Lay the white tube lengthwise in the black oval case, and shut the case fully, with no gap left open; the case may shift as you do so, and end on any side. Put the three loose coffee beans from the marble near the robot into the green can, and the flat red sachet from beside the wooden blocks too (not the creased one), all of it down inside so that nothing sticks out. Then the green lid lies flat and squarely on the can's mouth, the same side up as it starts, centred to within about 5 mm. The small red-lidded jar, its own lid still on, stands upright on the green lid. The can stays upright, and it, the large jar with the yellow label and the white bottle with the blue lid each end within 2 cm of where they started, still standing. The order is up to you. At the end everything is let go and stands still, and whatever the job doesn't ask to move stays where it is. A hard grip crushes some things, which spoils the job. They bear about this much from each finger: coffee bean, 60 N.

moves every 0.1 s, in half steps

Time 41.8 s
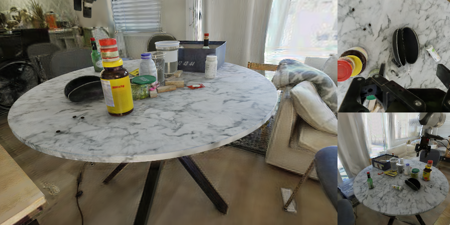C527 R439501400472596509444476579088e363400330

R489520518501492496464
R477540539502484493464
R471550549503482491466
R468560558503478489476
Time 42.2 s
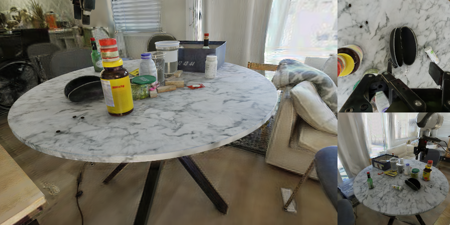C527 R435506405474596507439477576062e363400332

R469564560505476488485
R469566562504474486494
R478550545505480488500
R478550545505478488500
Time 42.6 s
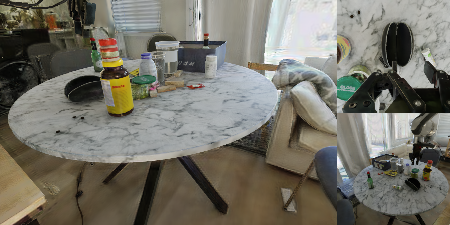C527 R430515414478597506430480568052e365401336

R479552546505476488500
R474558557504474486500
R480548544503480489500
R479552546501478489500
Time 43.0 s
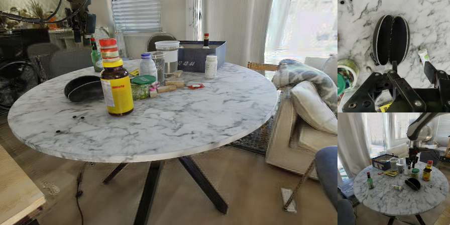C527 R425522421482598505422483560052e366402340

R480554548503476489500
R478560555502474487500
R482550543501478489500
R481552546500478487500
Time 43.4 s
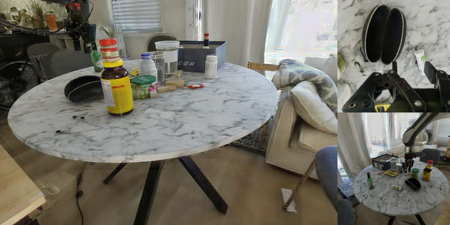C527 R421530428486599503416486552052e368403346

R480554550500476487500
R477560560502472487500
R482548550501478489500
R483550552501478489500
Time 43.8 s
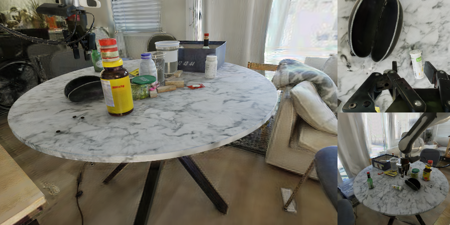C527 R416538435490599502410490542052e370405352

R485550557501476489500
R484552562501476489500
R486546557501478489500
R489542552499482492500
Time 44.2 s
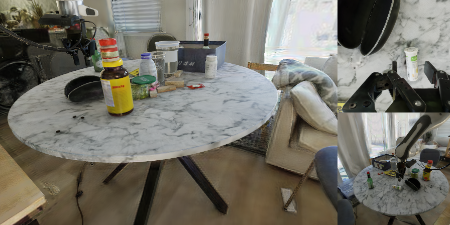C527 R412545442494600501405494532052e371408359

R494536546499486492500
R496528541500488494500
R499524536502490493500
R500518532502492493500
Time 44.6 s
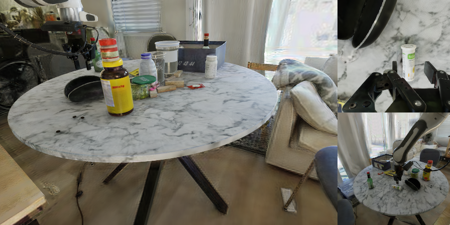C527 R410549446496600500403496526052e372410364

R501516529502494493500
R500514527501494496500
R500512527501496496500
R500514527501496496500
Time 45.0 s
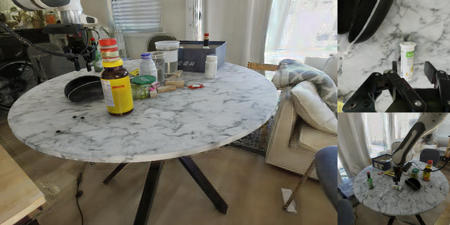C527 R409551448497600499403497523052e373411366

R502510525501496496500
R502508520
R504504518
R504502513
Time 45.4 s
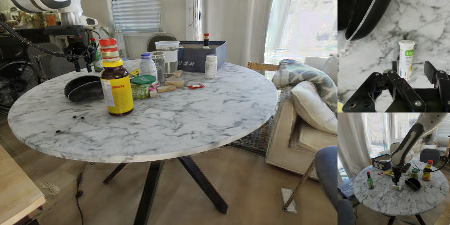C527 R409553449497600499402498521052e373412368

R506500513
R506500513
R504500511
R502502508
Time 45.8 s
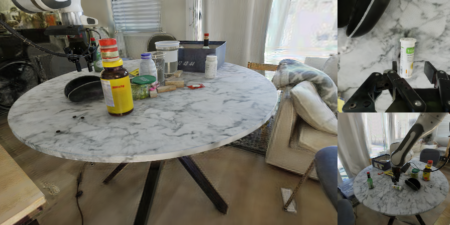C527 R409553450499600499402499521052e373413368

hold
hold
hold
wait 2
R500524500
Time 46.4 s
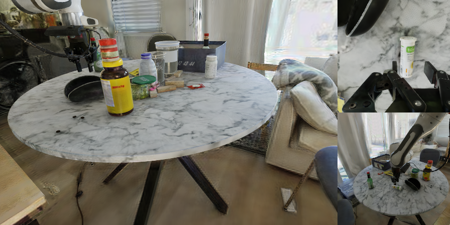C527 R409553451499600500402499521052e373413369

R500550500
R500572500
R500586500
R500564500
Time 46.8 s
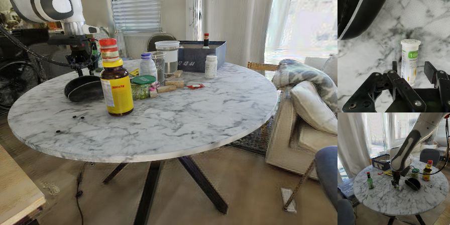C527 R409562451499600500402499521052e375416373

R501538502
R502512506500500500460
R504498505502500499460
R501494504502500499460
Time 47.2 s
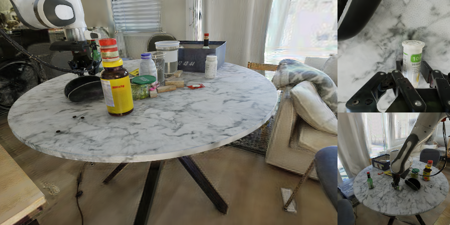C527 R409566451499600500402499521041e377419376

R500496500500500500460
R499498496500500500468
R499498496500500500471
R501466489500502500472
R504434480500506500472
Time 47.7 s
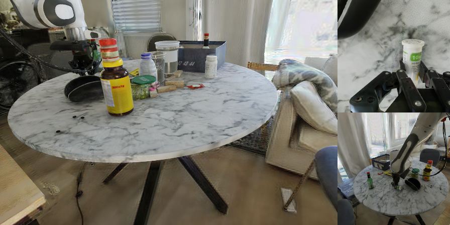C527 R410565452499600501402499522028e376418375

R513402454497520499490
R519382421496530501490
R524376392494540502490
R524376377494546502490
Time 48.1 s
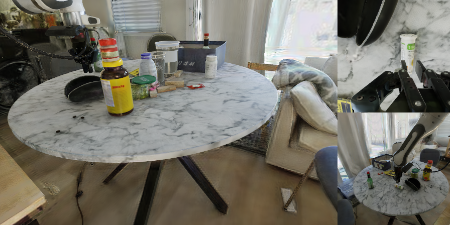C527 R414552448501600501406501533023e373412367

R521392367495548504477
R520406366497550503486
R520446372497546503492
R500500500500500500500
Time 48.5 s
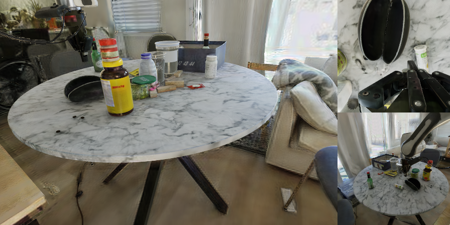C527 R420538431501600501417501556000e368404351

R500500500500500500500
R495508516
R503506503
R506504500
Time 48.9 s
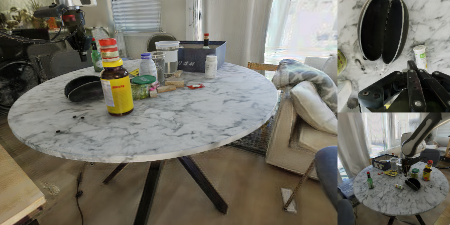C527 R419538432501600501417501555000e368404350

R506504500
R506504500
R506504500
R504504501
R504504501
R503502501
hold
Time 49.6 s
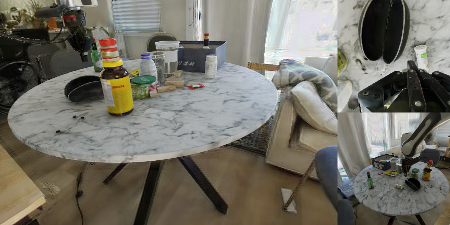C527 R420538432501600501417501556000e368404350

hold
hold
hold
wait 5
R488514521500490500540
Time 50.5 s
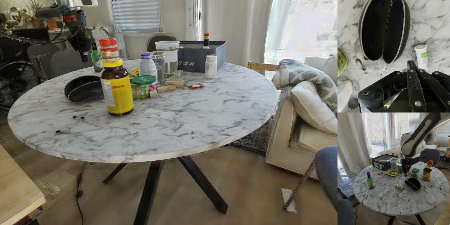C527 R420538432501600501417501556000e368404351

R479526540500482500540
R472542557499474503540
R473550561499472503540
R478552557499474503533
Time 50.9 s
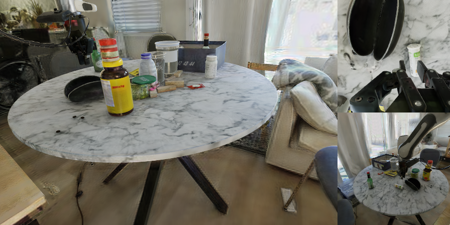C527 R416543438501600500411501546032e370406356

R484546549501478502524
R489538539501482502516
R491532532501486502507
R493526525503488501500
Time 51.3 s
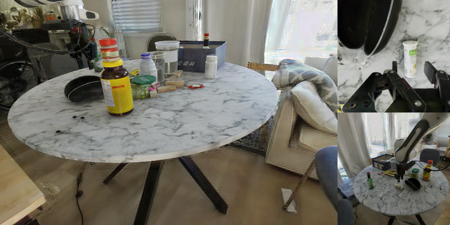C527 R415548443500600499408500539052e372409362

R493522523503488501500
R492520521503488501500
R491518519503490501500
R491518519503490501500
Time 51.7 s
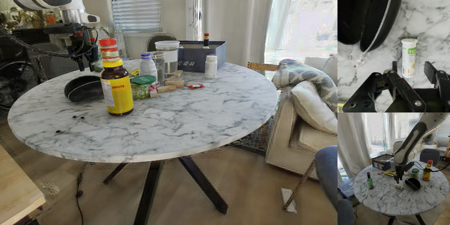C527 R414551445500600500406500535052e373411365

R493514517501492502500
R494510514501494502500
R495506512
R496504508
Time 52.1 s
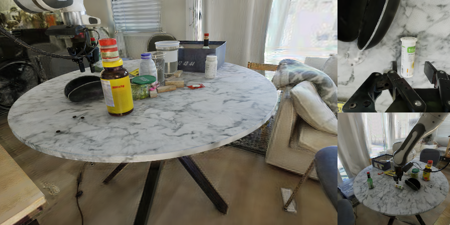C527 R414552446500600499406500534052e374412366

R495502506
R495502506
R495502504
R497502503
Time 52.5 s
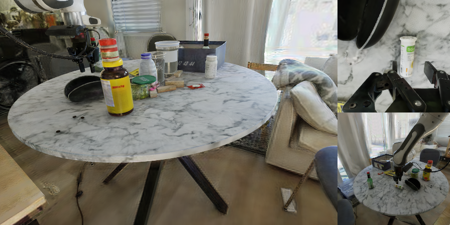C527 R414553447499600500406499533052e374412367

hold
hold
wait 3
R500524500
R501550502
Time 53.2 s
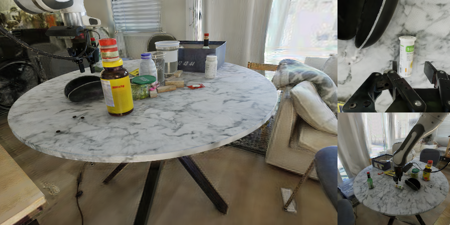C527 R413553447499600500405499532052e374412367

R501572502
R500586500
R503564501
R503538503
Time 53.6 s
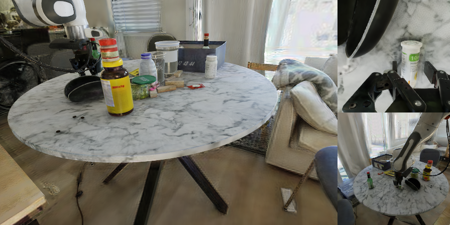C527 R413565446499600500405499533052e377417373

R504512505502502499460
R504498505502502499460
R501494502502500499460
R500494500500500500460
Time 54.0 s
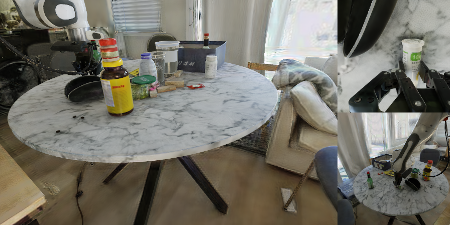C527 R414566447499600500406499533030e377418375

R499496498500500500469
R499496496500500500471
R499466492500504500472
R500434487500506500472
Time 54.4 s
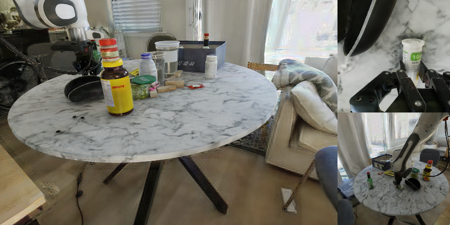C527 R414565448499600501406499533028e377418374

R502398468498518501490
R501374443496528501490
R500362420494538502490
R495360405495544504490
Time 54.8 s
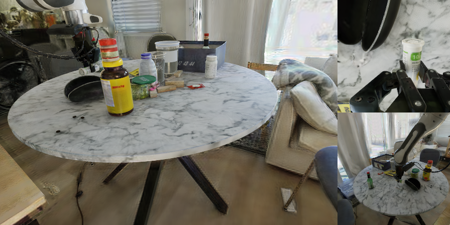C527 R417551446500600502409499542028e374411366

R497386396495544504490
R499412391497544503490
R500440399496538501490
R507482401494532502490
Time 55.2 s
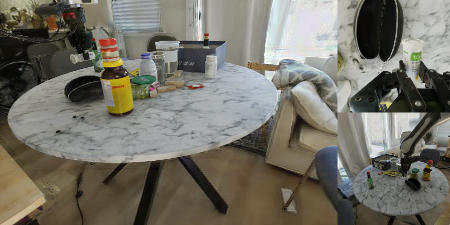C527 R419536434499600502419498559028e368404350

R511512408494526502490
R515530415494522500490
R516530432496518499490
R515530449499514496490
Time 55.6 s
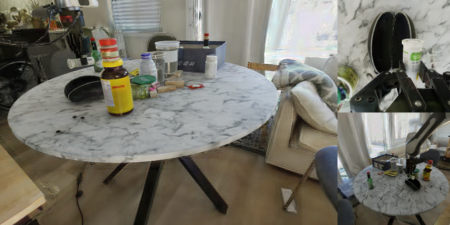C527 R421539423498600500426498567028e367403346

R513526462499510496490
R509524470499508496490
R509522476499506496490
R510522480499506496490
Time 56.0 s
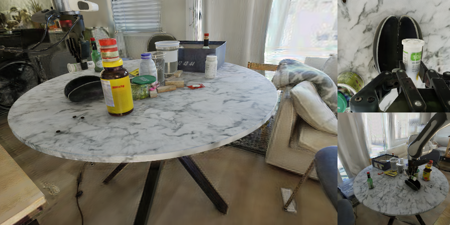C527 R422542419498600501427498569028e368403346

R513522481
R513522481
R513524481
R512520484
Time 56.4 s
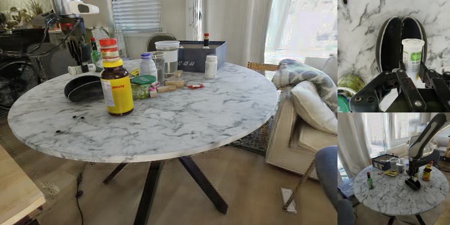C527 R423544417498600501428498570028e368403346

R510516486
R509512489
R508510491
R508508491
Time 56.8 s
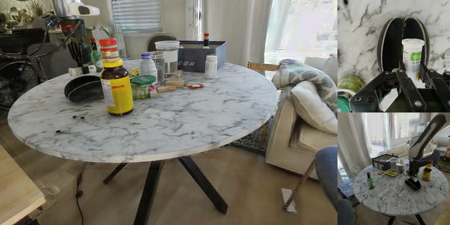C527 R423545416499600501429498570028e369403347

R506506492
R505504494
R503502497
hold
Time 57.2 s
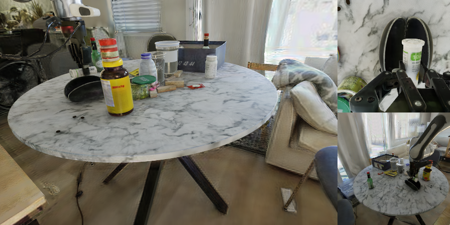C527 R424546415499600500429499570028e369403347

hold
hold
hold
R498526501
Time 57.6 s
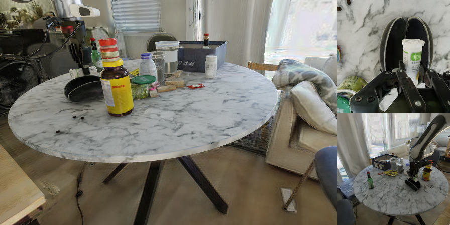C527 R424546415500600500429500570028e370404348

R498554501
R498578501
R496592501
R497570505
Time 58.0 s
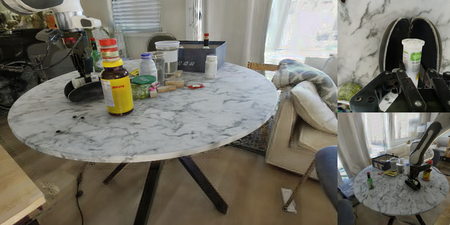C527 R424555414501600500429501570028e373406353

R498542507
R501516508501500504514
R502500512503500503512
R502494512503500503512
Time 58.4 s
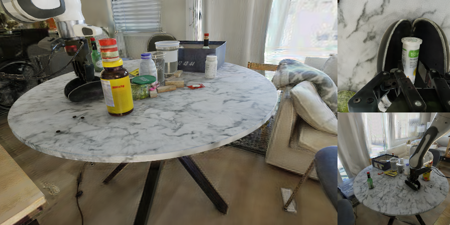C527 R424560414501600499429501571037e375408357

R501494510503500503506
R501466508
R499438503
R474420519499496503510
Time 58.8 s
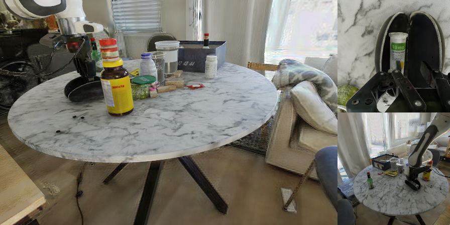C527 R425558416501600501429500571040e374407356

R448408533499492503510
R433442540497490503508
R432480536496492501500
R446506521494496500500
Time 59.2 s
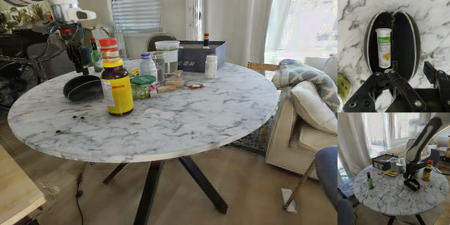C527 R417548424499600503426497567050e369405351

R468530504492500501500
R486540494494502500500
R495544491
R499540496
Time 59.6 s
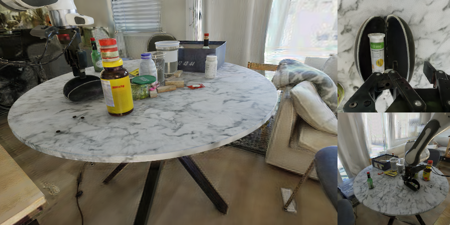C527 R414552424499600501425498566050e370406354

R499528498
R499518498
R500510500497502499460
R501506502499502498460
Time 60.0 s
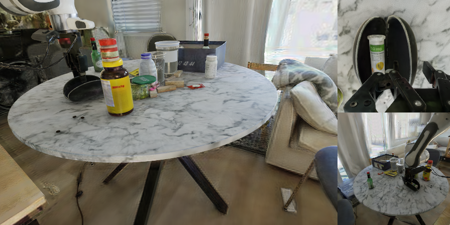C527 R414555424499600501425498567043e371406356

R501504502499502498460
R501504502499502498462
R498504501497502499470
R498504501497500499480
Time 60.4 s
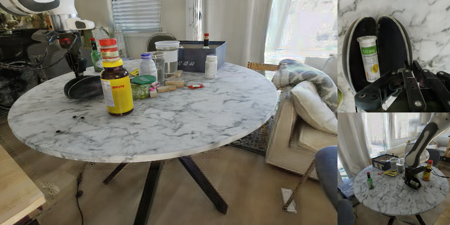C527 R414555424499600501426498567012e371407356

R497502497499490498488
R496500493499480498489
R496498489499468498489
R493496483500458500489
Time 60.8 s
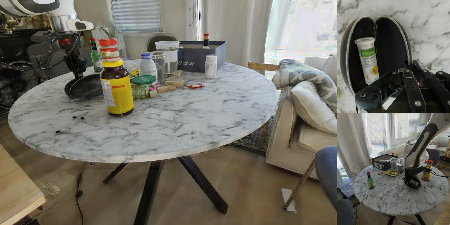C527 R413556424499600500421500561011e371407357

R493496483500466500490
R491494480502466499490
R491492480502466499490
R492492482502472499490
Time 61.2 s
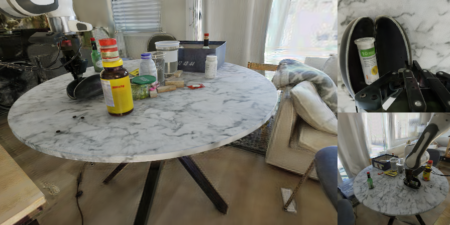C527 R413557423499600499412500548011e371407357

R495490483502482499490
R498488486503488501490
R498486486503490501490
R498486488503492501490
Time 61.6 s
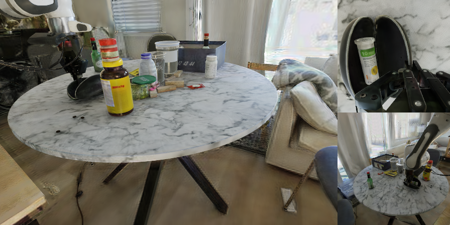C527 R412557423499600499410500544011e371407357

R498486488503494501490
R496486489
R495488491
R496492495
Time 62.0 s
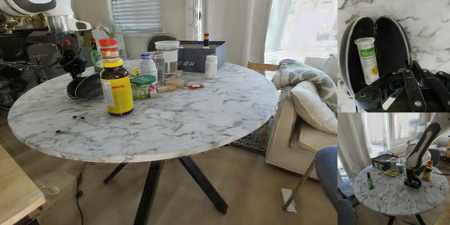C527 R412555421499600500409499542011e370406355

R496496499
hold
hold
hold
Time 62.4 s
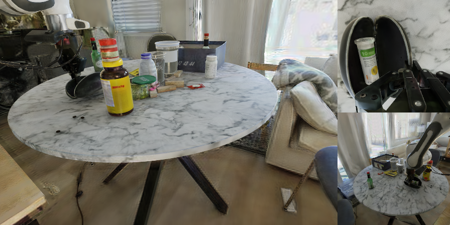C527 R412555421499600501409499542011e370405354

hold
hold
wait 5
R501504502500500500534
R501504502500500500534
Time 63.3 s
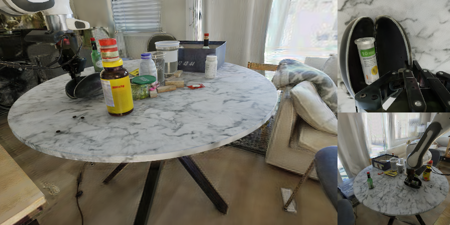C527 R412555421499600500409499542015e370406354

R503502501500500500534
R503502501500500500525
R503468503500500500516
R503436503500500500508
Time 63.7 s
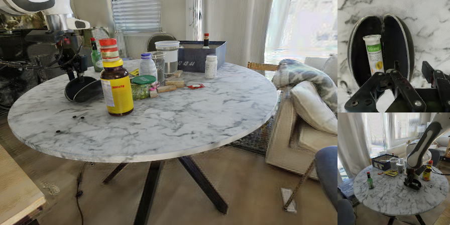C527 R412555421499600501409499542045e370406354

R520416510487502506540
R537406518476502512540
R561436527467504515540
R578474534461504516532
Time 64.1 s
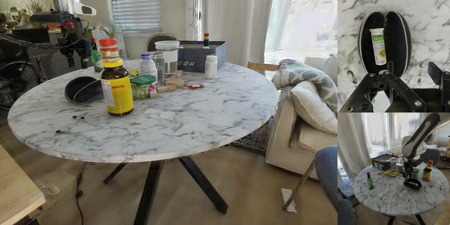C527 R416542425492599492410497543068e370405353

R567504525466502513524
R567532525466502511515
R562540522466502511506
R561534521468500510500
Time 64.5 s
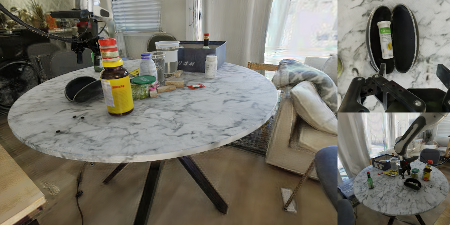C527 R423544430485596478411496545088e377411364

R556524518471500507500
R553516515475500506500
R547510508478500503500
R542506506482500502500
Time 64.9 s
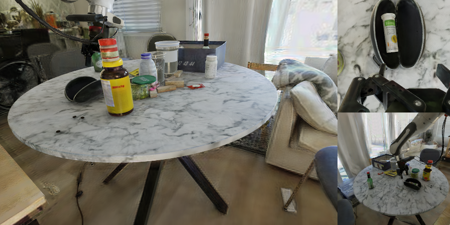C527 R427547433480593470411496546087e382418372

R538504501484500501500
R535502499484500501500
R535502497484500501500
R535502497483498499500
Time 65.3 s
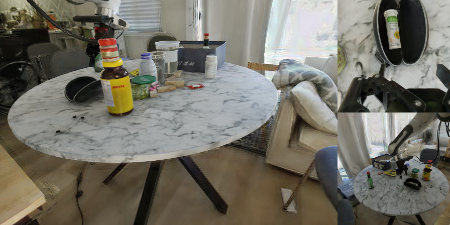C527 R430549435477591466412495547087e385423377

R530502495485498498500
R527500492487498498500
R522498489491498497500
R521494487491500497500
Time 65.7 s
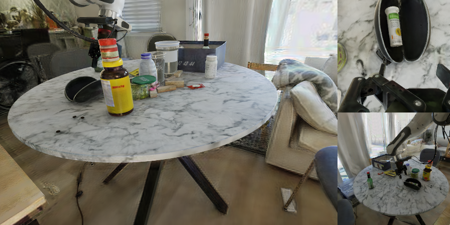C527 R432550436476590464412495547087e387426379

R518492484492500496500
R518492484492500494500
R515494487492500496500
R508496491495500497500
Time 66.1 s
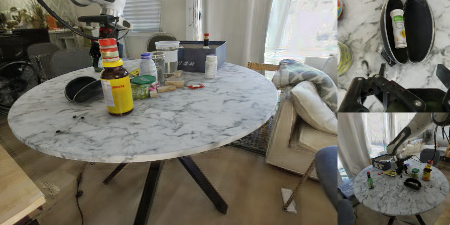C527 R434549435477589461411498546087e387426379

R503498497
hold
hold
hold
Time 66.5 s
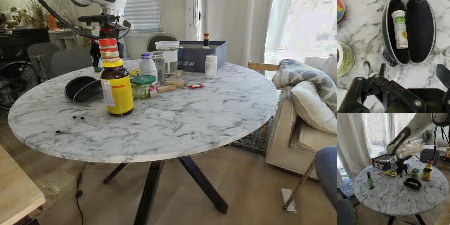C527 R434549434478589460411498546087e387427379

hold
hold
R494530502500498500500
R489560504500494500500
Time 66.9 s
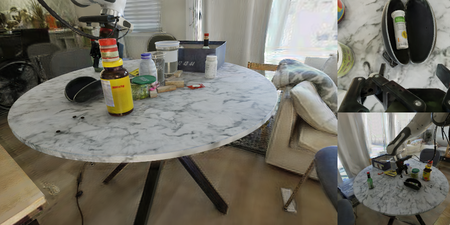C527 R434550434478589459411499546087e387427380

R489564506500494500500
R487582504503492497500
R487590504505490496500
R486584502505490496500
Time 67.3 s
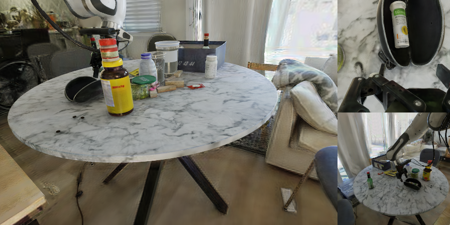C527 R432561434478588457410499544087e389431383

R480564483506492498500
R476542465506494498500
R482520470506496498500
R489506478508496498500
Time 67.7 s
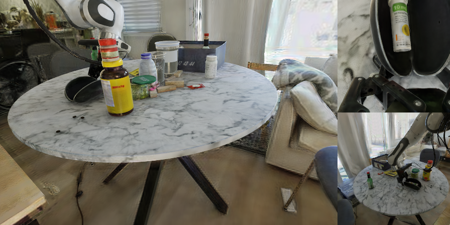C527 R429568431479587456409499542087e389434385

R494496489508496498500
R496490493508496498500
R496474495508498498470
R496460495508498498470
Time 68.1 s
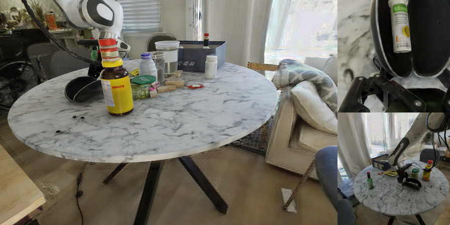C527 R429567430480588457409500542081e389432384

R496446493506498498472
R493438490504498499482
R491454486503498501491
R488468483
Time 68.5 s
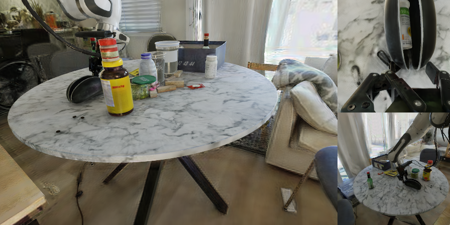C527 R430560432481590460409500542057e387428381

R488484481499498503530
R488494481499498503530
R484496469499498503528
R481496460499498503519
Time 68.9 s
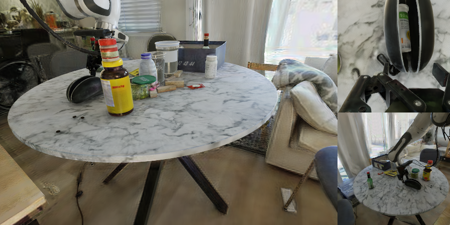C527 R429560431481589459409500542077e386427380

R480494458499496503511
R486494469
R488496475
R491496478
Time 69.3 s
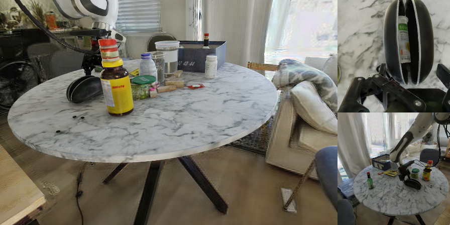C527 R427559426480588457409500542088e386425379

R491498478
R491500480506498498500
R493500479506498498500
R494500481506498498500
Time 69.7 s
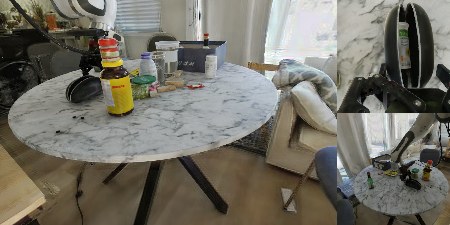C527 R425559423480588457409500542088e385423377

R496500487506496498500
R498502492506496498500
R499502496506496498460
R499502498506498498460
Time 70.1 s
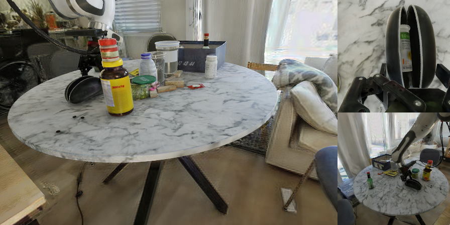C527 R425559422480588457409500542081e384422376

R500502500504498501460
R499508496504498501460
R496516495503498501460
R497514497503498501460
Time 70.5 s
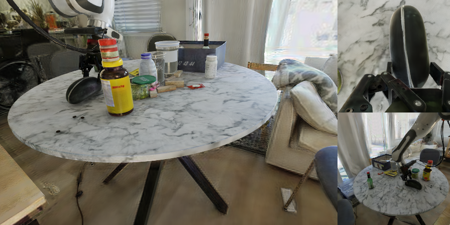C527 R425557422481589458409500541068e384421375

R497514497503498501460
R497514499
R497514499
R497514499
R497514499
R497514499
R497514499
R497514499
R497514499
R497514499
R497514499
R497514499
R497514499
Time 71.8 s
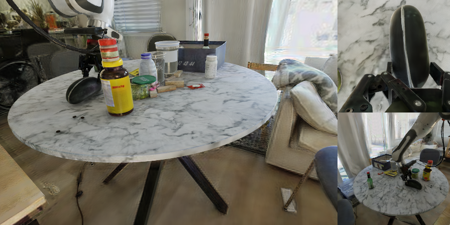C527 R425558422481589459409499541068e384421375

R497514499500500500520
R497514499500500500520
R497514499500500500520
R500512500500500500514
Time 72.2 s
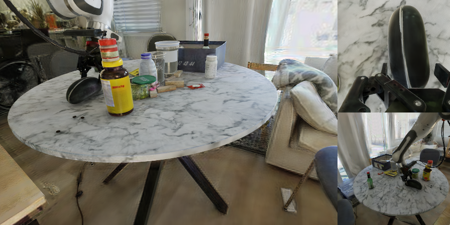C527 R425559421481589458409499541085e384421375

R504468505500500500505
R505424509
R516380503504504499500
R522344495504506501500
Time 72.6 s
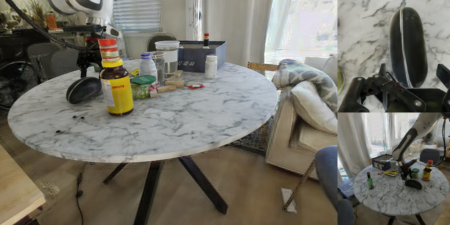C527 R426556422481590460409500541088e383420374

R543368478508512499500
R563406466510514499500
R574446456510518499500
R550476459505514503500
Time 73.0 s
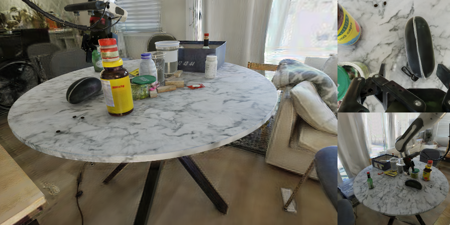C527 R437540417482592466412500547088e381414365

R552490465505512503500
R555496470507512502500
R569498472508512499500
R557498480508510499500
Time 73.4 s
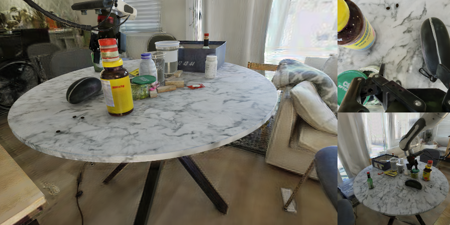C527 R446540411482593468414501551088e384414363

R563500480508510499500
R568500483508512499500
R582502480508514498500
R567500487506512500500
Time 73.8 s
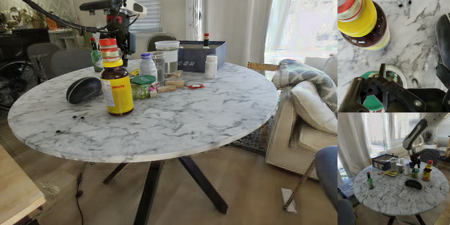C527 R454541406482594471417501555088e386414362

R572496490508516498500
R579492492511520496500
R583488491513522496500
R572504494513522496500
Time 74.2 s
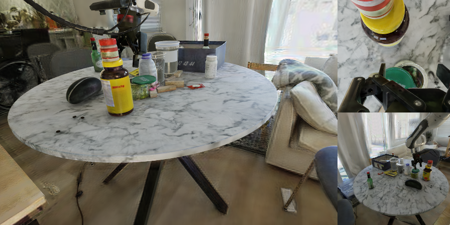C527 R464540402483596476422501562088e389415362

R555522501511520496500
R533540511508514499500
R517550515504508501500
R512538517
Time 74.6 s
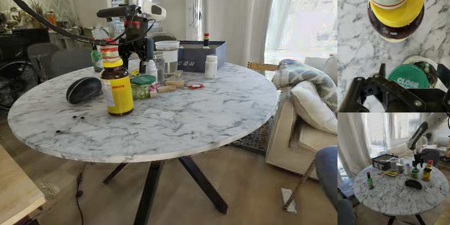C527 R470546400483597481426501567088e393418362

R509534516
R508526518
R508522518
R508518518
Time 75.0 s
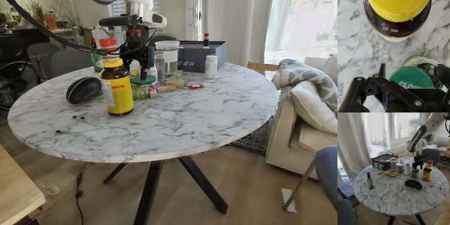C527 R470550400484597480426501568088e394420364

R508518518
R506516519
R506516519
R506516519
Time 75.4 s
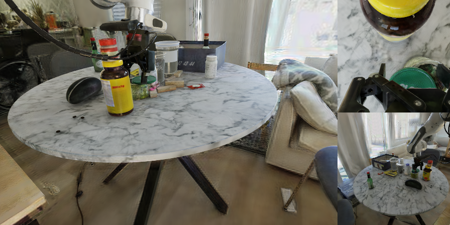C527 R470554400484597480426501568088e395421365

R507512517505502503500
R507506517505502503500
R507500517505502503500
R507498517505502503500
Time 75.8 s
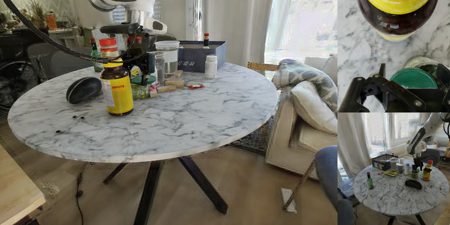C527 R470555400484597480426501568088e396422366

R507496517505502503500
R506498513
R504498507
hold
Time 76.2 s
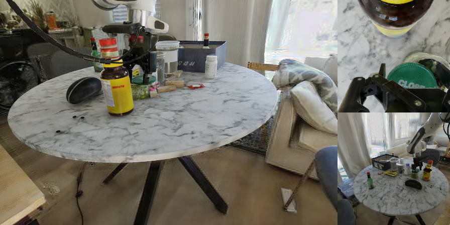C527 R471555402483597483427500568088e397422366

hold
R496500499
R493498498
R493498498
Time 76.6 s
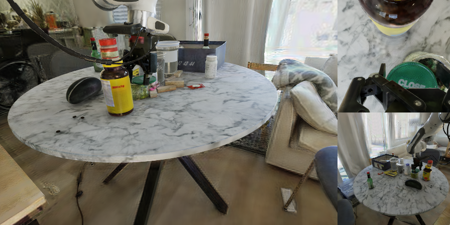C527 R472555403483597483427499568088e397423366

R495496497
R497496499
hold
hold
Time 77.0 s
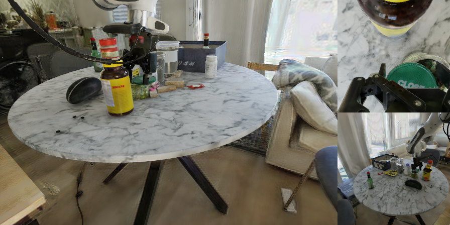C527 R471555402482597483427499568088e397423366

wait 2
R503498503
R507498508
R510500512
R513502515
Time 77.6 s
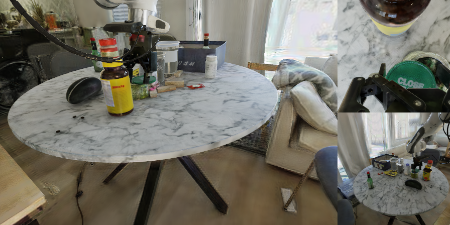C527 R472554403482597483427499568088e397423366

R513504515
R510506512
R506508506
R504508505
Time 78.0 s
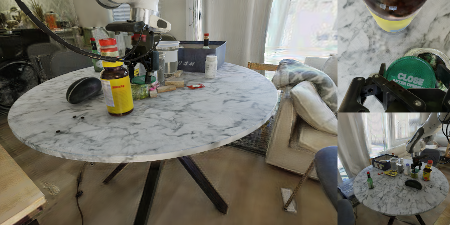C527 R473554404483597483427499568088e398423367

R503506503
R503504503
hold
hold
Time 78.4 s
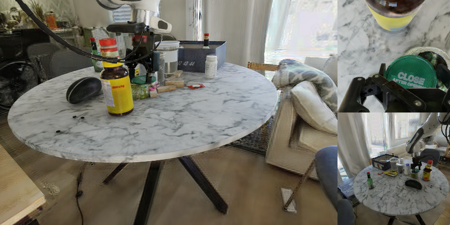C527 R473555405482597482427499568088e398424367

hold
hold
hold
R497500499500502500478
R497500499500502500478
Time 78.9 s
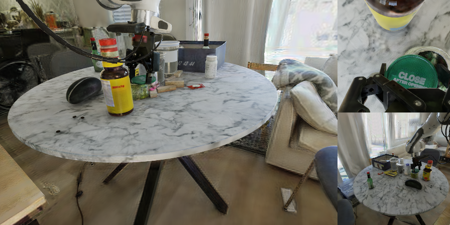C527 R473555405482597483427499568086e398424367

R497500499500502500480
R497502499500500500482
R515478483500500500482
R532456469500500500482
R554456451
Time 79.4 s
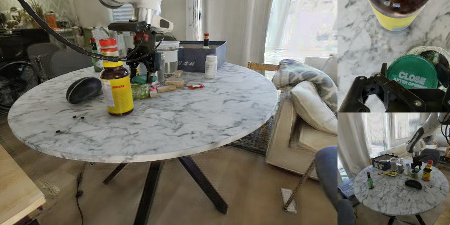C527 R476553403482597483428499569084e399424366

R571464438
R577478432
R557488448
R558504450497494499490
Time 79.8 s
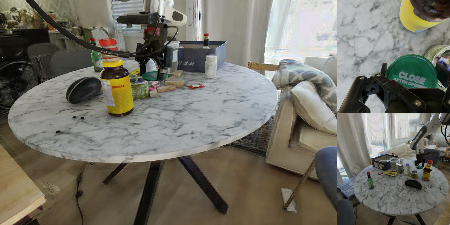C527 R484549395482597484429498570084e402424363

R562516451496494499490
R573524445496494499490
R560522456496494501490
R549542463498494501490
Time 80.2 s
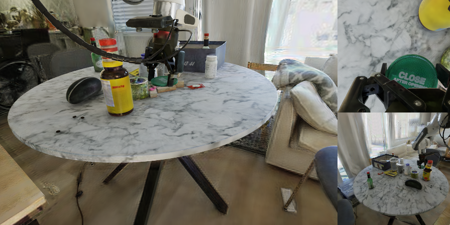C527 R493552387482597483429499571084e407429363

R536556476498494501490
R530562482500494500490
R530562488501494497490
R530548495503494495490
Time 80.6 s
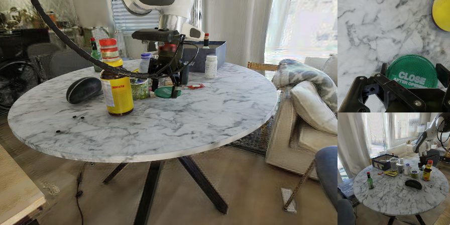C527 R494559384479596482429498571084e410433364

R527540500503494495490
R524532503503494495490
R521528506505494494490
R520528504505494494490
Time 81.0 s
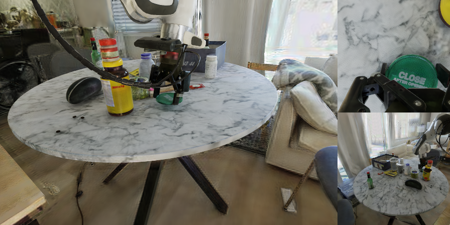C527 R495565383479596481429499570084e412437365

R520526504505494494490
R520526504505494494490
R520524504505494494490
R518524505505494494490
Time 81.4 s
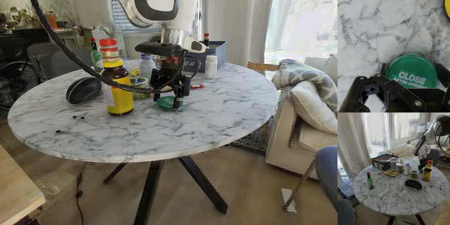C527 R495568383480596481429499570084e413438365

R518518505505494494490
R518512505505494494490
R518508505505494494490
R518504505505494494490
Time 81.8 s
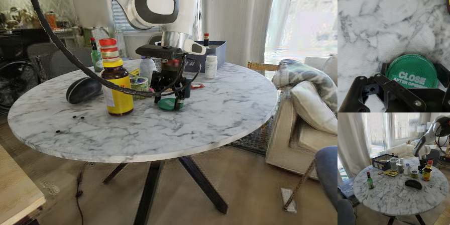C527 R496569383481596481428499569084e414439366

R513504502505496496490
R509502501
R504502501
hold
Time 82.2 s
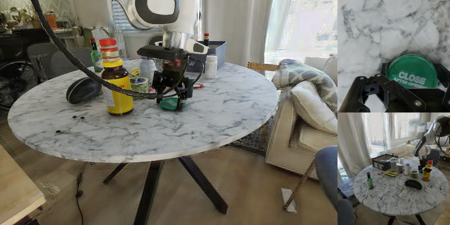C527 R498570383482597483427499568084e414439365

hold
hold
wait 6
R498502501500500500514
hold
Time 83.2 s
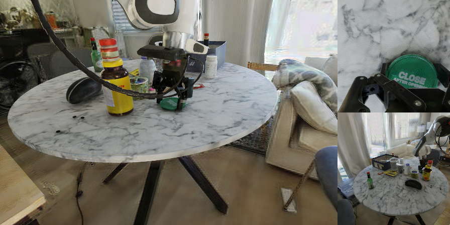C527 R498570383482597483427499568085e414439365

R496478499
R493450498499502498500
R509446522503510495487
R523444547505516490487
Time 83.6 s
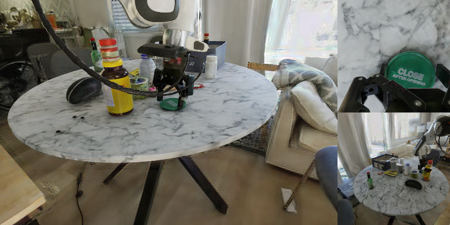C527 R499568385484597485428499569081e414439365

R534450569505522490489
R526462557503518491500
R529472560501520491500
R535482564502522493500
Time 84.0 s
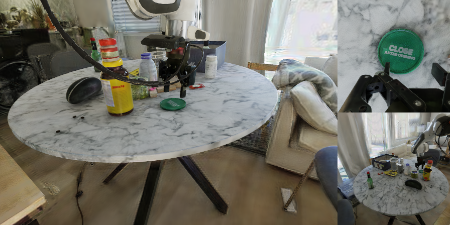C527 R503563395488599490433499574075e413439366

R546486573503524491500
R539490557502520493500
R542490560502522493500
R546488565502524493500
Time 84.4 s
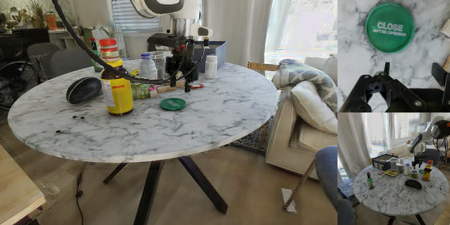C527 R509562405492600495440499580075e415443368

R551484576503526491500
R540486559502520493500
R542484560502522493500
R549484562502524493500
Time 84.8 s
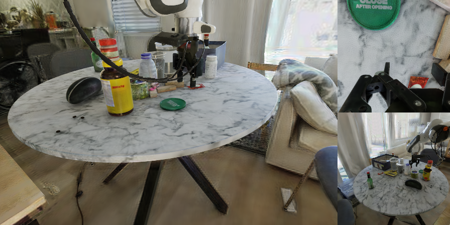C527 R516561415497600500448498585075e417449371

R556480570503528491500
R545484555503522495500
R545494549500522494500
R544502541498524494500
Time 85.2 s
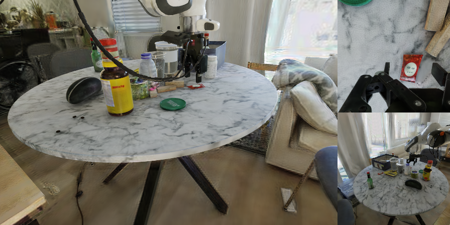C527 R523560424503600504457497590075e419456372

R546504534498524492500
R542504527498522494500
R530508516497516497500
R519512507496512499500
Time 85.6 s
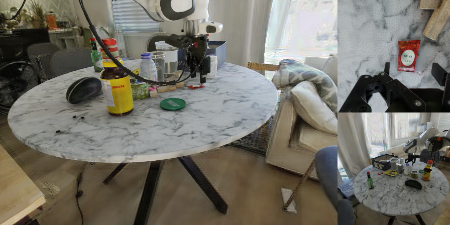C527 R528563428507600506464497593075e421464373

R510512499494508500500
R505510496494506502500
R503506497494506502500
R503504497494506502500
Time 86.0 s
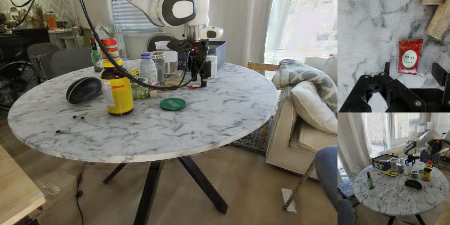C527 R529567429507600505465497594075e422469374

R503504497494506502500
R501500497494506502500
R501496496494506502500
R501490496494506502500
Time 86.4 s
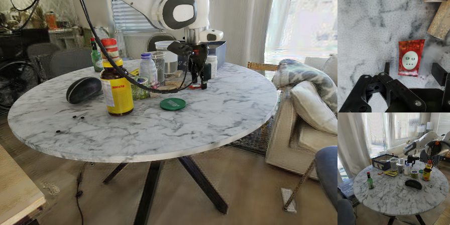C527 R529569429508600505466498594075e422471374

R500486494494504502500
R500486494494504502500
R498486492494504502500
R498488494494504502500
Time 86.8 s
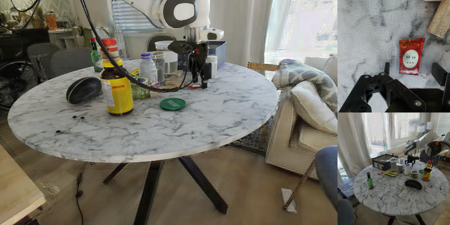C527 R530568429507600505467498594075e422471374

R497492497
R497496499
hold
hold
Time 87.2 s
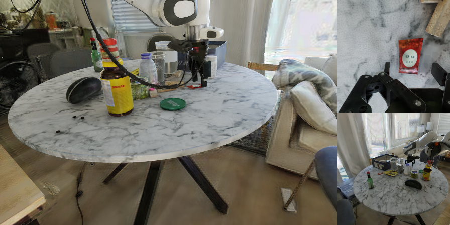C527 R529567429507600503468499595075e422471374

R499504498
hold
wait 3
R506498500
R511498503500496500500
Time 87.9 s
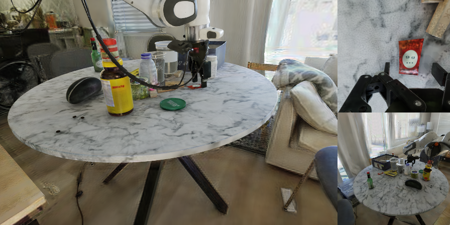C527 R529567429507600503468500595075e422472374

R509500501
R508502499
R506512498502498499460
R505520496500498500460
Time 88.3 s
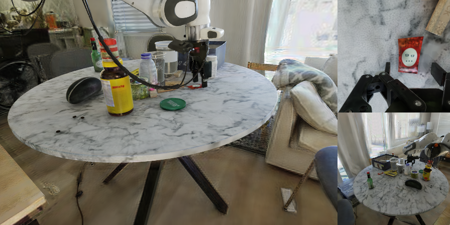C527 R530568429507600503467500594068e422474374

R503518497502498499460
R506512498502498499460
R505512496502498499460
R503514495500498500467
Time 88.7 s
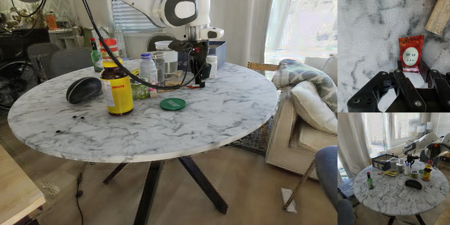C527 R530567430507600503467500594036e422474374

R502516493500500500476
R502518493500500500480
R494482487499500498481
R486448481498502494481
R466426471498506488490
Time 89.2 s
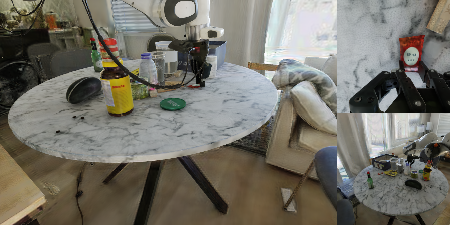C527 R531566429509600502467501594030e421471374

R451422470498506486490
R417410457498510482490
R416430459498510486490
R385428442498514482490
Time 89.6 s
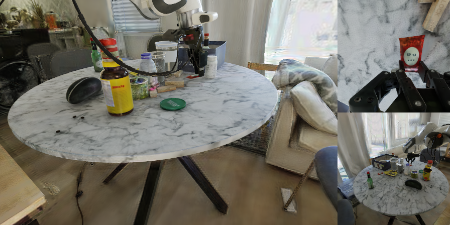C527 R529556428519598501470505595030e415455377

R365428425498516475490
R383442436500512481490
R354442431503512482490
R345438427505514477490
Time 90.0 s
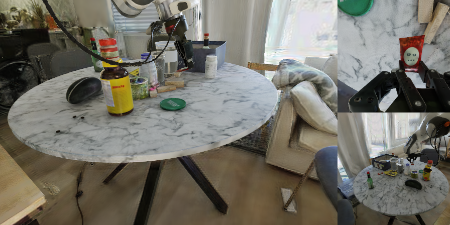C527 R517545421533594497479511597030e400435378

R375446443506510479490
R360436456510508478490
R354426462515508474490
R355430466518508471490
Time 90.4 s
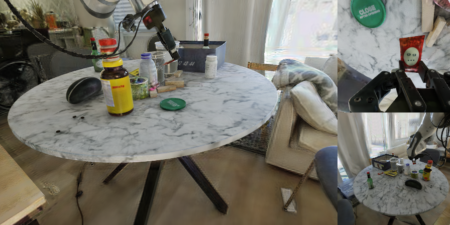C527 R504534415549587495486513598030e383423377

R349446472521506472490
R357466478522504476490
R373500482521504474490
R390524484519506473490
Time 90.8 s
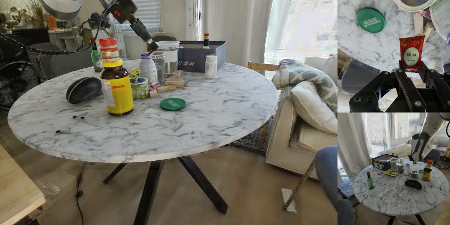C527 R487527414561579500491506599030e363417377

R415536483514506472490
R446540481511506474490
R471536482507506475490
R486532481504504480490
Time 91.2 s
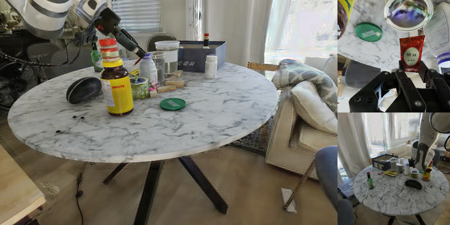C527 R478533413570571502494502600030e351424386

R491528484503504484490
R488526487505502488490
R486524490505502490490
R482524491505502490490
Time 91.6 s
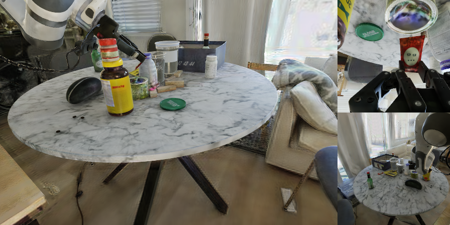C527 R478536413574567501496503600030e347431392

R482526491506502492490
R482524491506500492490
R484518490505500494490
R486512488
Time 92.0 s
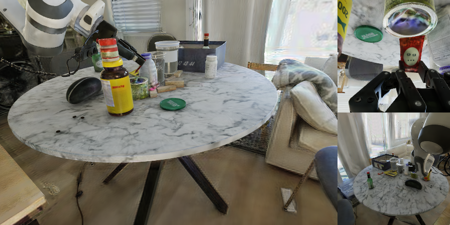C527 R477538413577564501497502600030e344436395

R488508487
R486506490
R486506490
R486506490
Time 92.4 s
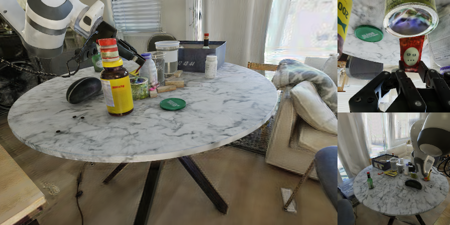C527 R477538413578563501497502600030e343437396

R486506490
R489506493
R493502498
R496500501
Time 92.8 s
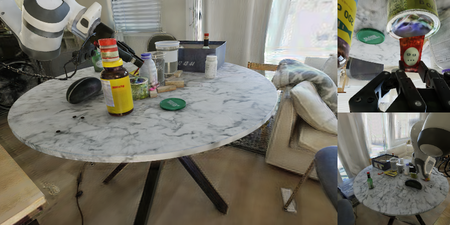C527 R476539411578563502497500600030e343438396

hold
hold
hold
R490520501
R484542501
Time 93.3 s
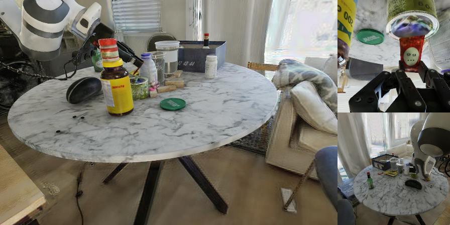C527 R475540412577564503497500600030e343438396

R477562499
R479570494
R493552492
R507532489
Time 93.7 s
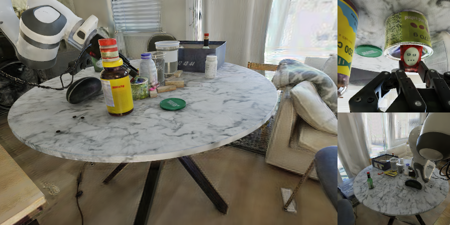C527 R470548412576565504495500600030e342441398

R514514491501502496514
R517508493501504496514
R515506495501504497514
R513506496501504497507
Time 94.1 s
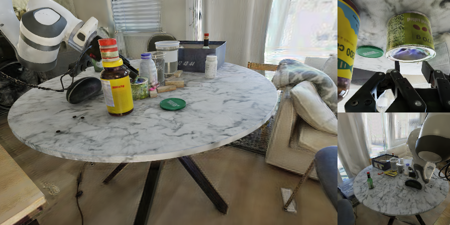C527 R470549411576565503495500600044e342442398

R491484497501508504506
R464460499499510511506
R433462494498514520505
R402474487497518530500
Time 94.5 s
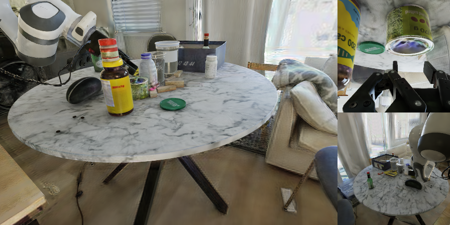C527 R470545412576565501499500600050e339440397

R380494479498520539500
R378510459501520542500
R383518443503520543500
R390524430505520542500
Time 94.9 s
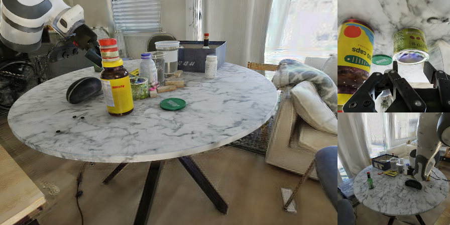C527 R455544408566575494509500600050e333427385

R415522443503514535500
R418524440505512536500
R419526435505512536500
R413528425508514539500
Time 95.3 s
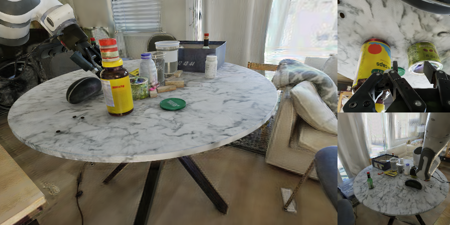C527 R447545400557582491517498598050e334419376

R422528441506510534500
R422532439508510537500
R421536435509510541500
R423536430509512541500
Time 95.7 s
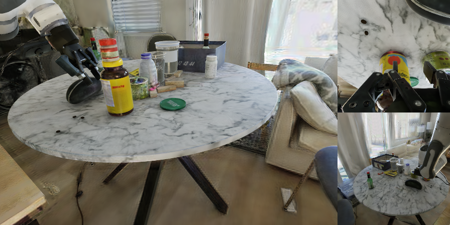C527 R440547390546588491524497597050e338412367

R424544425513516548500
R425550423515518554500
R442554430518520557500
R458556440519522559500
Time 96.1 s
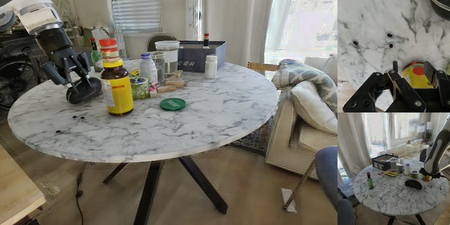C527 R434551377528596493536496593050e349405355

R472564457518520557500
R483564472518518551500
R494556487516514545500
R493538504515512533500
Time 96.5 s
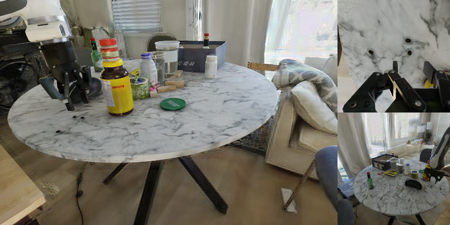C527 R434558370509599496544500590050e368403344

R490534516514508525500e623516384
R486536517508506518500
R483538512502502514500
R480536510499502511500
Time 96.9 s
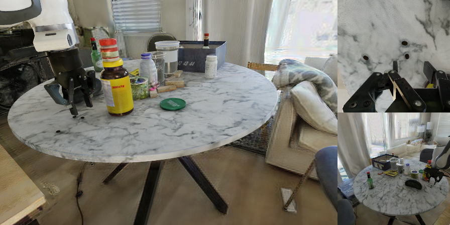C527 R435561371504600502547497588050e381404332

R483534505497500509500
R488526502496500508500
R490526501495500506500
R493526498495500506500
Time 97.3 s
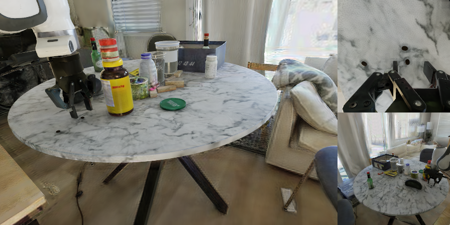C527 R433564372502600502547497588050e386406329

R493524498495500506500
R493520498497498505500
R494516500
R493514498
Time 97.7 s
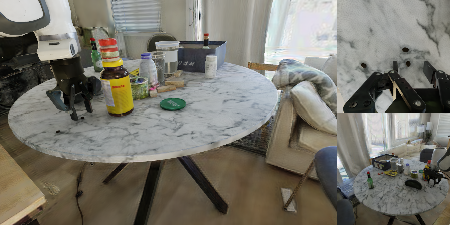C527 R433566372501600502547497588050e389407328

R493512498
R493510498
R496510499
R497506499
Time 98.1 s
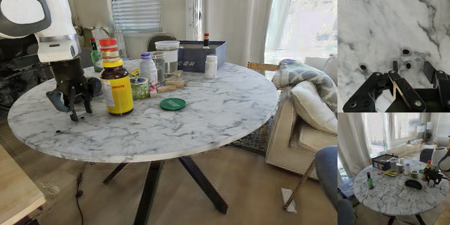C527 R433567372501600502547498588050e390408328

R499504496
R501502496
hold
hold
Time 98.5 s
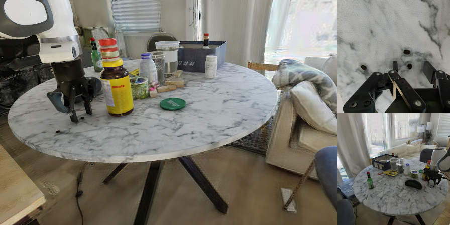C527 R433568372500600501547499588050e391408328

hold
hold
hold
R499500498500500500460
R499500498500500500460
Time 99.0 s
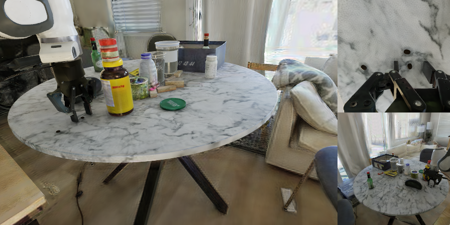C527 R433568372500600501547499588043e391408328

R499500498500500500460
R500502500500500500461
R497504499500500500470
R496504499501500502479
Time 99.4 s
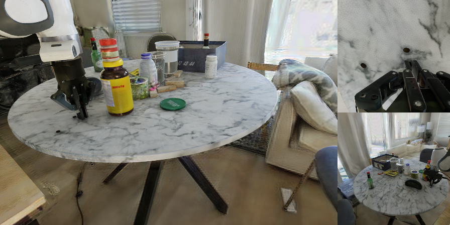C527 R433567372501600500547499588009e390408328

R494504500501502502489
R494504500501502502493
R490474516500506500493
R487444531499512496493
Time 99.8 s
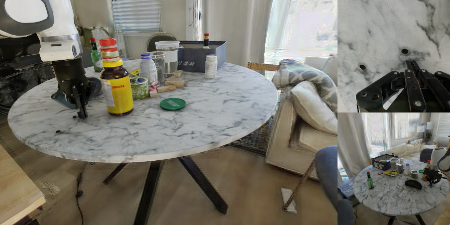C527 R433566374500600502549498587007e389408329

R486436555495518491493
R488438554489522485493e377464589
R485448551484526482493
R505456549486530483493
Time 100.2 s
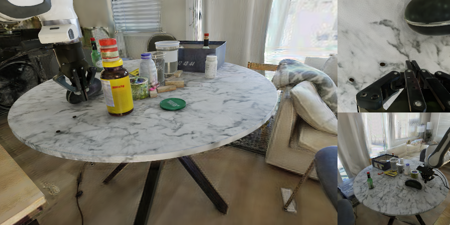C527 R430558387503600501559497581007e379404336

R529458552489534485493
R549458554492536488493
R565462553498536492493
R572466555501534497493e570518463
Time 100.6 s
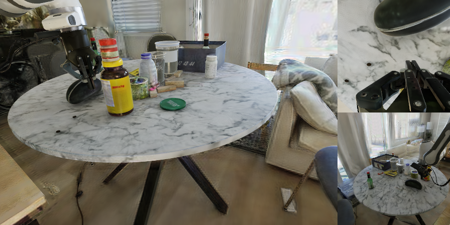C527 R435553394510599496570496571007e376404340

R576472556504532501493e584524461
R556484543505524503493
R559486542506524506493
R562486543506526506493
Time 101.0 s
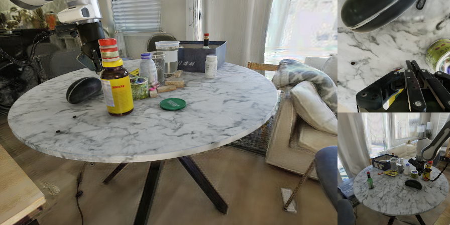C527 R447548400511599495581494559007e386406335

R573480550506528505493
R556484545505520503493
R559482546506524505493
R565482547506532505493
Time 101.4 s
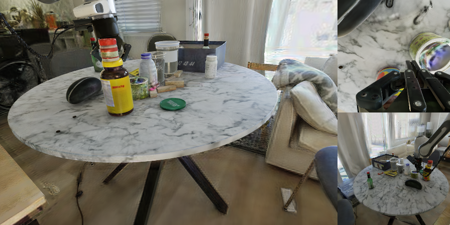C527 R455546405510599496587494549007e393409334

R562480543506530505493
R560482544506536505493
R555482541508542506493
R541486537508548506493
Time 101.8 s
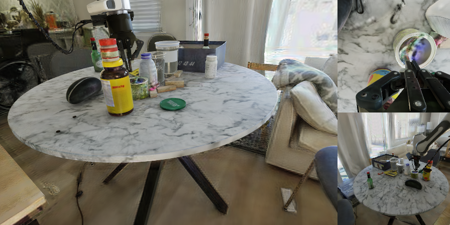C527 R466543409508600496596494529007e400413334

R529488533509550508493
R512496525509552510493
R503500522509552510493
R499522517507548508493
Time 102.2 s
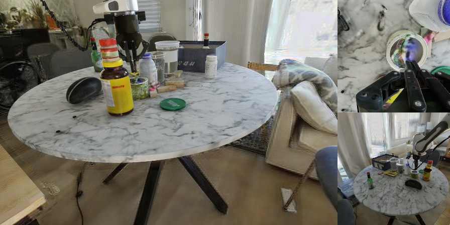C527 R469545410504600497600496503007e403416334

R497536518507540508493
R496540520506532506493
R499538523508520504493
R504532526509512501493
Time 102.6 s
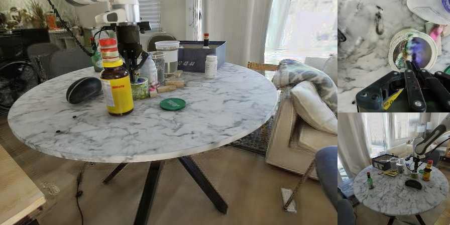C527 R467552409499600496599501487007e407419336

R510524526508504498493e508510525
R512518525507502496493e502506527
R513510527507500496493
R509504529510500497493
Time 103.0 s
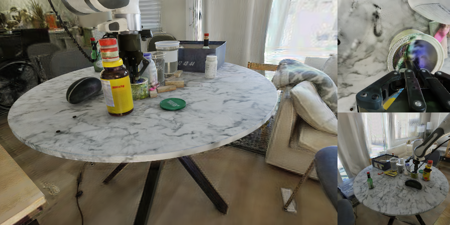C527 R467558409499600495599501487007e409421338

R509502529510502497493
R510502526510502497493e494498521
R510502526510502497493e493498523
R509494529510500497493
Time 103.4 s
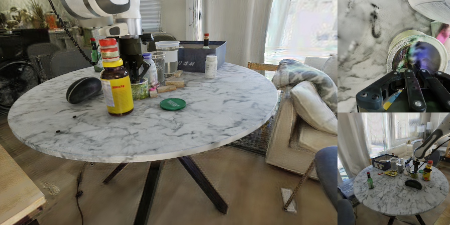C527 R467561409498600495599501485007e410422340

R509486529511498496493
R511482528511498496493
R512480525511498496493
R510480524510498497493
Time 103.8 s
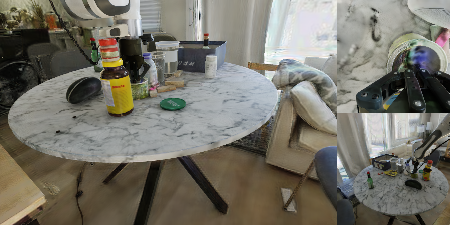C527 R467561411499600497599501485007e409422341

R508482518508498498493
R504486511
R501490502
R499492498
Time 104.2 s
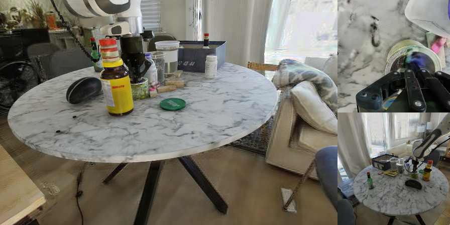C527 R468559413500600500599500486007e409422342

R499496496
R496500495
R494502495
R494502495
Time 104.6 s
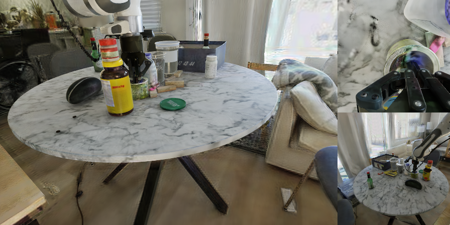C527 R469559413500600500599500486007e409421342

R495502497
hold
hold
hold
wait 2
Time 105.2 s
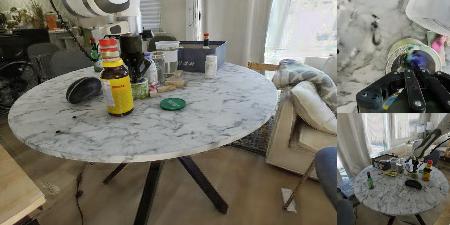C527 R468559412500600500599500486007e408421342

R500500500500500500517
R500500500500500500517
R500500500500500500517
R500500500500500500509
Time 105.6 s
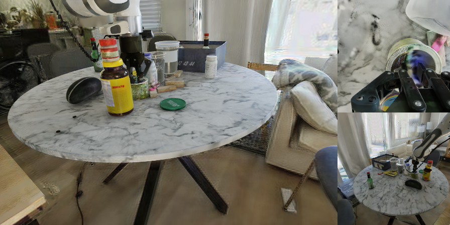C527 R468559412500600500599500486024e408421341

R497466499
R495432497
R465404488499494498526
R431390474494488495526
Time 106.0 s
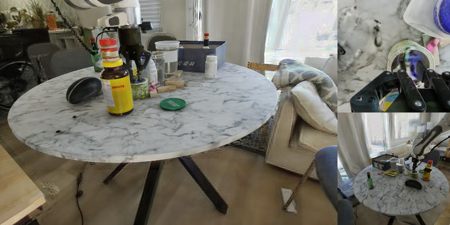C527 R467551414501600503599499486030e403417341

R406412456490484495524
R394438443488484495515
R392460438488484495506
R399478433490486495500
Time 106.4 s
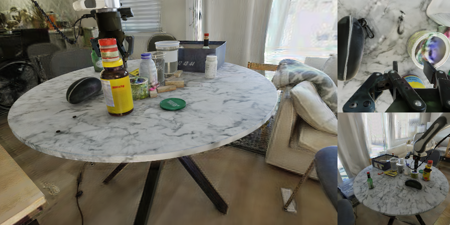C527 R453541410503600500600497494050e386407341

R407488433494488494500
R413494431495490491500
R418502427495492491500
R423508424495492491500
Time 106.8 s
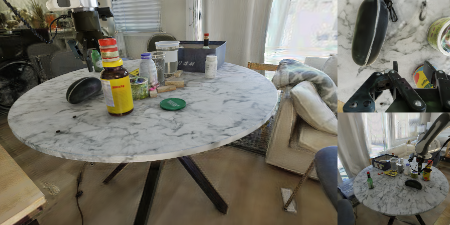C527 R441541403504600500600496497050e370403343

R426512425495492491500
R448508447496494493500
R450512449498494492500
R450516447499496496500
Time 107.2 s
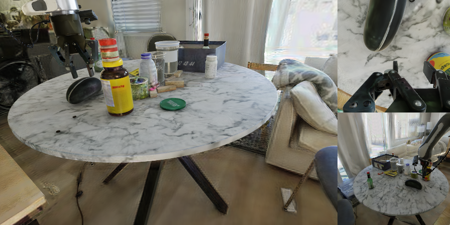C527 R431543392508600498600492499050e354402344

R441526439499494498500e427504502
R449538432500494500500e459504503
R458548427499494503500
R468554431500492506500
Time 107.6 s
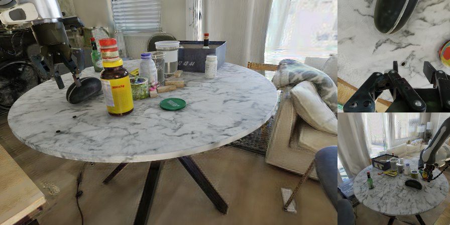C527 R425547383509600498600491499050e347402344

R486566450502492512500
R504570467504494513500
R514572485505494517500
R514572498506494519500
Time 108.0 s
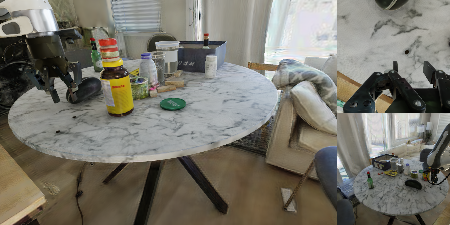C527 R425555371507600496600493502050e356402344

R508560512507496517500
R505552528509500514500
R501546535507500510500
R498540534507500508500
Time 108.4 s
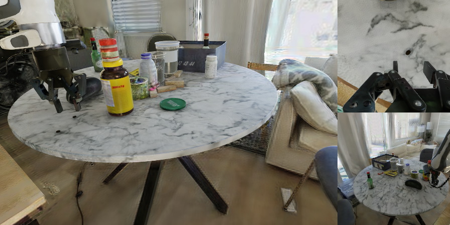C527 R426561370504600497600496504050e370402340

R497538530507502508500
R500534525507502508500
R500528525506502506500
R500528527506500506500
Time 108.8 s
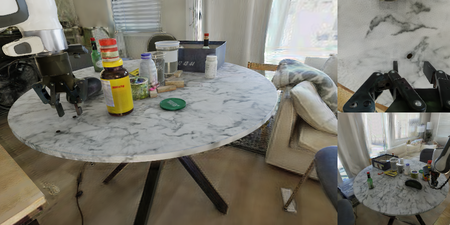C527 R426564371503600498600497503050e377403338

R498528528504500507500
R500526525504500505500
R499522523504500505500
R500518521504500505500
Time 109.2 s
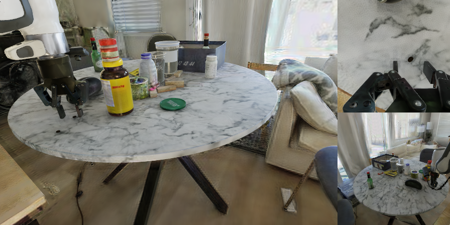C527 R426566371502600499600498503050e381405336

R500514521504500505500
R500512521
R500512519
R499510517
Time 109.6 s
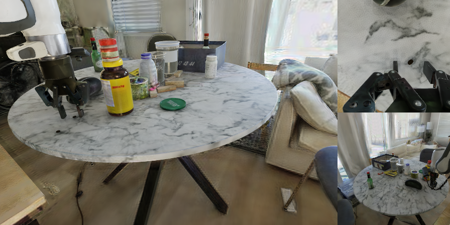C527 R426567373501600499600499504050e383405336

R500508513
R500506506
hold
hold
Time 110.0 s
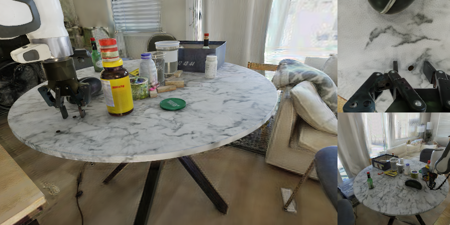C527 R426568375500600501600500504050e386406336

R500498494
R500498494
R500498494
R500498494
R500498494
R500498494
R499498496
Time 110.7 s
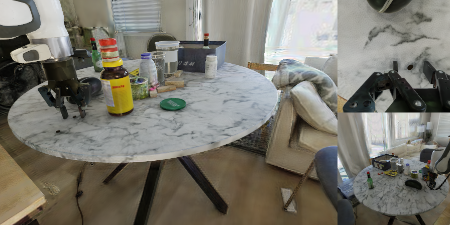C527 R426568374500600501600500503050e386406335

R499498496
R499498496
R499498496497500499460
R498498494497500499460
R498498494498500501460
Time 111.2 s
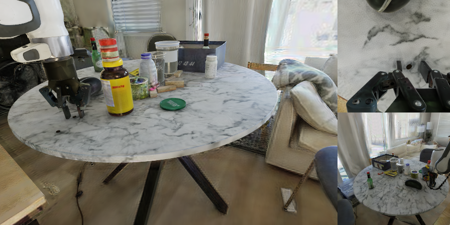C527 R426567374501600501600499504034e385406336

R494502495498500501462
R500500500500500500470
R500500500500500500480
R500496500500500500489
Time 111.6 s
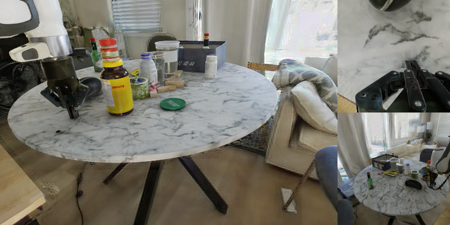C527 R426567374501600500600499504009e384406336

R501496502500500500491
R500496500500502500491
R499496496501504502491
R499498496
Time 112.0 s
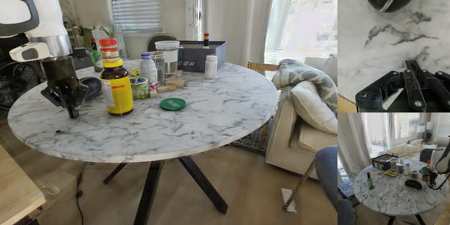C527 R426567374501600501600499503009e384406336

R499498496
R499498496
hold
R503468510499500496491
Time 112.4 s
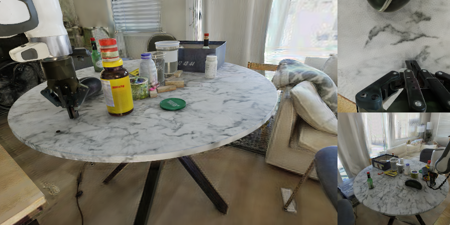C527 R426567374500600501600499502009e384406335

R507438523498502494491
R519416555495504483491
R529404577490504474491e346478570
R537412583490502476491
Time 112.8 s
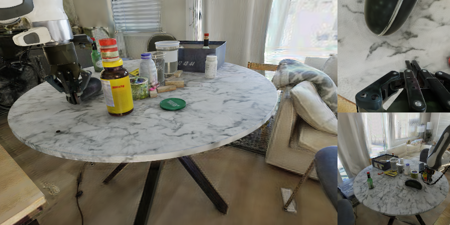C527 R428557383506600501600494500009e370403342

R544424580492504482491
R551436574496506487491
R539456557498508494491
R548460552500506500491
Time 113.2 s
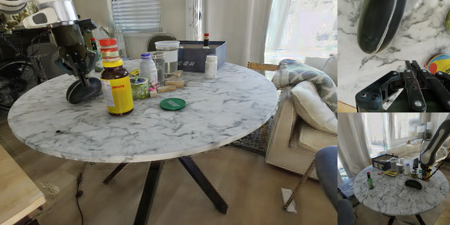C527 R432549393513599498599487500009e361402346

R558460551501506504491
R569454558504508505491
R554466552504506507491
R569458558506510511491
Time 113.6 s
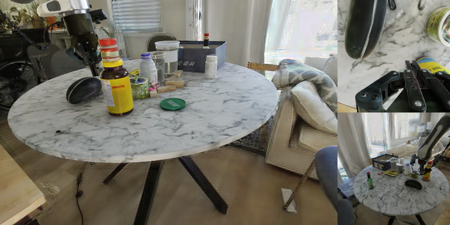C527 R440543398514599496599486499009e363402346

R585450563506512513491
R608436569507516517491
R623430570510518518491
R623454564510518520491e674548426
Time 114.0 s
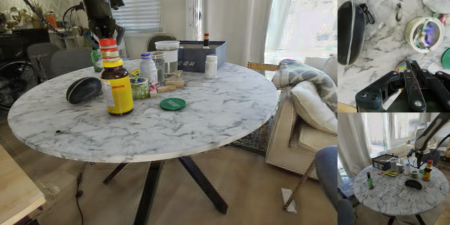C527 R453533404510599496599490494009e373403341

R617482559510518520491e681562434
R589506549510514518491
R559548540509512516491
R533580532506508511491
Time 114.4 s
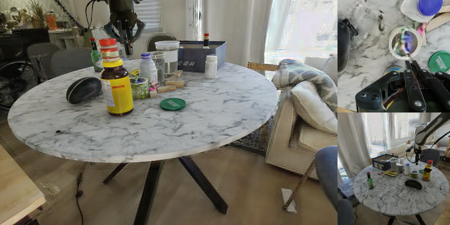C527 R467531409503600499599497488009e392409334

R517586526502506508491
R510592526504504505491
R512588525e560544519
R516582524504504499491e550540526
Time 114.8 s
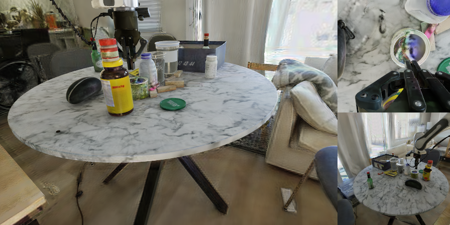C527 R467543409499600499599501487009e402415333

R517566522503504497491
R518554524503504495491
R519546521503504495491
R519542521505504494491
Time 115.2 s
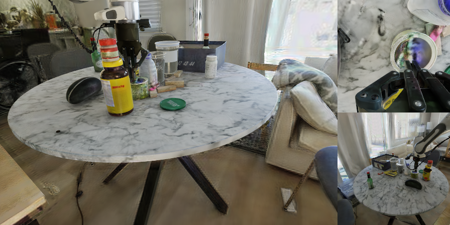C527 R466550410498600498599501487009e405418336

R519540519505504494491e519520527
R519538519505504494491e514516531
R516534518
R511530522
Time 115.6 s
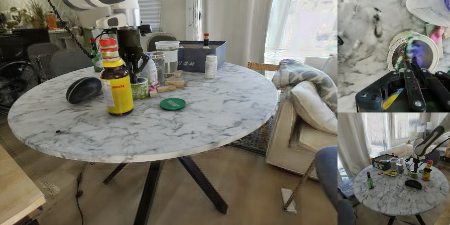C527 R467554410500600498599500487009e407419338

R510528520
R512526519504504499491
R512522519504504499491e511512522
R514518519506504498491e509510520
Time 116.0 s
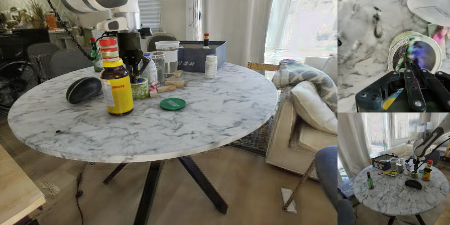C527 R467556410499600498599500487009e407420339

R513514521506502498491
R512510519
R514506519
R514506517
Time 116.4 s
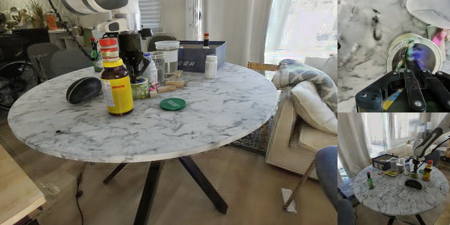C527 R468557411500600498599500486009e407420341

R511506515
R506508511
R502506508
R501504504
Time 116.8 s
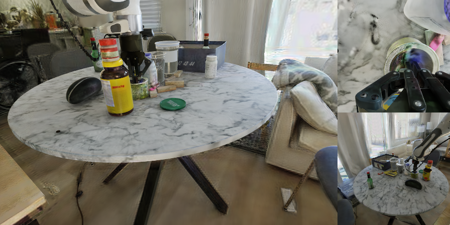C527 R469558412500600500599500486009e408421341

hold
hold
hold
hold
hold
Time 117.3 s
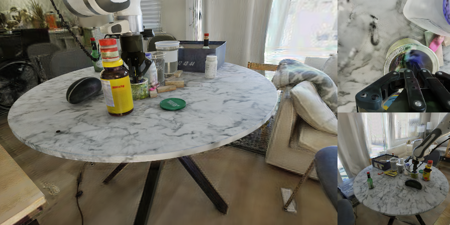C527 R469558413500600500599500486009e408421342

R499498498500502500515
R497498499500500500515
R499498498500500500515
R499500498500500500507
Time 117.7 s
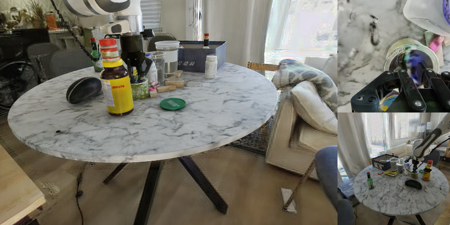C527 R469558413500600500599500486024e408421341

R497462497
R495426497
R462400487497500499526
R429386468495500497526
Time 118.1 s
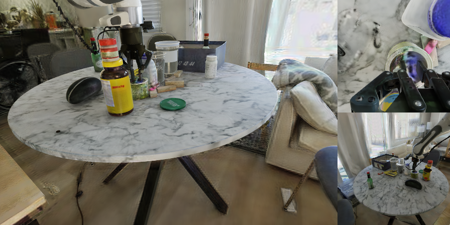C527 R468550415500600504599501485030e404418341

R399410452491498499524
R384440438489498497515
R381466429487498498506
R411482436489498497500
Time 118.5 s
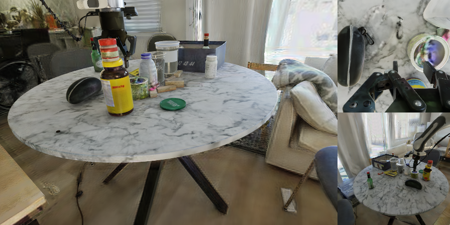C527 R456541413499600504599501486050e390409340

R419488435491500497500
R423492434492500496500
R414494433494500495500
R433494441494500494500
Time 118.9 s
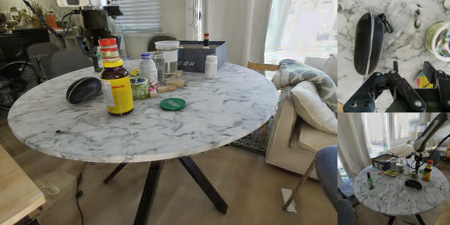C527 R442540407497600502599503486049e375404342

R438496429493500492500
R439500421493500492500
R432506412494500494500
R447504425494500494500
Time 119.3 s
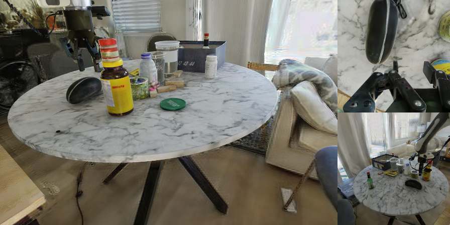C527 R433540399498600502599502486049e361402344

R453508418494500494500e398500509
R459514410496502493500
R458522400496502495500
R467520416496500495500
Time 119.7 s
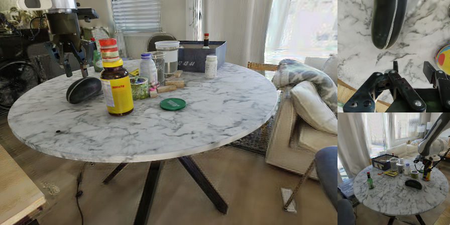C527 R428541391499600502599501486049e351402344

R473524414496500495500
R477530413
R478538404
R480532423e483504505
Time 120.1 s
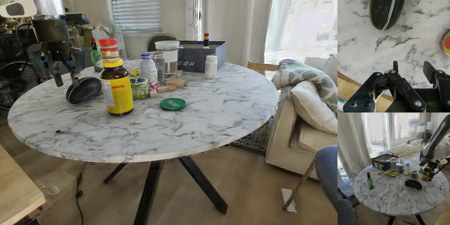C527 R425546378501600501599500486049e346402344

R484536421e498502507
R491538417
R495546405
R494540422
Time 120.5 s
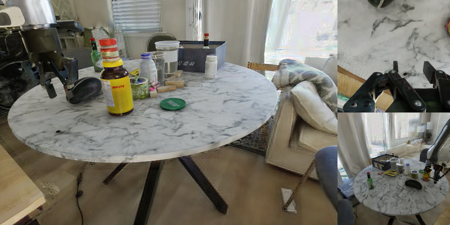C527 R425550367502600501599498486049e347402344

R492550429
R493554437
R491558440
R491558444500500506500
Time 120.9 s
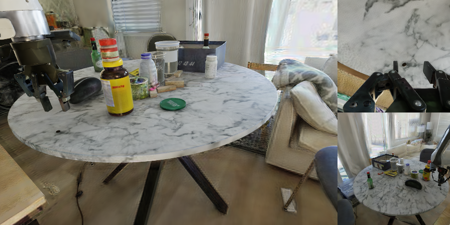C527 R425555359503600500599497485049e354401343

R491548459500500506500
R492546475500500506500
R492542488
R490542495
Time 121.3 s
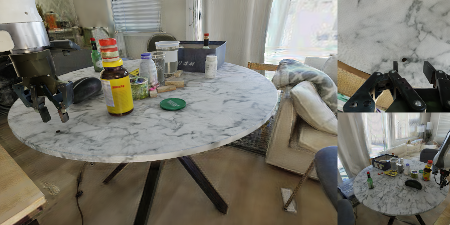C527 R425560354502600500599498486049e364401341

R489540499
R489536504
R487530506
R487530506
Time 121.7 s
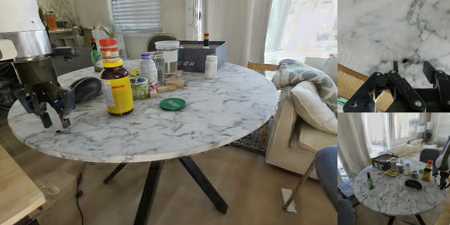C527 R425564354502600499599498487049e371402338

R488528508
R487526506
R489520506504504505500
R490516507504504505500
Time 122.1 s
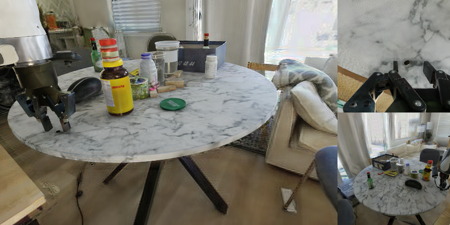C527 R425566354502600499599498487049e376403335

R492512509
R492510507
R491508505
R490508503
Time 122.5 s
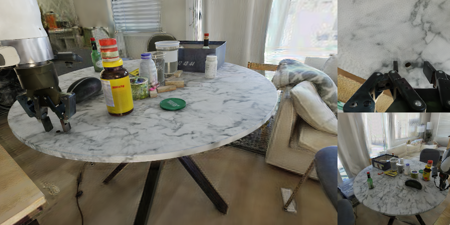C527 R424567354501600499599499486049e378403334

R494506502
hold
hold
hold
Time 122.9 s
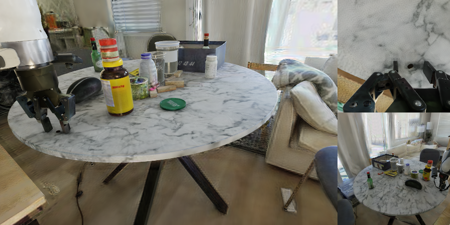C527 R424567355500600500599500485049e379404333

hold
hold
hold
R501500497499500498460
R501502497499500498460
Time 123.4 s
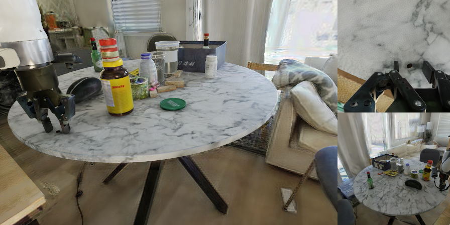C527 R424567354501600500599500486043e379404333

R500502500500500500460
R497502505500500500462
R500500500500500500471
R500500500500500500480
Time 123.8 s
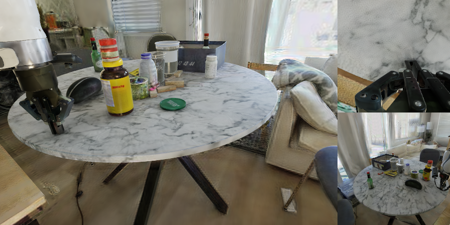C527 R424567353501600500599499486010e379404332

R500500500500500500490
R500500500500500500490
R497500503501500502490
R495500506
R495500506
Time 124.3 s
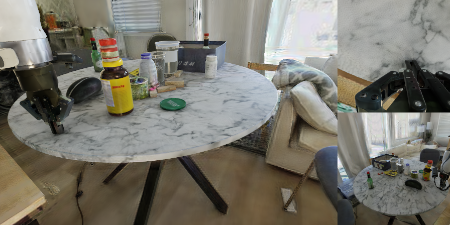C527 R424567354501600500599499485009e379404332

R495500504
R496500501
hold
R499472517
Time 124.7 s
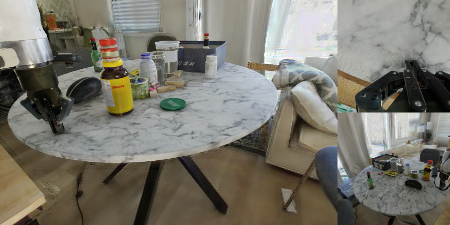C527 R424567355501600500599499484009e378403333

R502442533
R505430557497496499490e357484585
R506420580494494495490e342486585
R508414598494492494490e344490577
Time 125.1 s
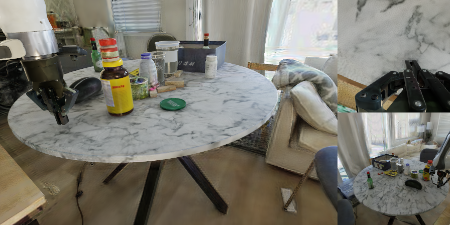C527 R426562362501600502599500483009e370402340

R504430578494492494490
R504442566494494494490
R505452561494500495490
R507456575
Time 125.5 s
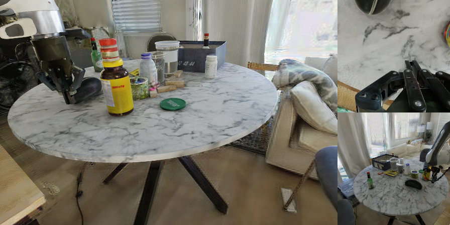C527 R428554374505600500599495487009e357402346

R503464564
R508462567496502499490
R513460567e465506524
R517456574e472506526
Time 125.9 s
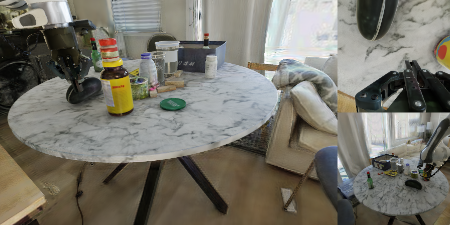C527 R431549385507600501599494487009e355402348

R516462558
R525460553494502500490
R535460550494502502490
R541458556495502504490
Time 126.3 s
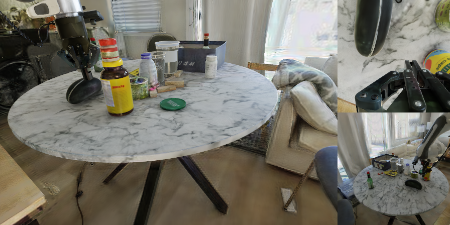C527 R435544393508600501599492487009e354403350

R532466547495502506490
R538468547496502508490
R545468544497502509490
R555464548497502511490
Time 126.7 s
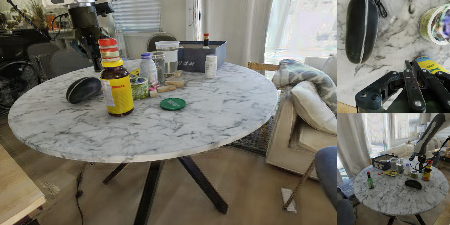C527 R443538399510600499599490488009e359403349

R542472541500504513490
R547470542504504513490
R549468543505504515490
R556466545503502516490e639530408
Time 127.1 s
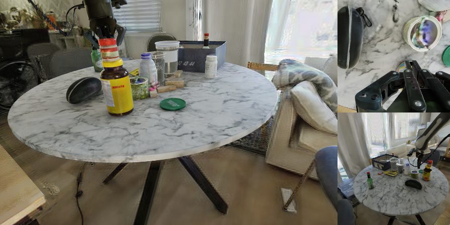C527 R455532404509600499599491487009e375403339

R542474539503502516490e610530432
R544488541501502516490
R551500541498502515490
R551504543498502513490
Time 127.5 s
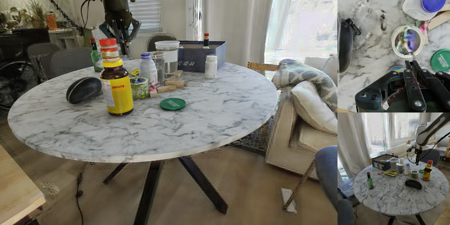C527 R465529408505600501599495486009e390408331

R532536536497502511490
R515566527497500509490
R498580520496500508490e561540521
R491588519495500506490e553538529
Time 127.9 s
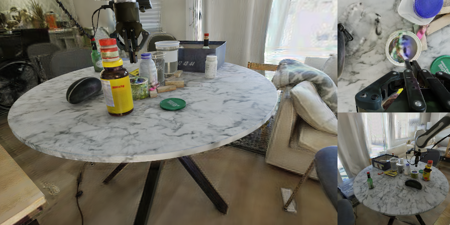C527 R469538410501600501599500485009e401415330

R494582521
R496572520
R498550520
R502540518e513514534
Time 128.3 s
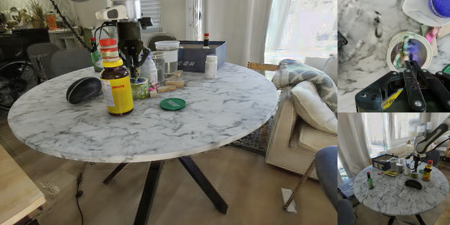C527 R468550410499600501599501485009e407419332

R504532518e506508538
R504526518
R500518519
R500512519
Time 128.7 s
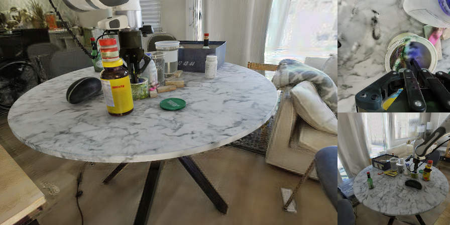C527 R468555410499600500599501486009e409421335

R502510518e494500533
R502510518e492498536
R500510519
R498504520
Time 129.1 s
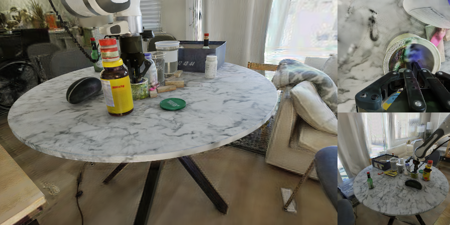C527 R469559410500600500599500485009e410422338

R500498519
R499494517
R502490518
R500488519
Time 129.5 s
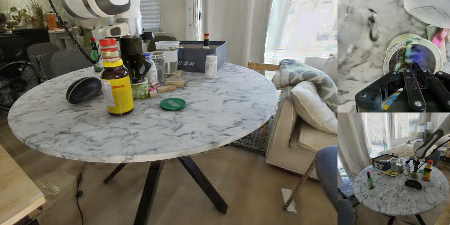C527 R469560410500600499599500485009e410422339

R500488519
R500488519
R498490515
R499490509
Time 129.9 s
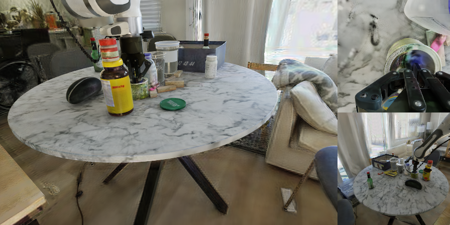C527 R469559412500600500599500485009e410422340

R501492502
R501494496
R500496494
R500496494
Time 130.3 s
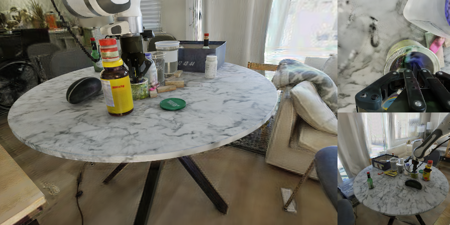C527 R469559413500600500599500485009e410422340

R498496494
R496498495
R494498495
R494500495
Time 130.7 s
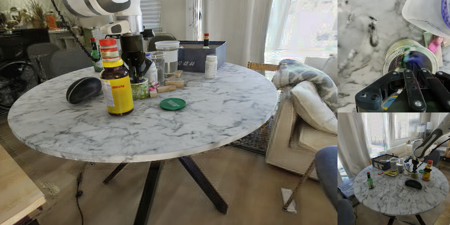C527 R469558413501600500599499485009e409422340

R494500495
R495500497
hold
hold
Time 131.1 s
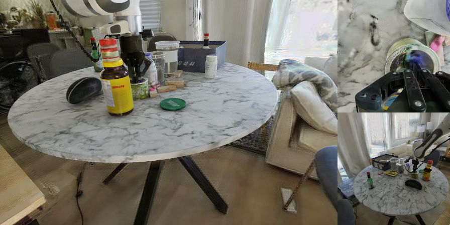C527 R469558413501600500599499485009e409422340

hold
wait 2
R500500500501500502514
R500500500501500502514
R500500500500500500514
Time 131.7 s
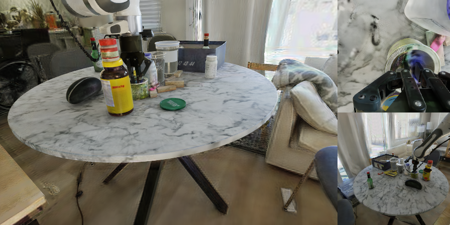C527 R468558413500600500599500485020e409421340

R502500499500500500507e498498507
R506462498
R509424495500498500500
R541400479506490500540
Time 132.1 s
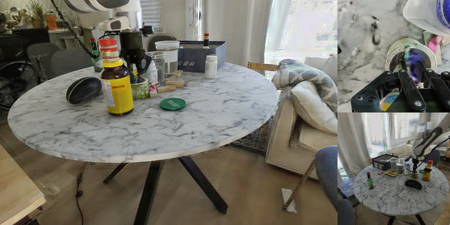C527 R469556413500600501599500486024e408420340

R570390463511480501540
R590432453516476505540
R592480454519476509540
R590520465523476512540
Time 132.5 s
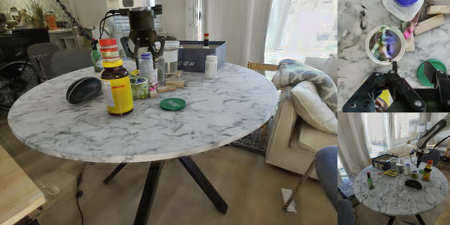C527 R481542404500600508600501498056e404417334

R565534486519482513536
R560552498523482512527
R561562500524480509519
R566568496527478506510
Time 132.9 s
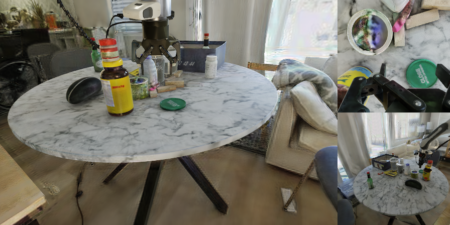C527 R489548399494599515600504509087e412423328

R558558498525484505500
R554564500523486499500
R547566504522488495500
R542566506520488491500
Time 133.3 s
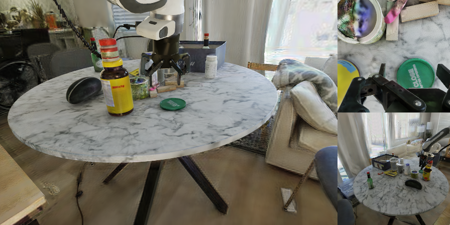C527 R495556396492597523598504517088e419431322

R533554506516492491500
R530550507510496493500
R526544509506498494500
R524540509505498494500
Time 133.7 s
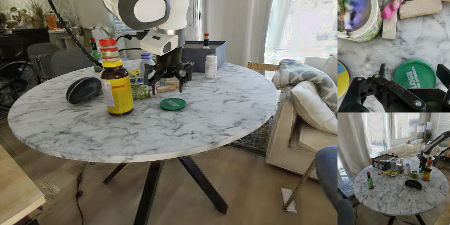C527 R496562396492596528598502520088e422436320

R523538507
R523538507
R521536508
R521536508
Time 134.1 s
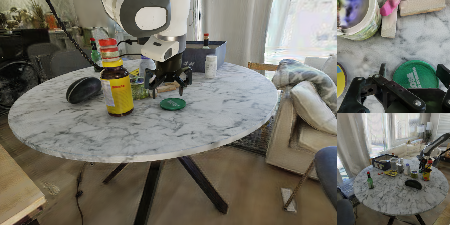C527 R496565396492596528598502520088e423438319

R521536508
R521532508
R522526510
R522520510
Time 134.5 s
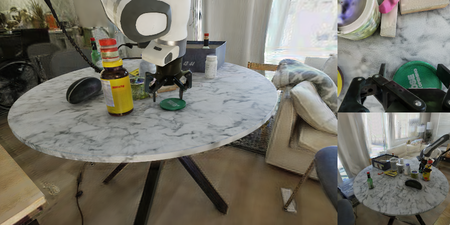C527 R496568396492595529598502520088e424439320

R521516508
R521516508
R521516506
R517516507
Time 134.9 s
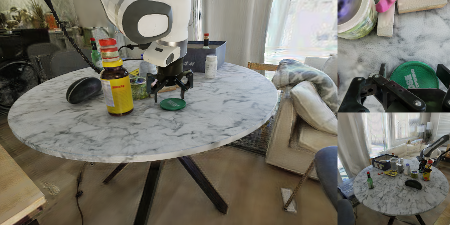C527 R497568396493596529598500521088e425440320

R510512505
R506506505
hold
hold
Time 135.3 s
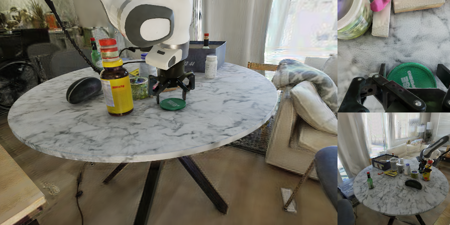C527 R499570397495595529598499521088e426442320

hold
hold
hold
R498498494
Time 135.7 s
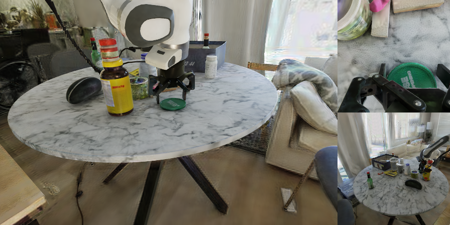C527 R499570397495596529598499520088e426442320

R500498487
R503498482
R503498476
R503498476
R502498479
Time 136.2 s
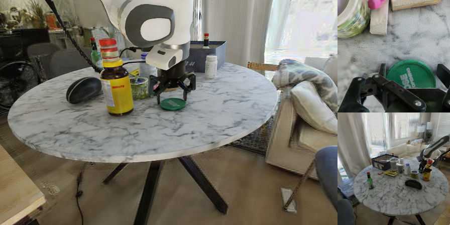C527 R500570396495596529598499519088e426442319

R499498484
R498498486
R496498489
R494498494
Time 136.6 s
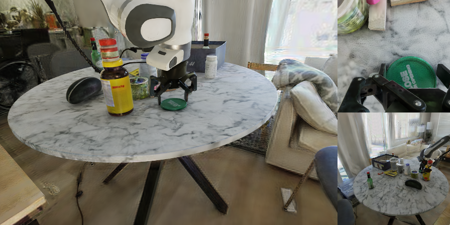C527 R500570395495596529598499519088e426442319

R492498496
R491498499
R491498499
R491498499
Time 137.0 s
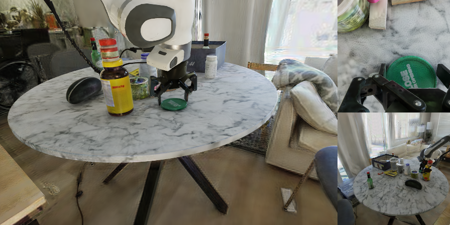C527 R500570394495596529598499520088e426442318

R491498499
R494498500
R494498500
R496498499
R496498499
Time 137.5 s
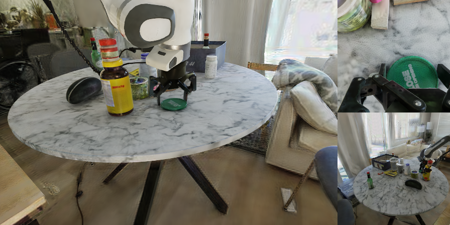C527 R500570394495595529598499520088e425442318

hold
hold
hold
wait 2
R503498501500502500478
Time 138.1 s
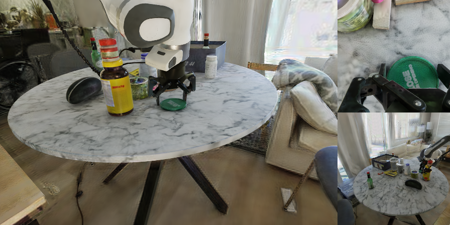C527 R499570394494596529598499521087e425442318

R503498501500502500478
R503500501500502500480
R501500502501502502483
R496466508499506503483
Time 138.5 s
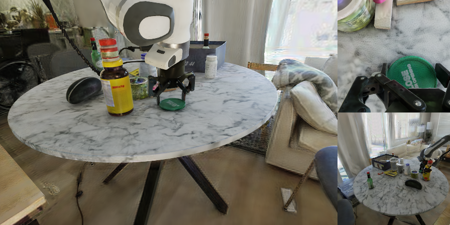C527 R499569394494596528598500521083e425440318

R492432513499512504483
R474398529496524508490
R458376539491534511490
R434378550484542509490
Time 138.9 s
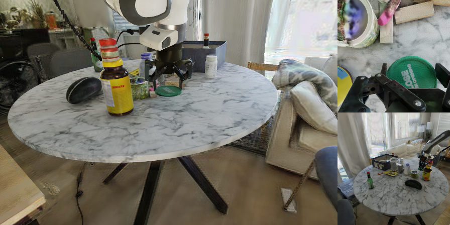C527 R495557399492596528599505511083e420433320

R418388558479546507490
R411420556479542500490
R411444551482540495490
R418462547484536490490
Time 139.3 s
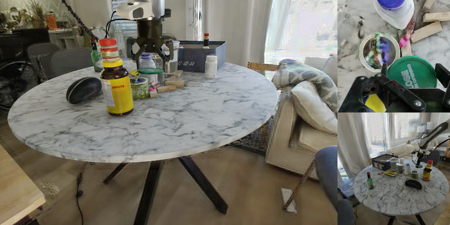C527 R482545408494598519599507492083e409421328

R430470550498540486490
R442472554511540482490
R462478539514532483490
R477504528517526486490
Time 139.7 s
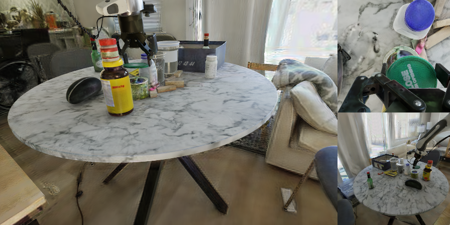C527 R471542415502598520597502477083e401414334

R491522524517522488490
R498534526518518490490
R503528524517514493490
R510528524513510494490
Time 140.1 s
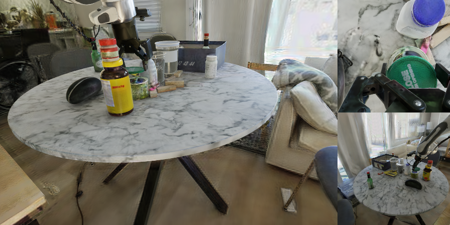C527 R468546415507597524596500471083e400414335

R515526527511508494490
R517526526509506495490e523518520
R517526528509504495490e522518522
R517524528509504495490
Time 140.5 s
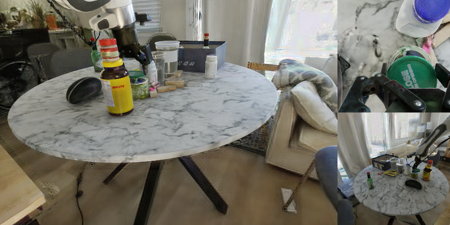C527 R468549415508597524595500469083e401415336

R517522528509502495490
R517522526509502495490
R519520526510502497490
R519514526510502497490
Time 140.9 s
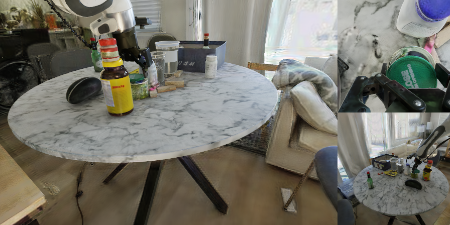C527 R468552415508597524595500469083e402416338

R519510526509502495490
R519506526509502495490
R519504526509502495490
R519502526509502495490
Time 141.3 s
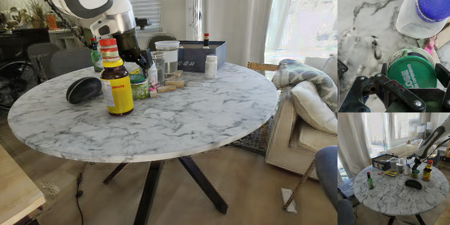C527 R469553416509596525595500469083e403416338

R515504522507502496490
R514504517
R510502512
R506500506
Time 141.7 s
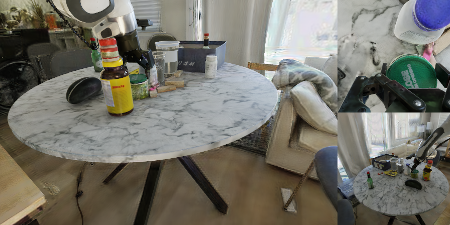C527 R470553418510596528595499468083e404417338

R503498501
hold
hold
hold
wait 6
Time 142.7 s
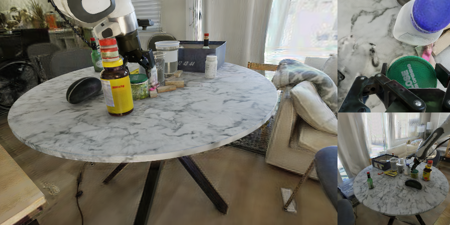C527 R471553419510595528595499468083e405418338

R497498499500498500514
R497498499500498500505
R497498499500498500505
hold
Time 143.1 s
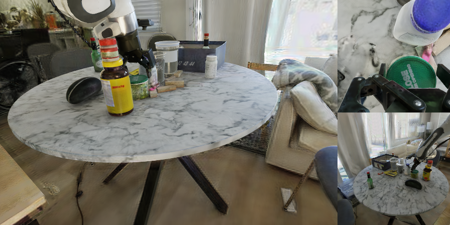C527 R471553419510595528595499468088e405418338

R502480506
R504464513
R497430490492496502482
R489404464485494505482
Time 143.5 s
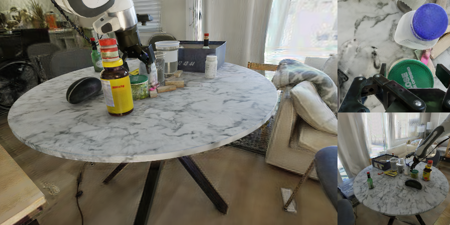C527 R471548420510595528595499469081e401415338

R478384431477490505484
R472376410473486507493
R462372401471484507500
R455374399473484507500
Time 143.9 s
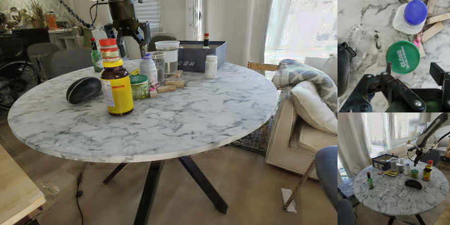C527 R469530410506598518596499474069e385407337

R454374401475484508500
R452376402477484507500
R457398403482486508500
R463422409485488507500
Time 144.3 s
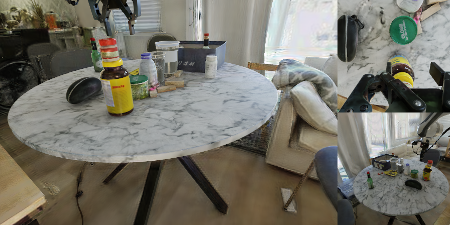C527 R465515399503600508598498479069e366402342

R470446417489490506500
R473466433492492507500
R476486445496492508500
R479498454498494507500
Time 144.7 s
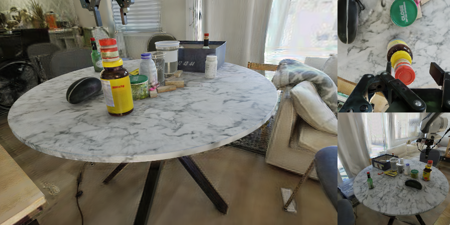C527 R462508387503600501598497483069e356402344

R484506461498494507500
R483506467500494506500
R485506473500496506500e487502511
R488504475500496506500e487502512
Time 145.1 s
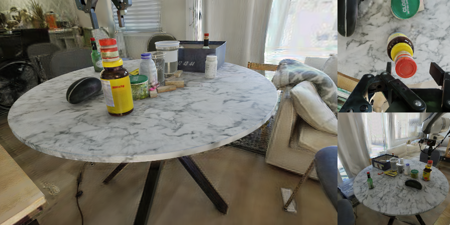C527 R461509383503600500599497484069e355402345

R488502476502496506500
R487502479502496506500
R486502483502496506500
R487502492501496504500
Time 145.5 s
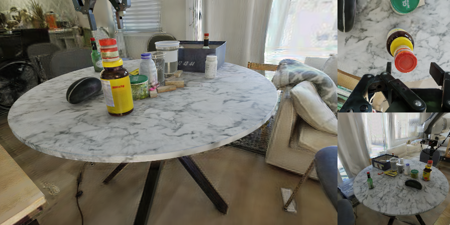C527 R461510379502600499599497484069e353402346

R488500495502496506500
R489498499502496506500
R492498501504496505500
R492498501504496505500
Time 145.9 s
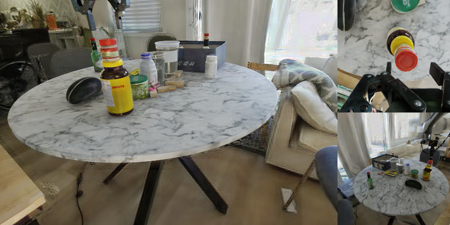C527 R461510379502600499599497484069e353402346

R492498501504496505500
R492498501
R494498502
R497498503
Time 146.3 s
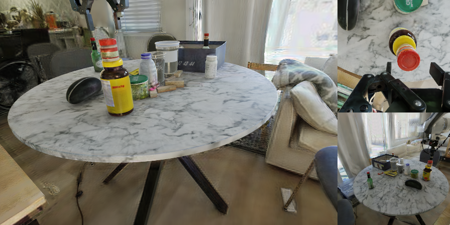C527 R460510378501600500599499485069e352402346

hold
hold
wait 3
R503524501
R503550501
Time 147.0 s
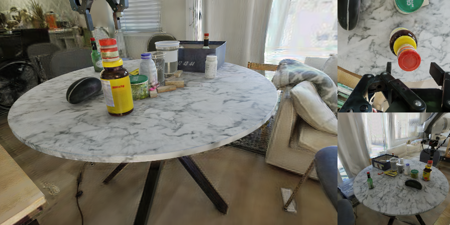C527 R459511378500600500599500486069e353402346

R503574501
R506592500
R509574501
R511552501
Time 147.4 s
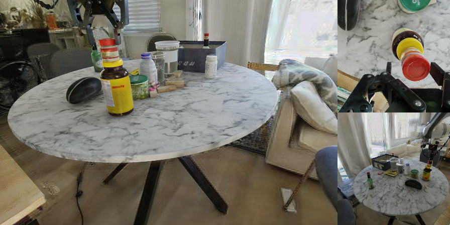C527 R458519378498600501599502487069e357402345

R513530502498502494460
R513518502498502494460
R513514500496502493460
R513514500496504495460
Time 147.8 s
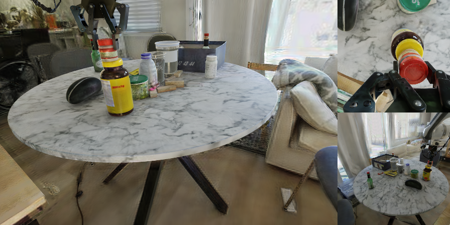C527 R459521378499600500599501487047e359402345

R508514499499502496460
R503514501499502498460
R507502527500500500460
R511490553500500500460
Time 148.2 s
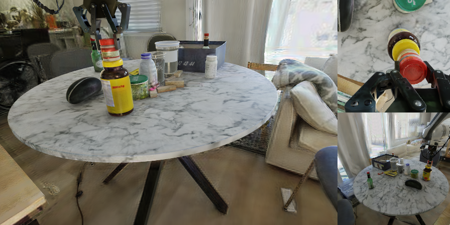C527 R460521379501600499599499486045e359402345

R511488562
R516488579
R523490587
R528490596
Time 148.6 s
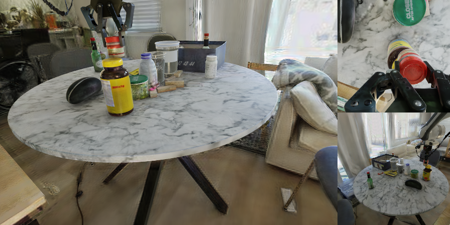C527 R461520388502600498599498486045e364402343

R525492580504500505490
R526512576506502505490
R527532571504502507490
R526548576504500507490e639540443
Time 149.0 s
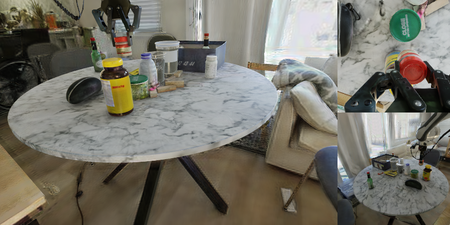C527 R465522400503600497599496486045e377404339

R520540563504500507490e613536454
R517550560506502506490
R518554549506502505490
R516558543
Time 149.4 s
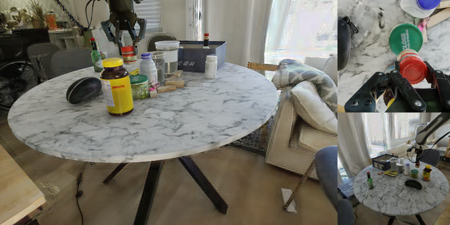C527 R467531407502600499599498486045e391409334

R512554538
R513548527
R514538519
R516530510
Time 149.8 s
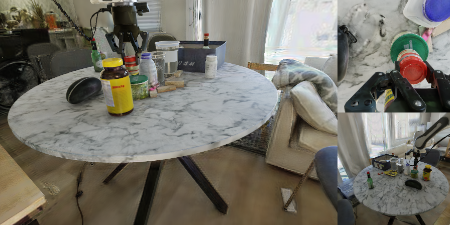C527 R467539412500600501599500486045e400414333

R514522506
R514516504e505506523
R513512502e500502527
R511510503
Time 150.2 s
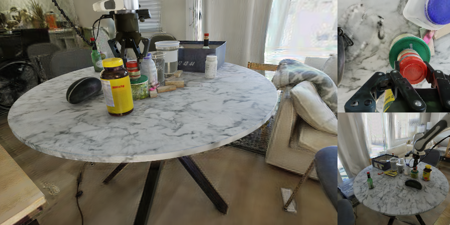C527 R467543412500600500599500485045e402415334

R509506503
R509502503
R509502501
R508502499
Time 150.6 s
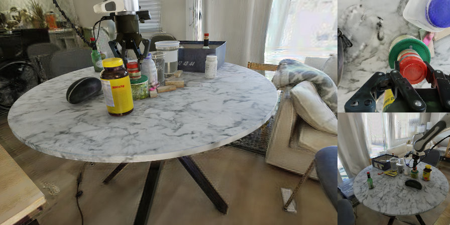C527 R468544413501600500599499486045e403416336

R508502498
R508502498
R508502498
R506502498e495498512
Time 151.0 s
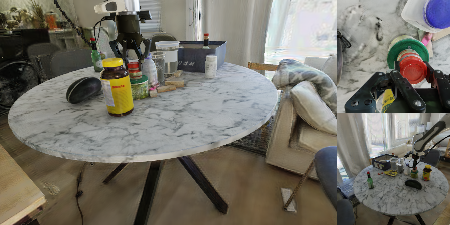C527 R468544413501600500599499486045e403416336

Re495498512
R499502496
R496502493
R494502494
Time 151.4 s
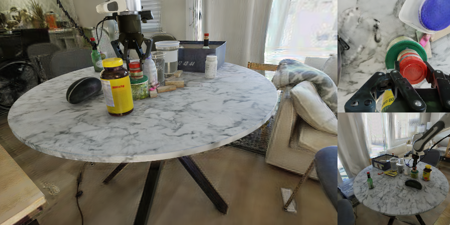C527 R469544414501600500599499484045e403416337

R494500494
R493500492
R493500492
R493506492
R494510494
R494510494
R493510492
R493510492501496502521
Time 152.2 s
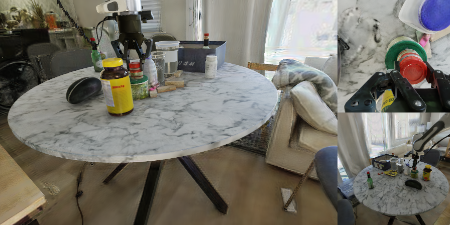C527 R469544414501600500599499484045e403416338

R493510492501496502521
R493510492501496502521
R494506495501496502516e492496509
R497462499500496500507e469480508
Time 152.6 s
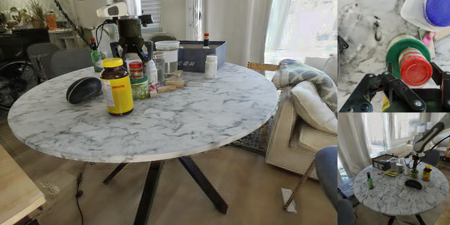C527 R469547412499600500599501484066e403416338

R499422503
R500376500
R498346494
R494340487493498498500
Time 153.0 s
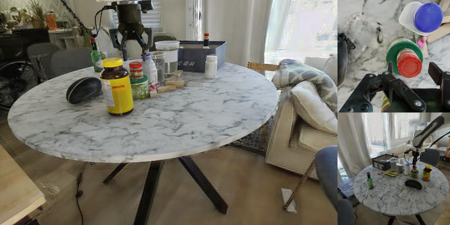C527 R470534415500600503599500485065e397412338

R492348482491498499500
R488394481492500501500
R486436481492500502500
R486468481495500504500
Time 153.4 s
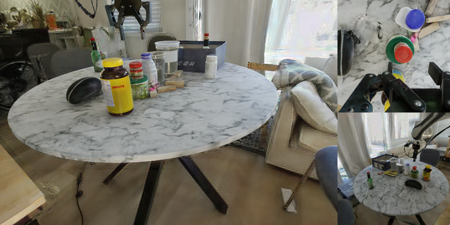C527 R470520415502600502599498485065e388408339

R487484485495500506500
R487488485495500506500
R486488488495498504500
R489488491
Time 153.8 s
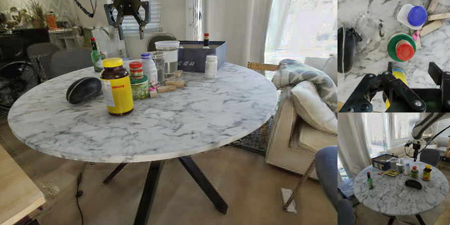C527 R469519413501600501599499485065e387407339

R494486494
R496490495
R499492498
hold
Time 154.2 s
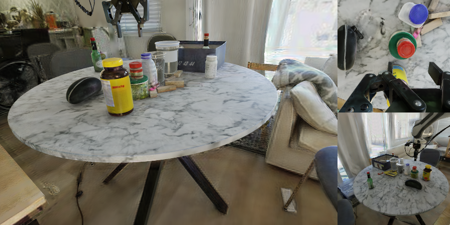C527 R468518413501600500599499486065e386407339

hold
hold
hold
hold
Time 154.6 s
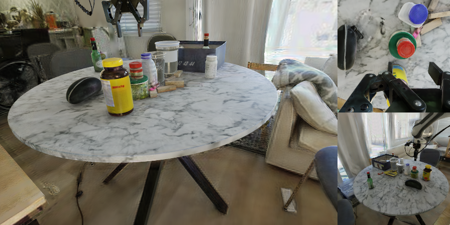C527 R468517413501600500599499486065e385407339

hold
hold
hold
hold
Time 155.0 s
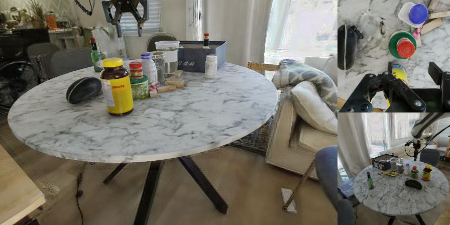C527 R468517413501600500599499486065e385407339

hold
hold
hold
hold
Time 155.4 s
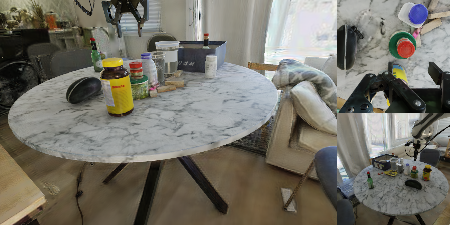C527 R468517413501600500599499486065e385407339

done
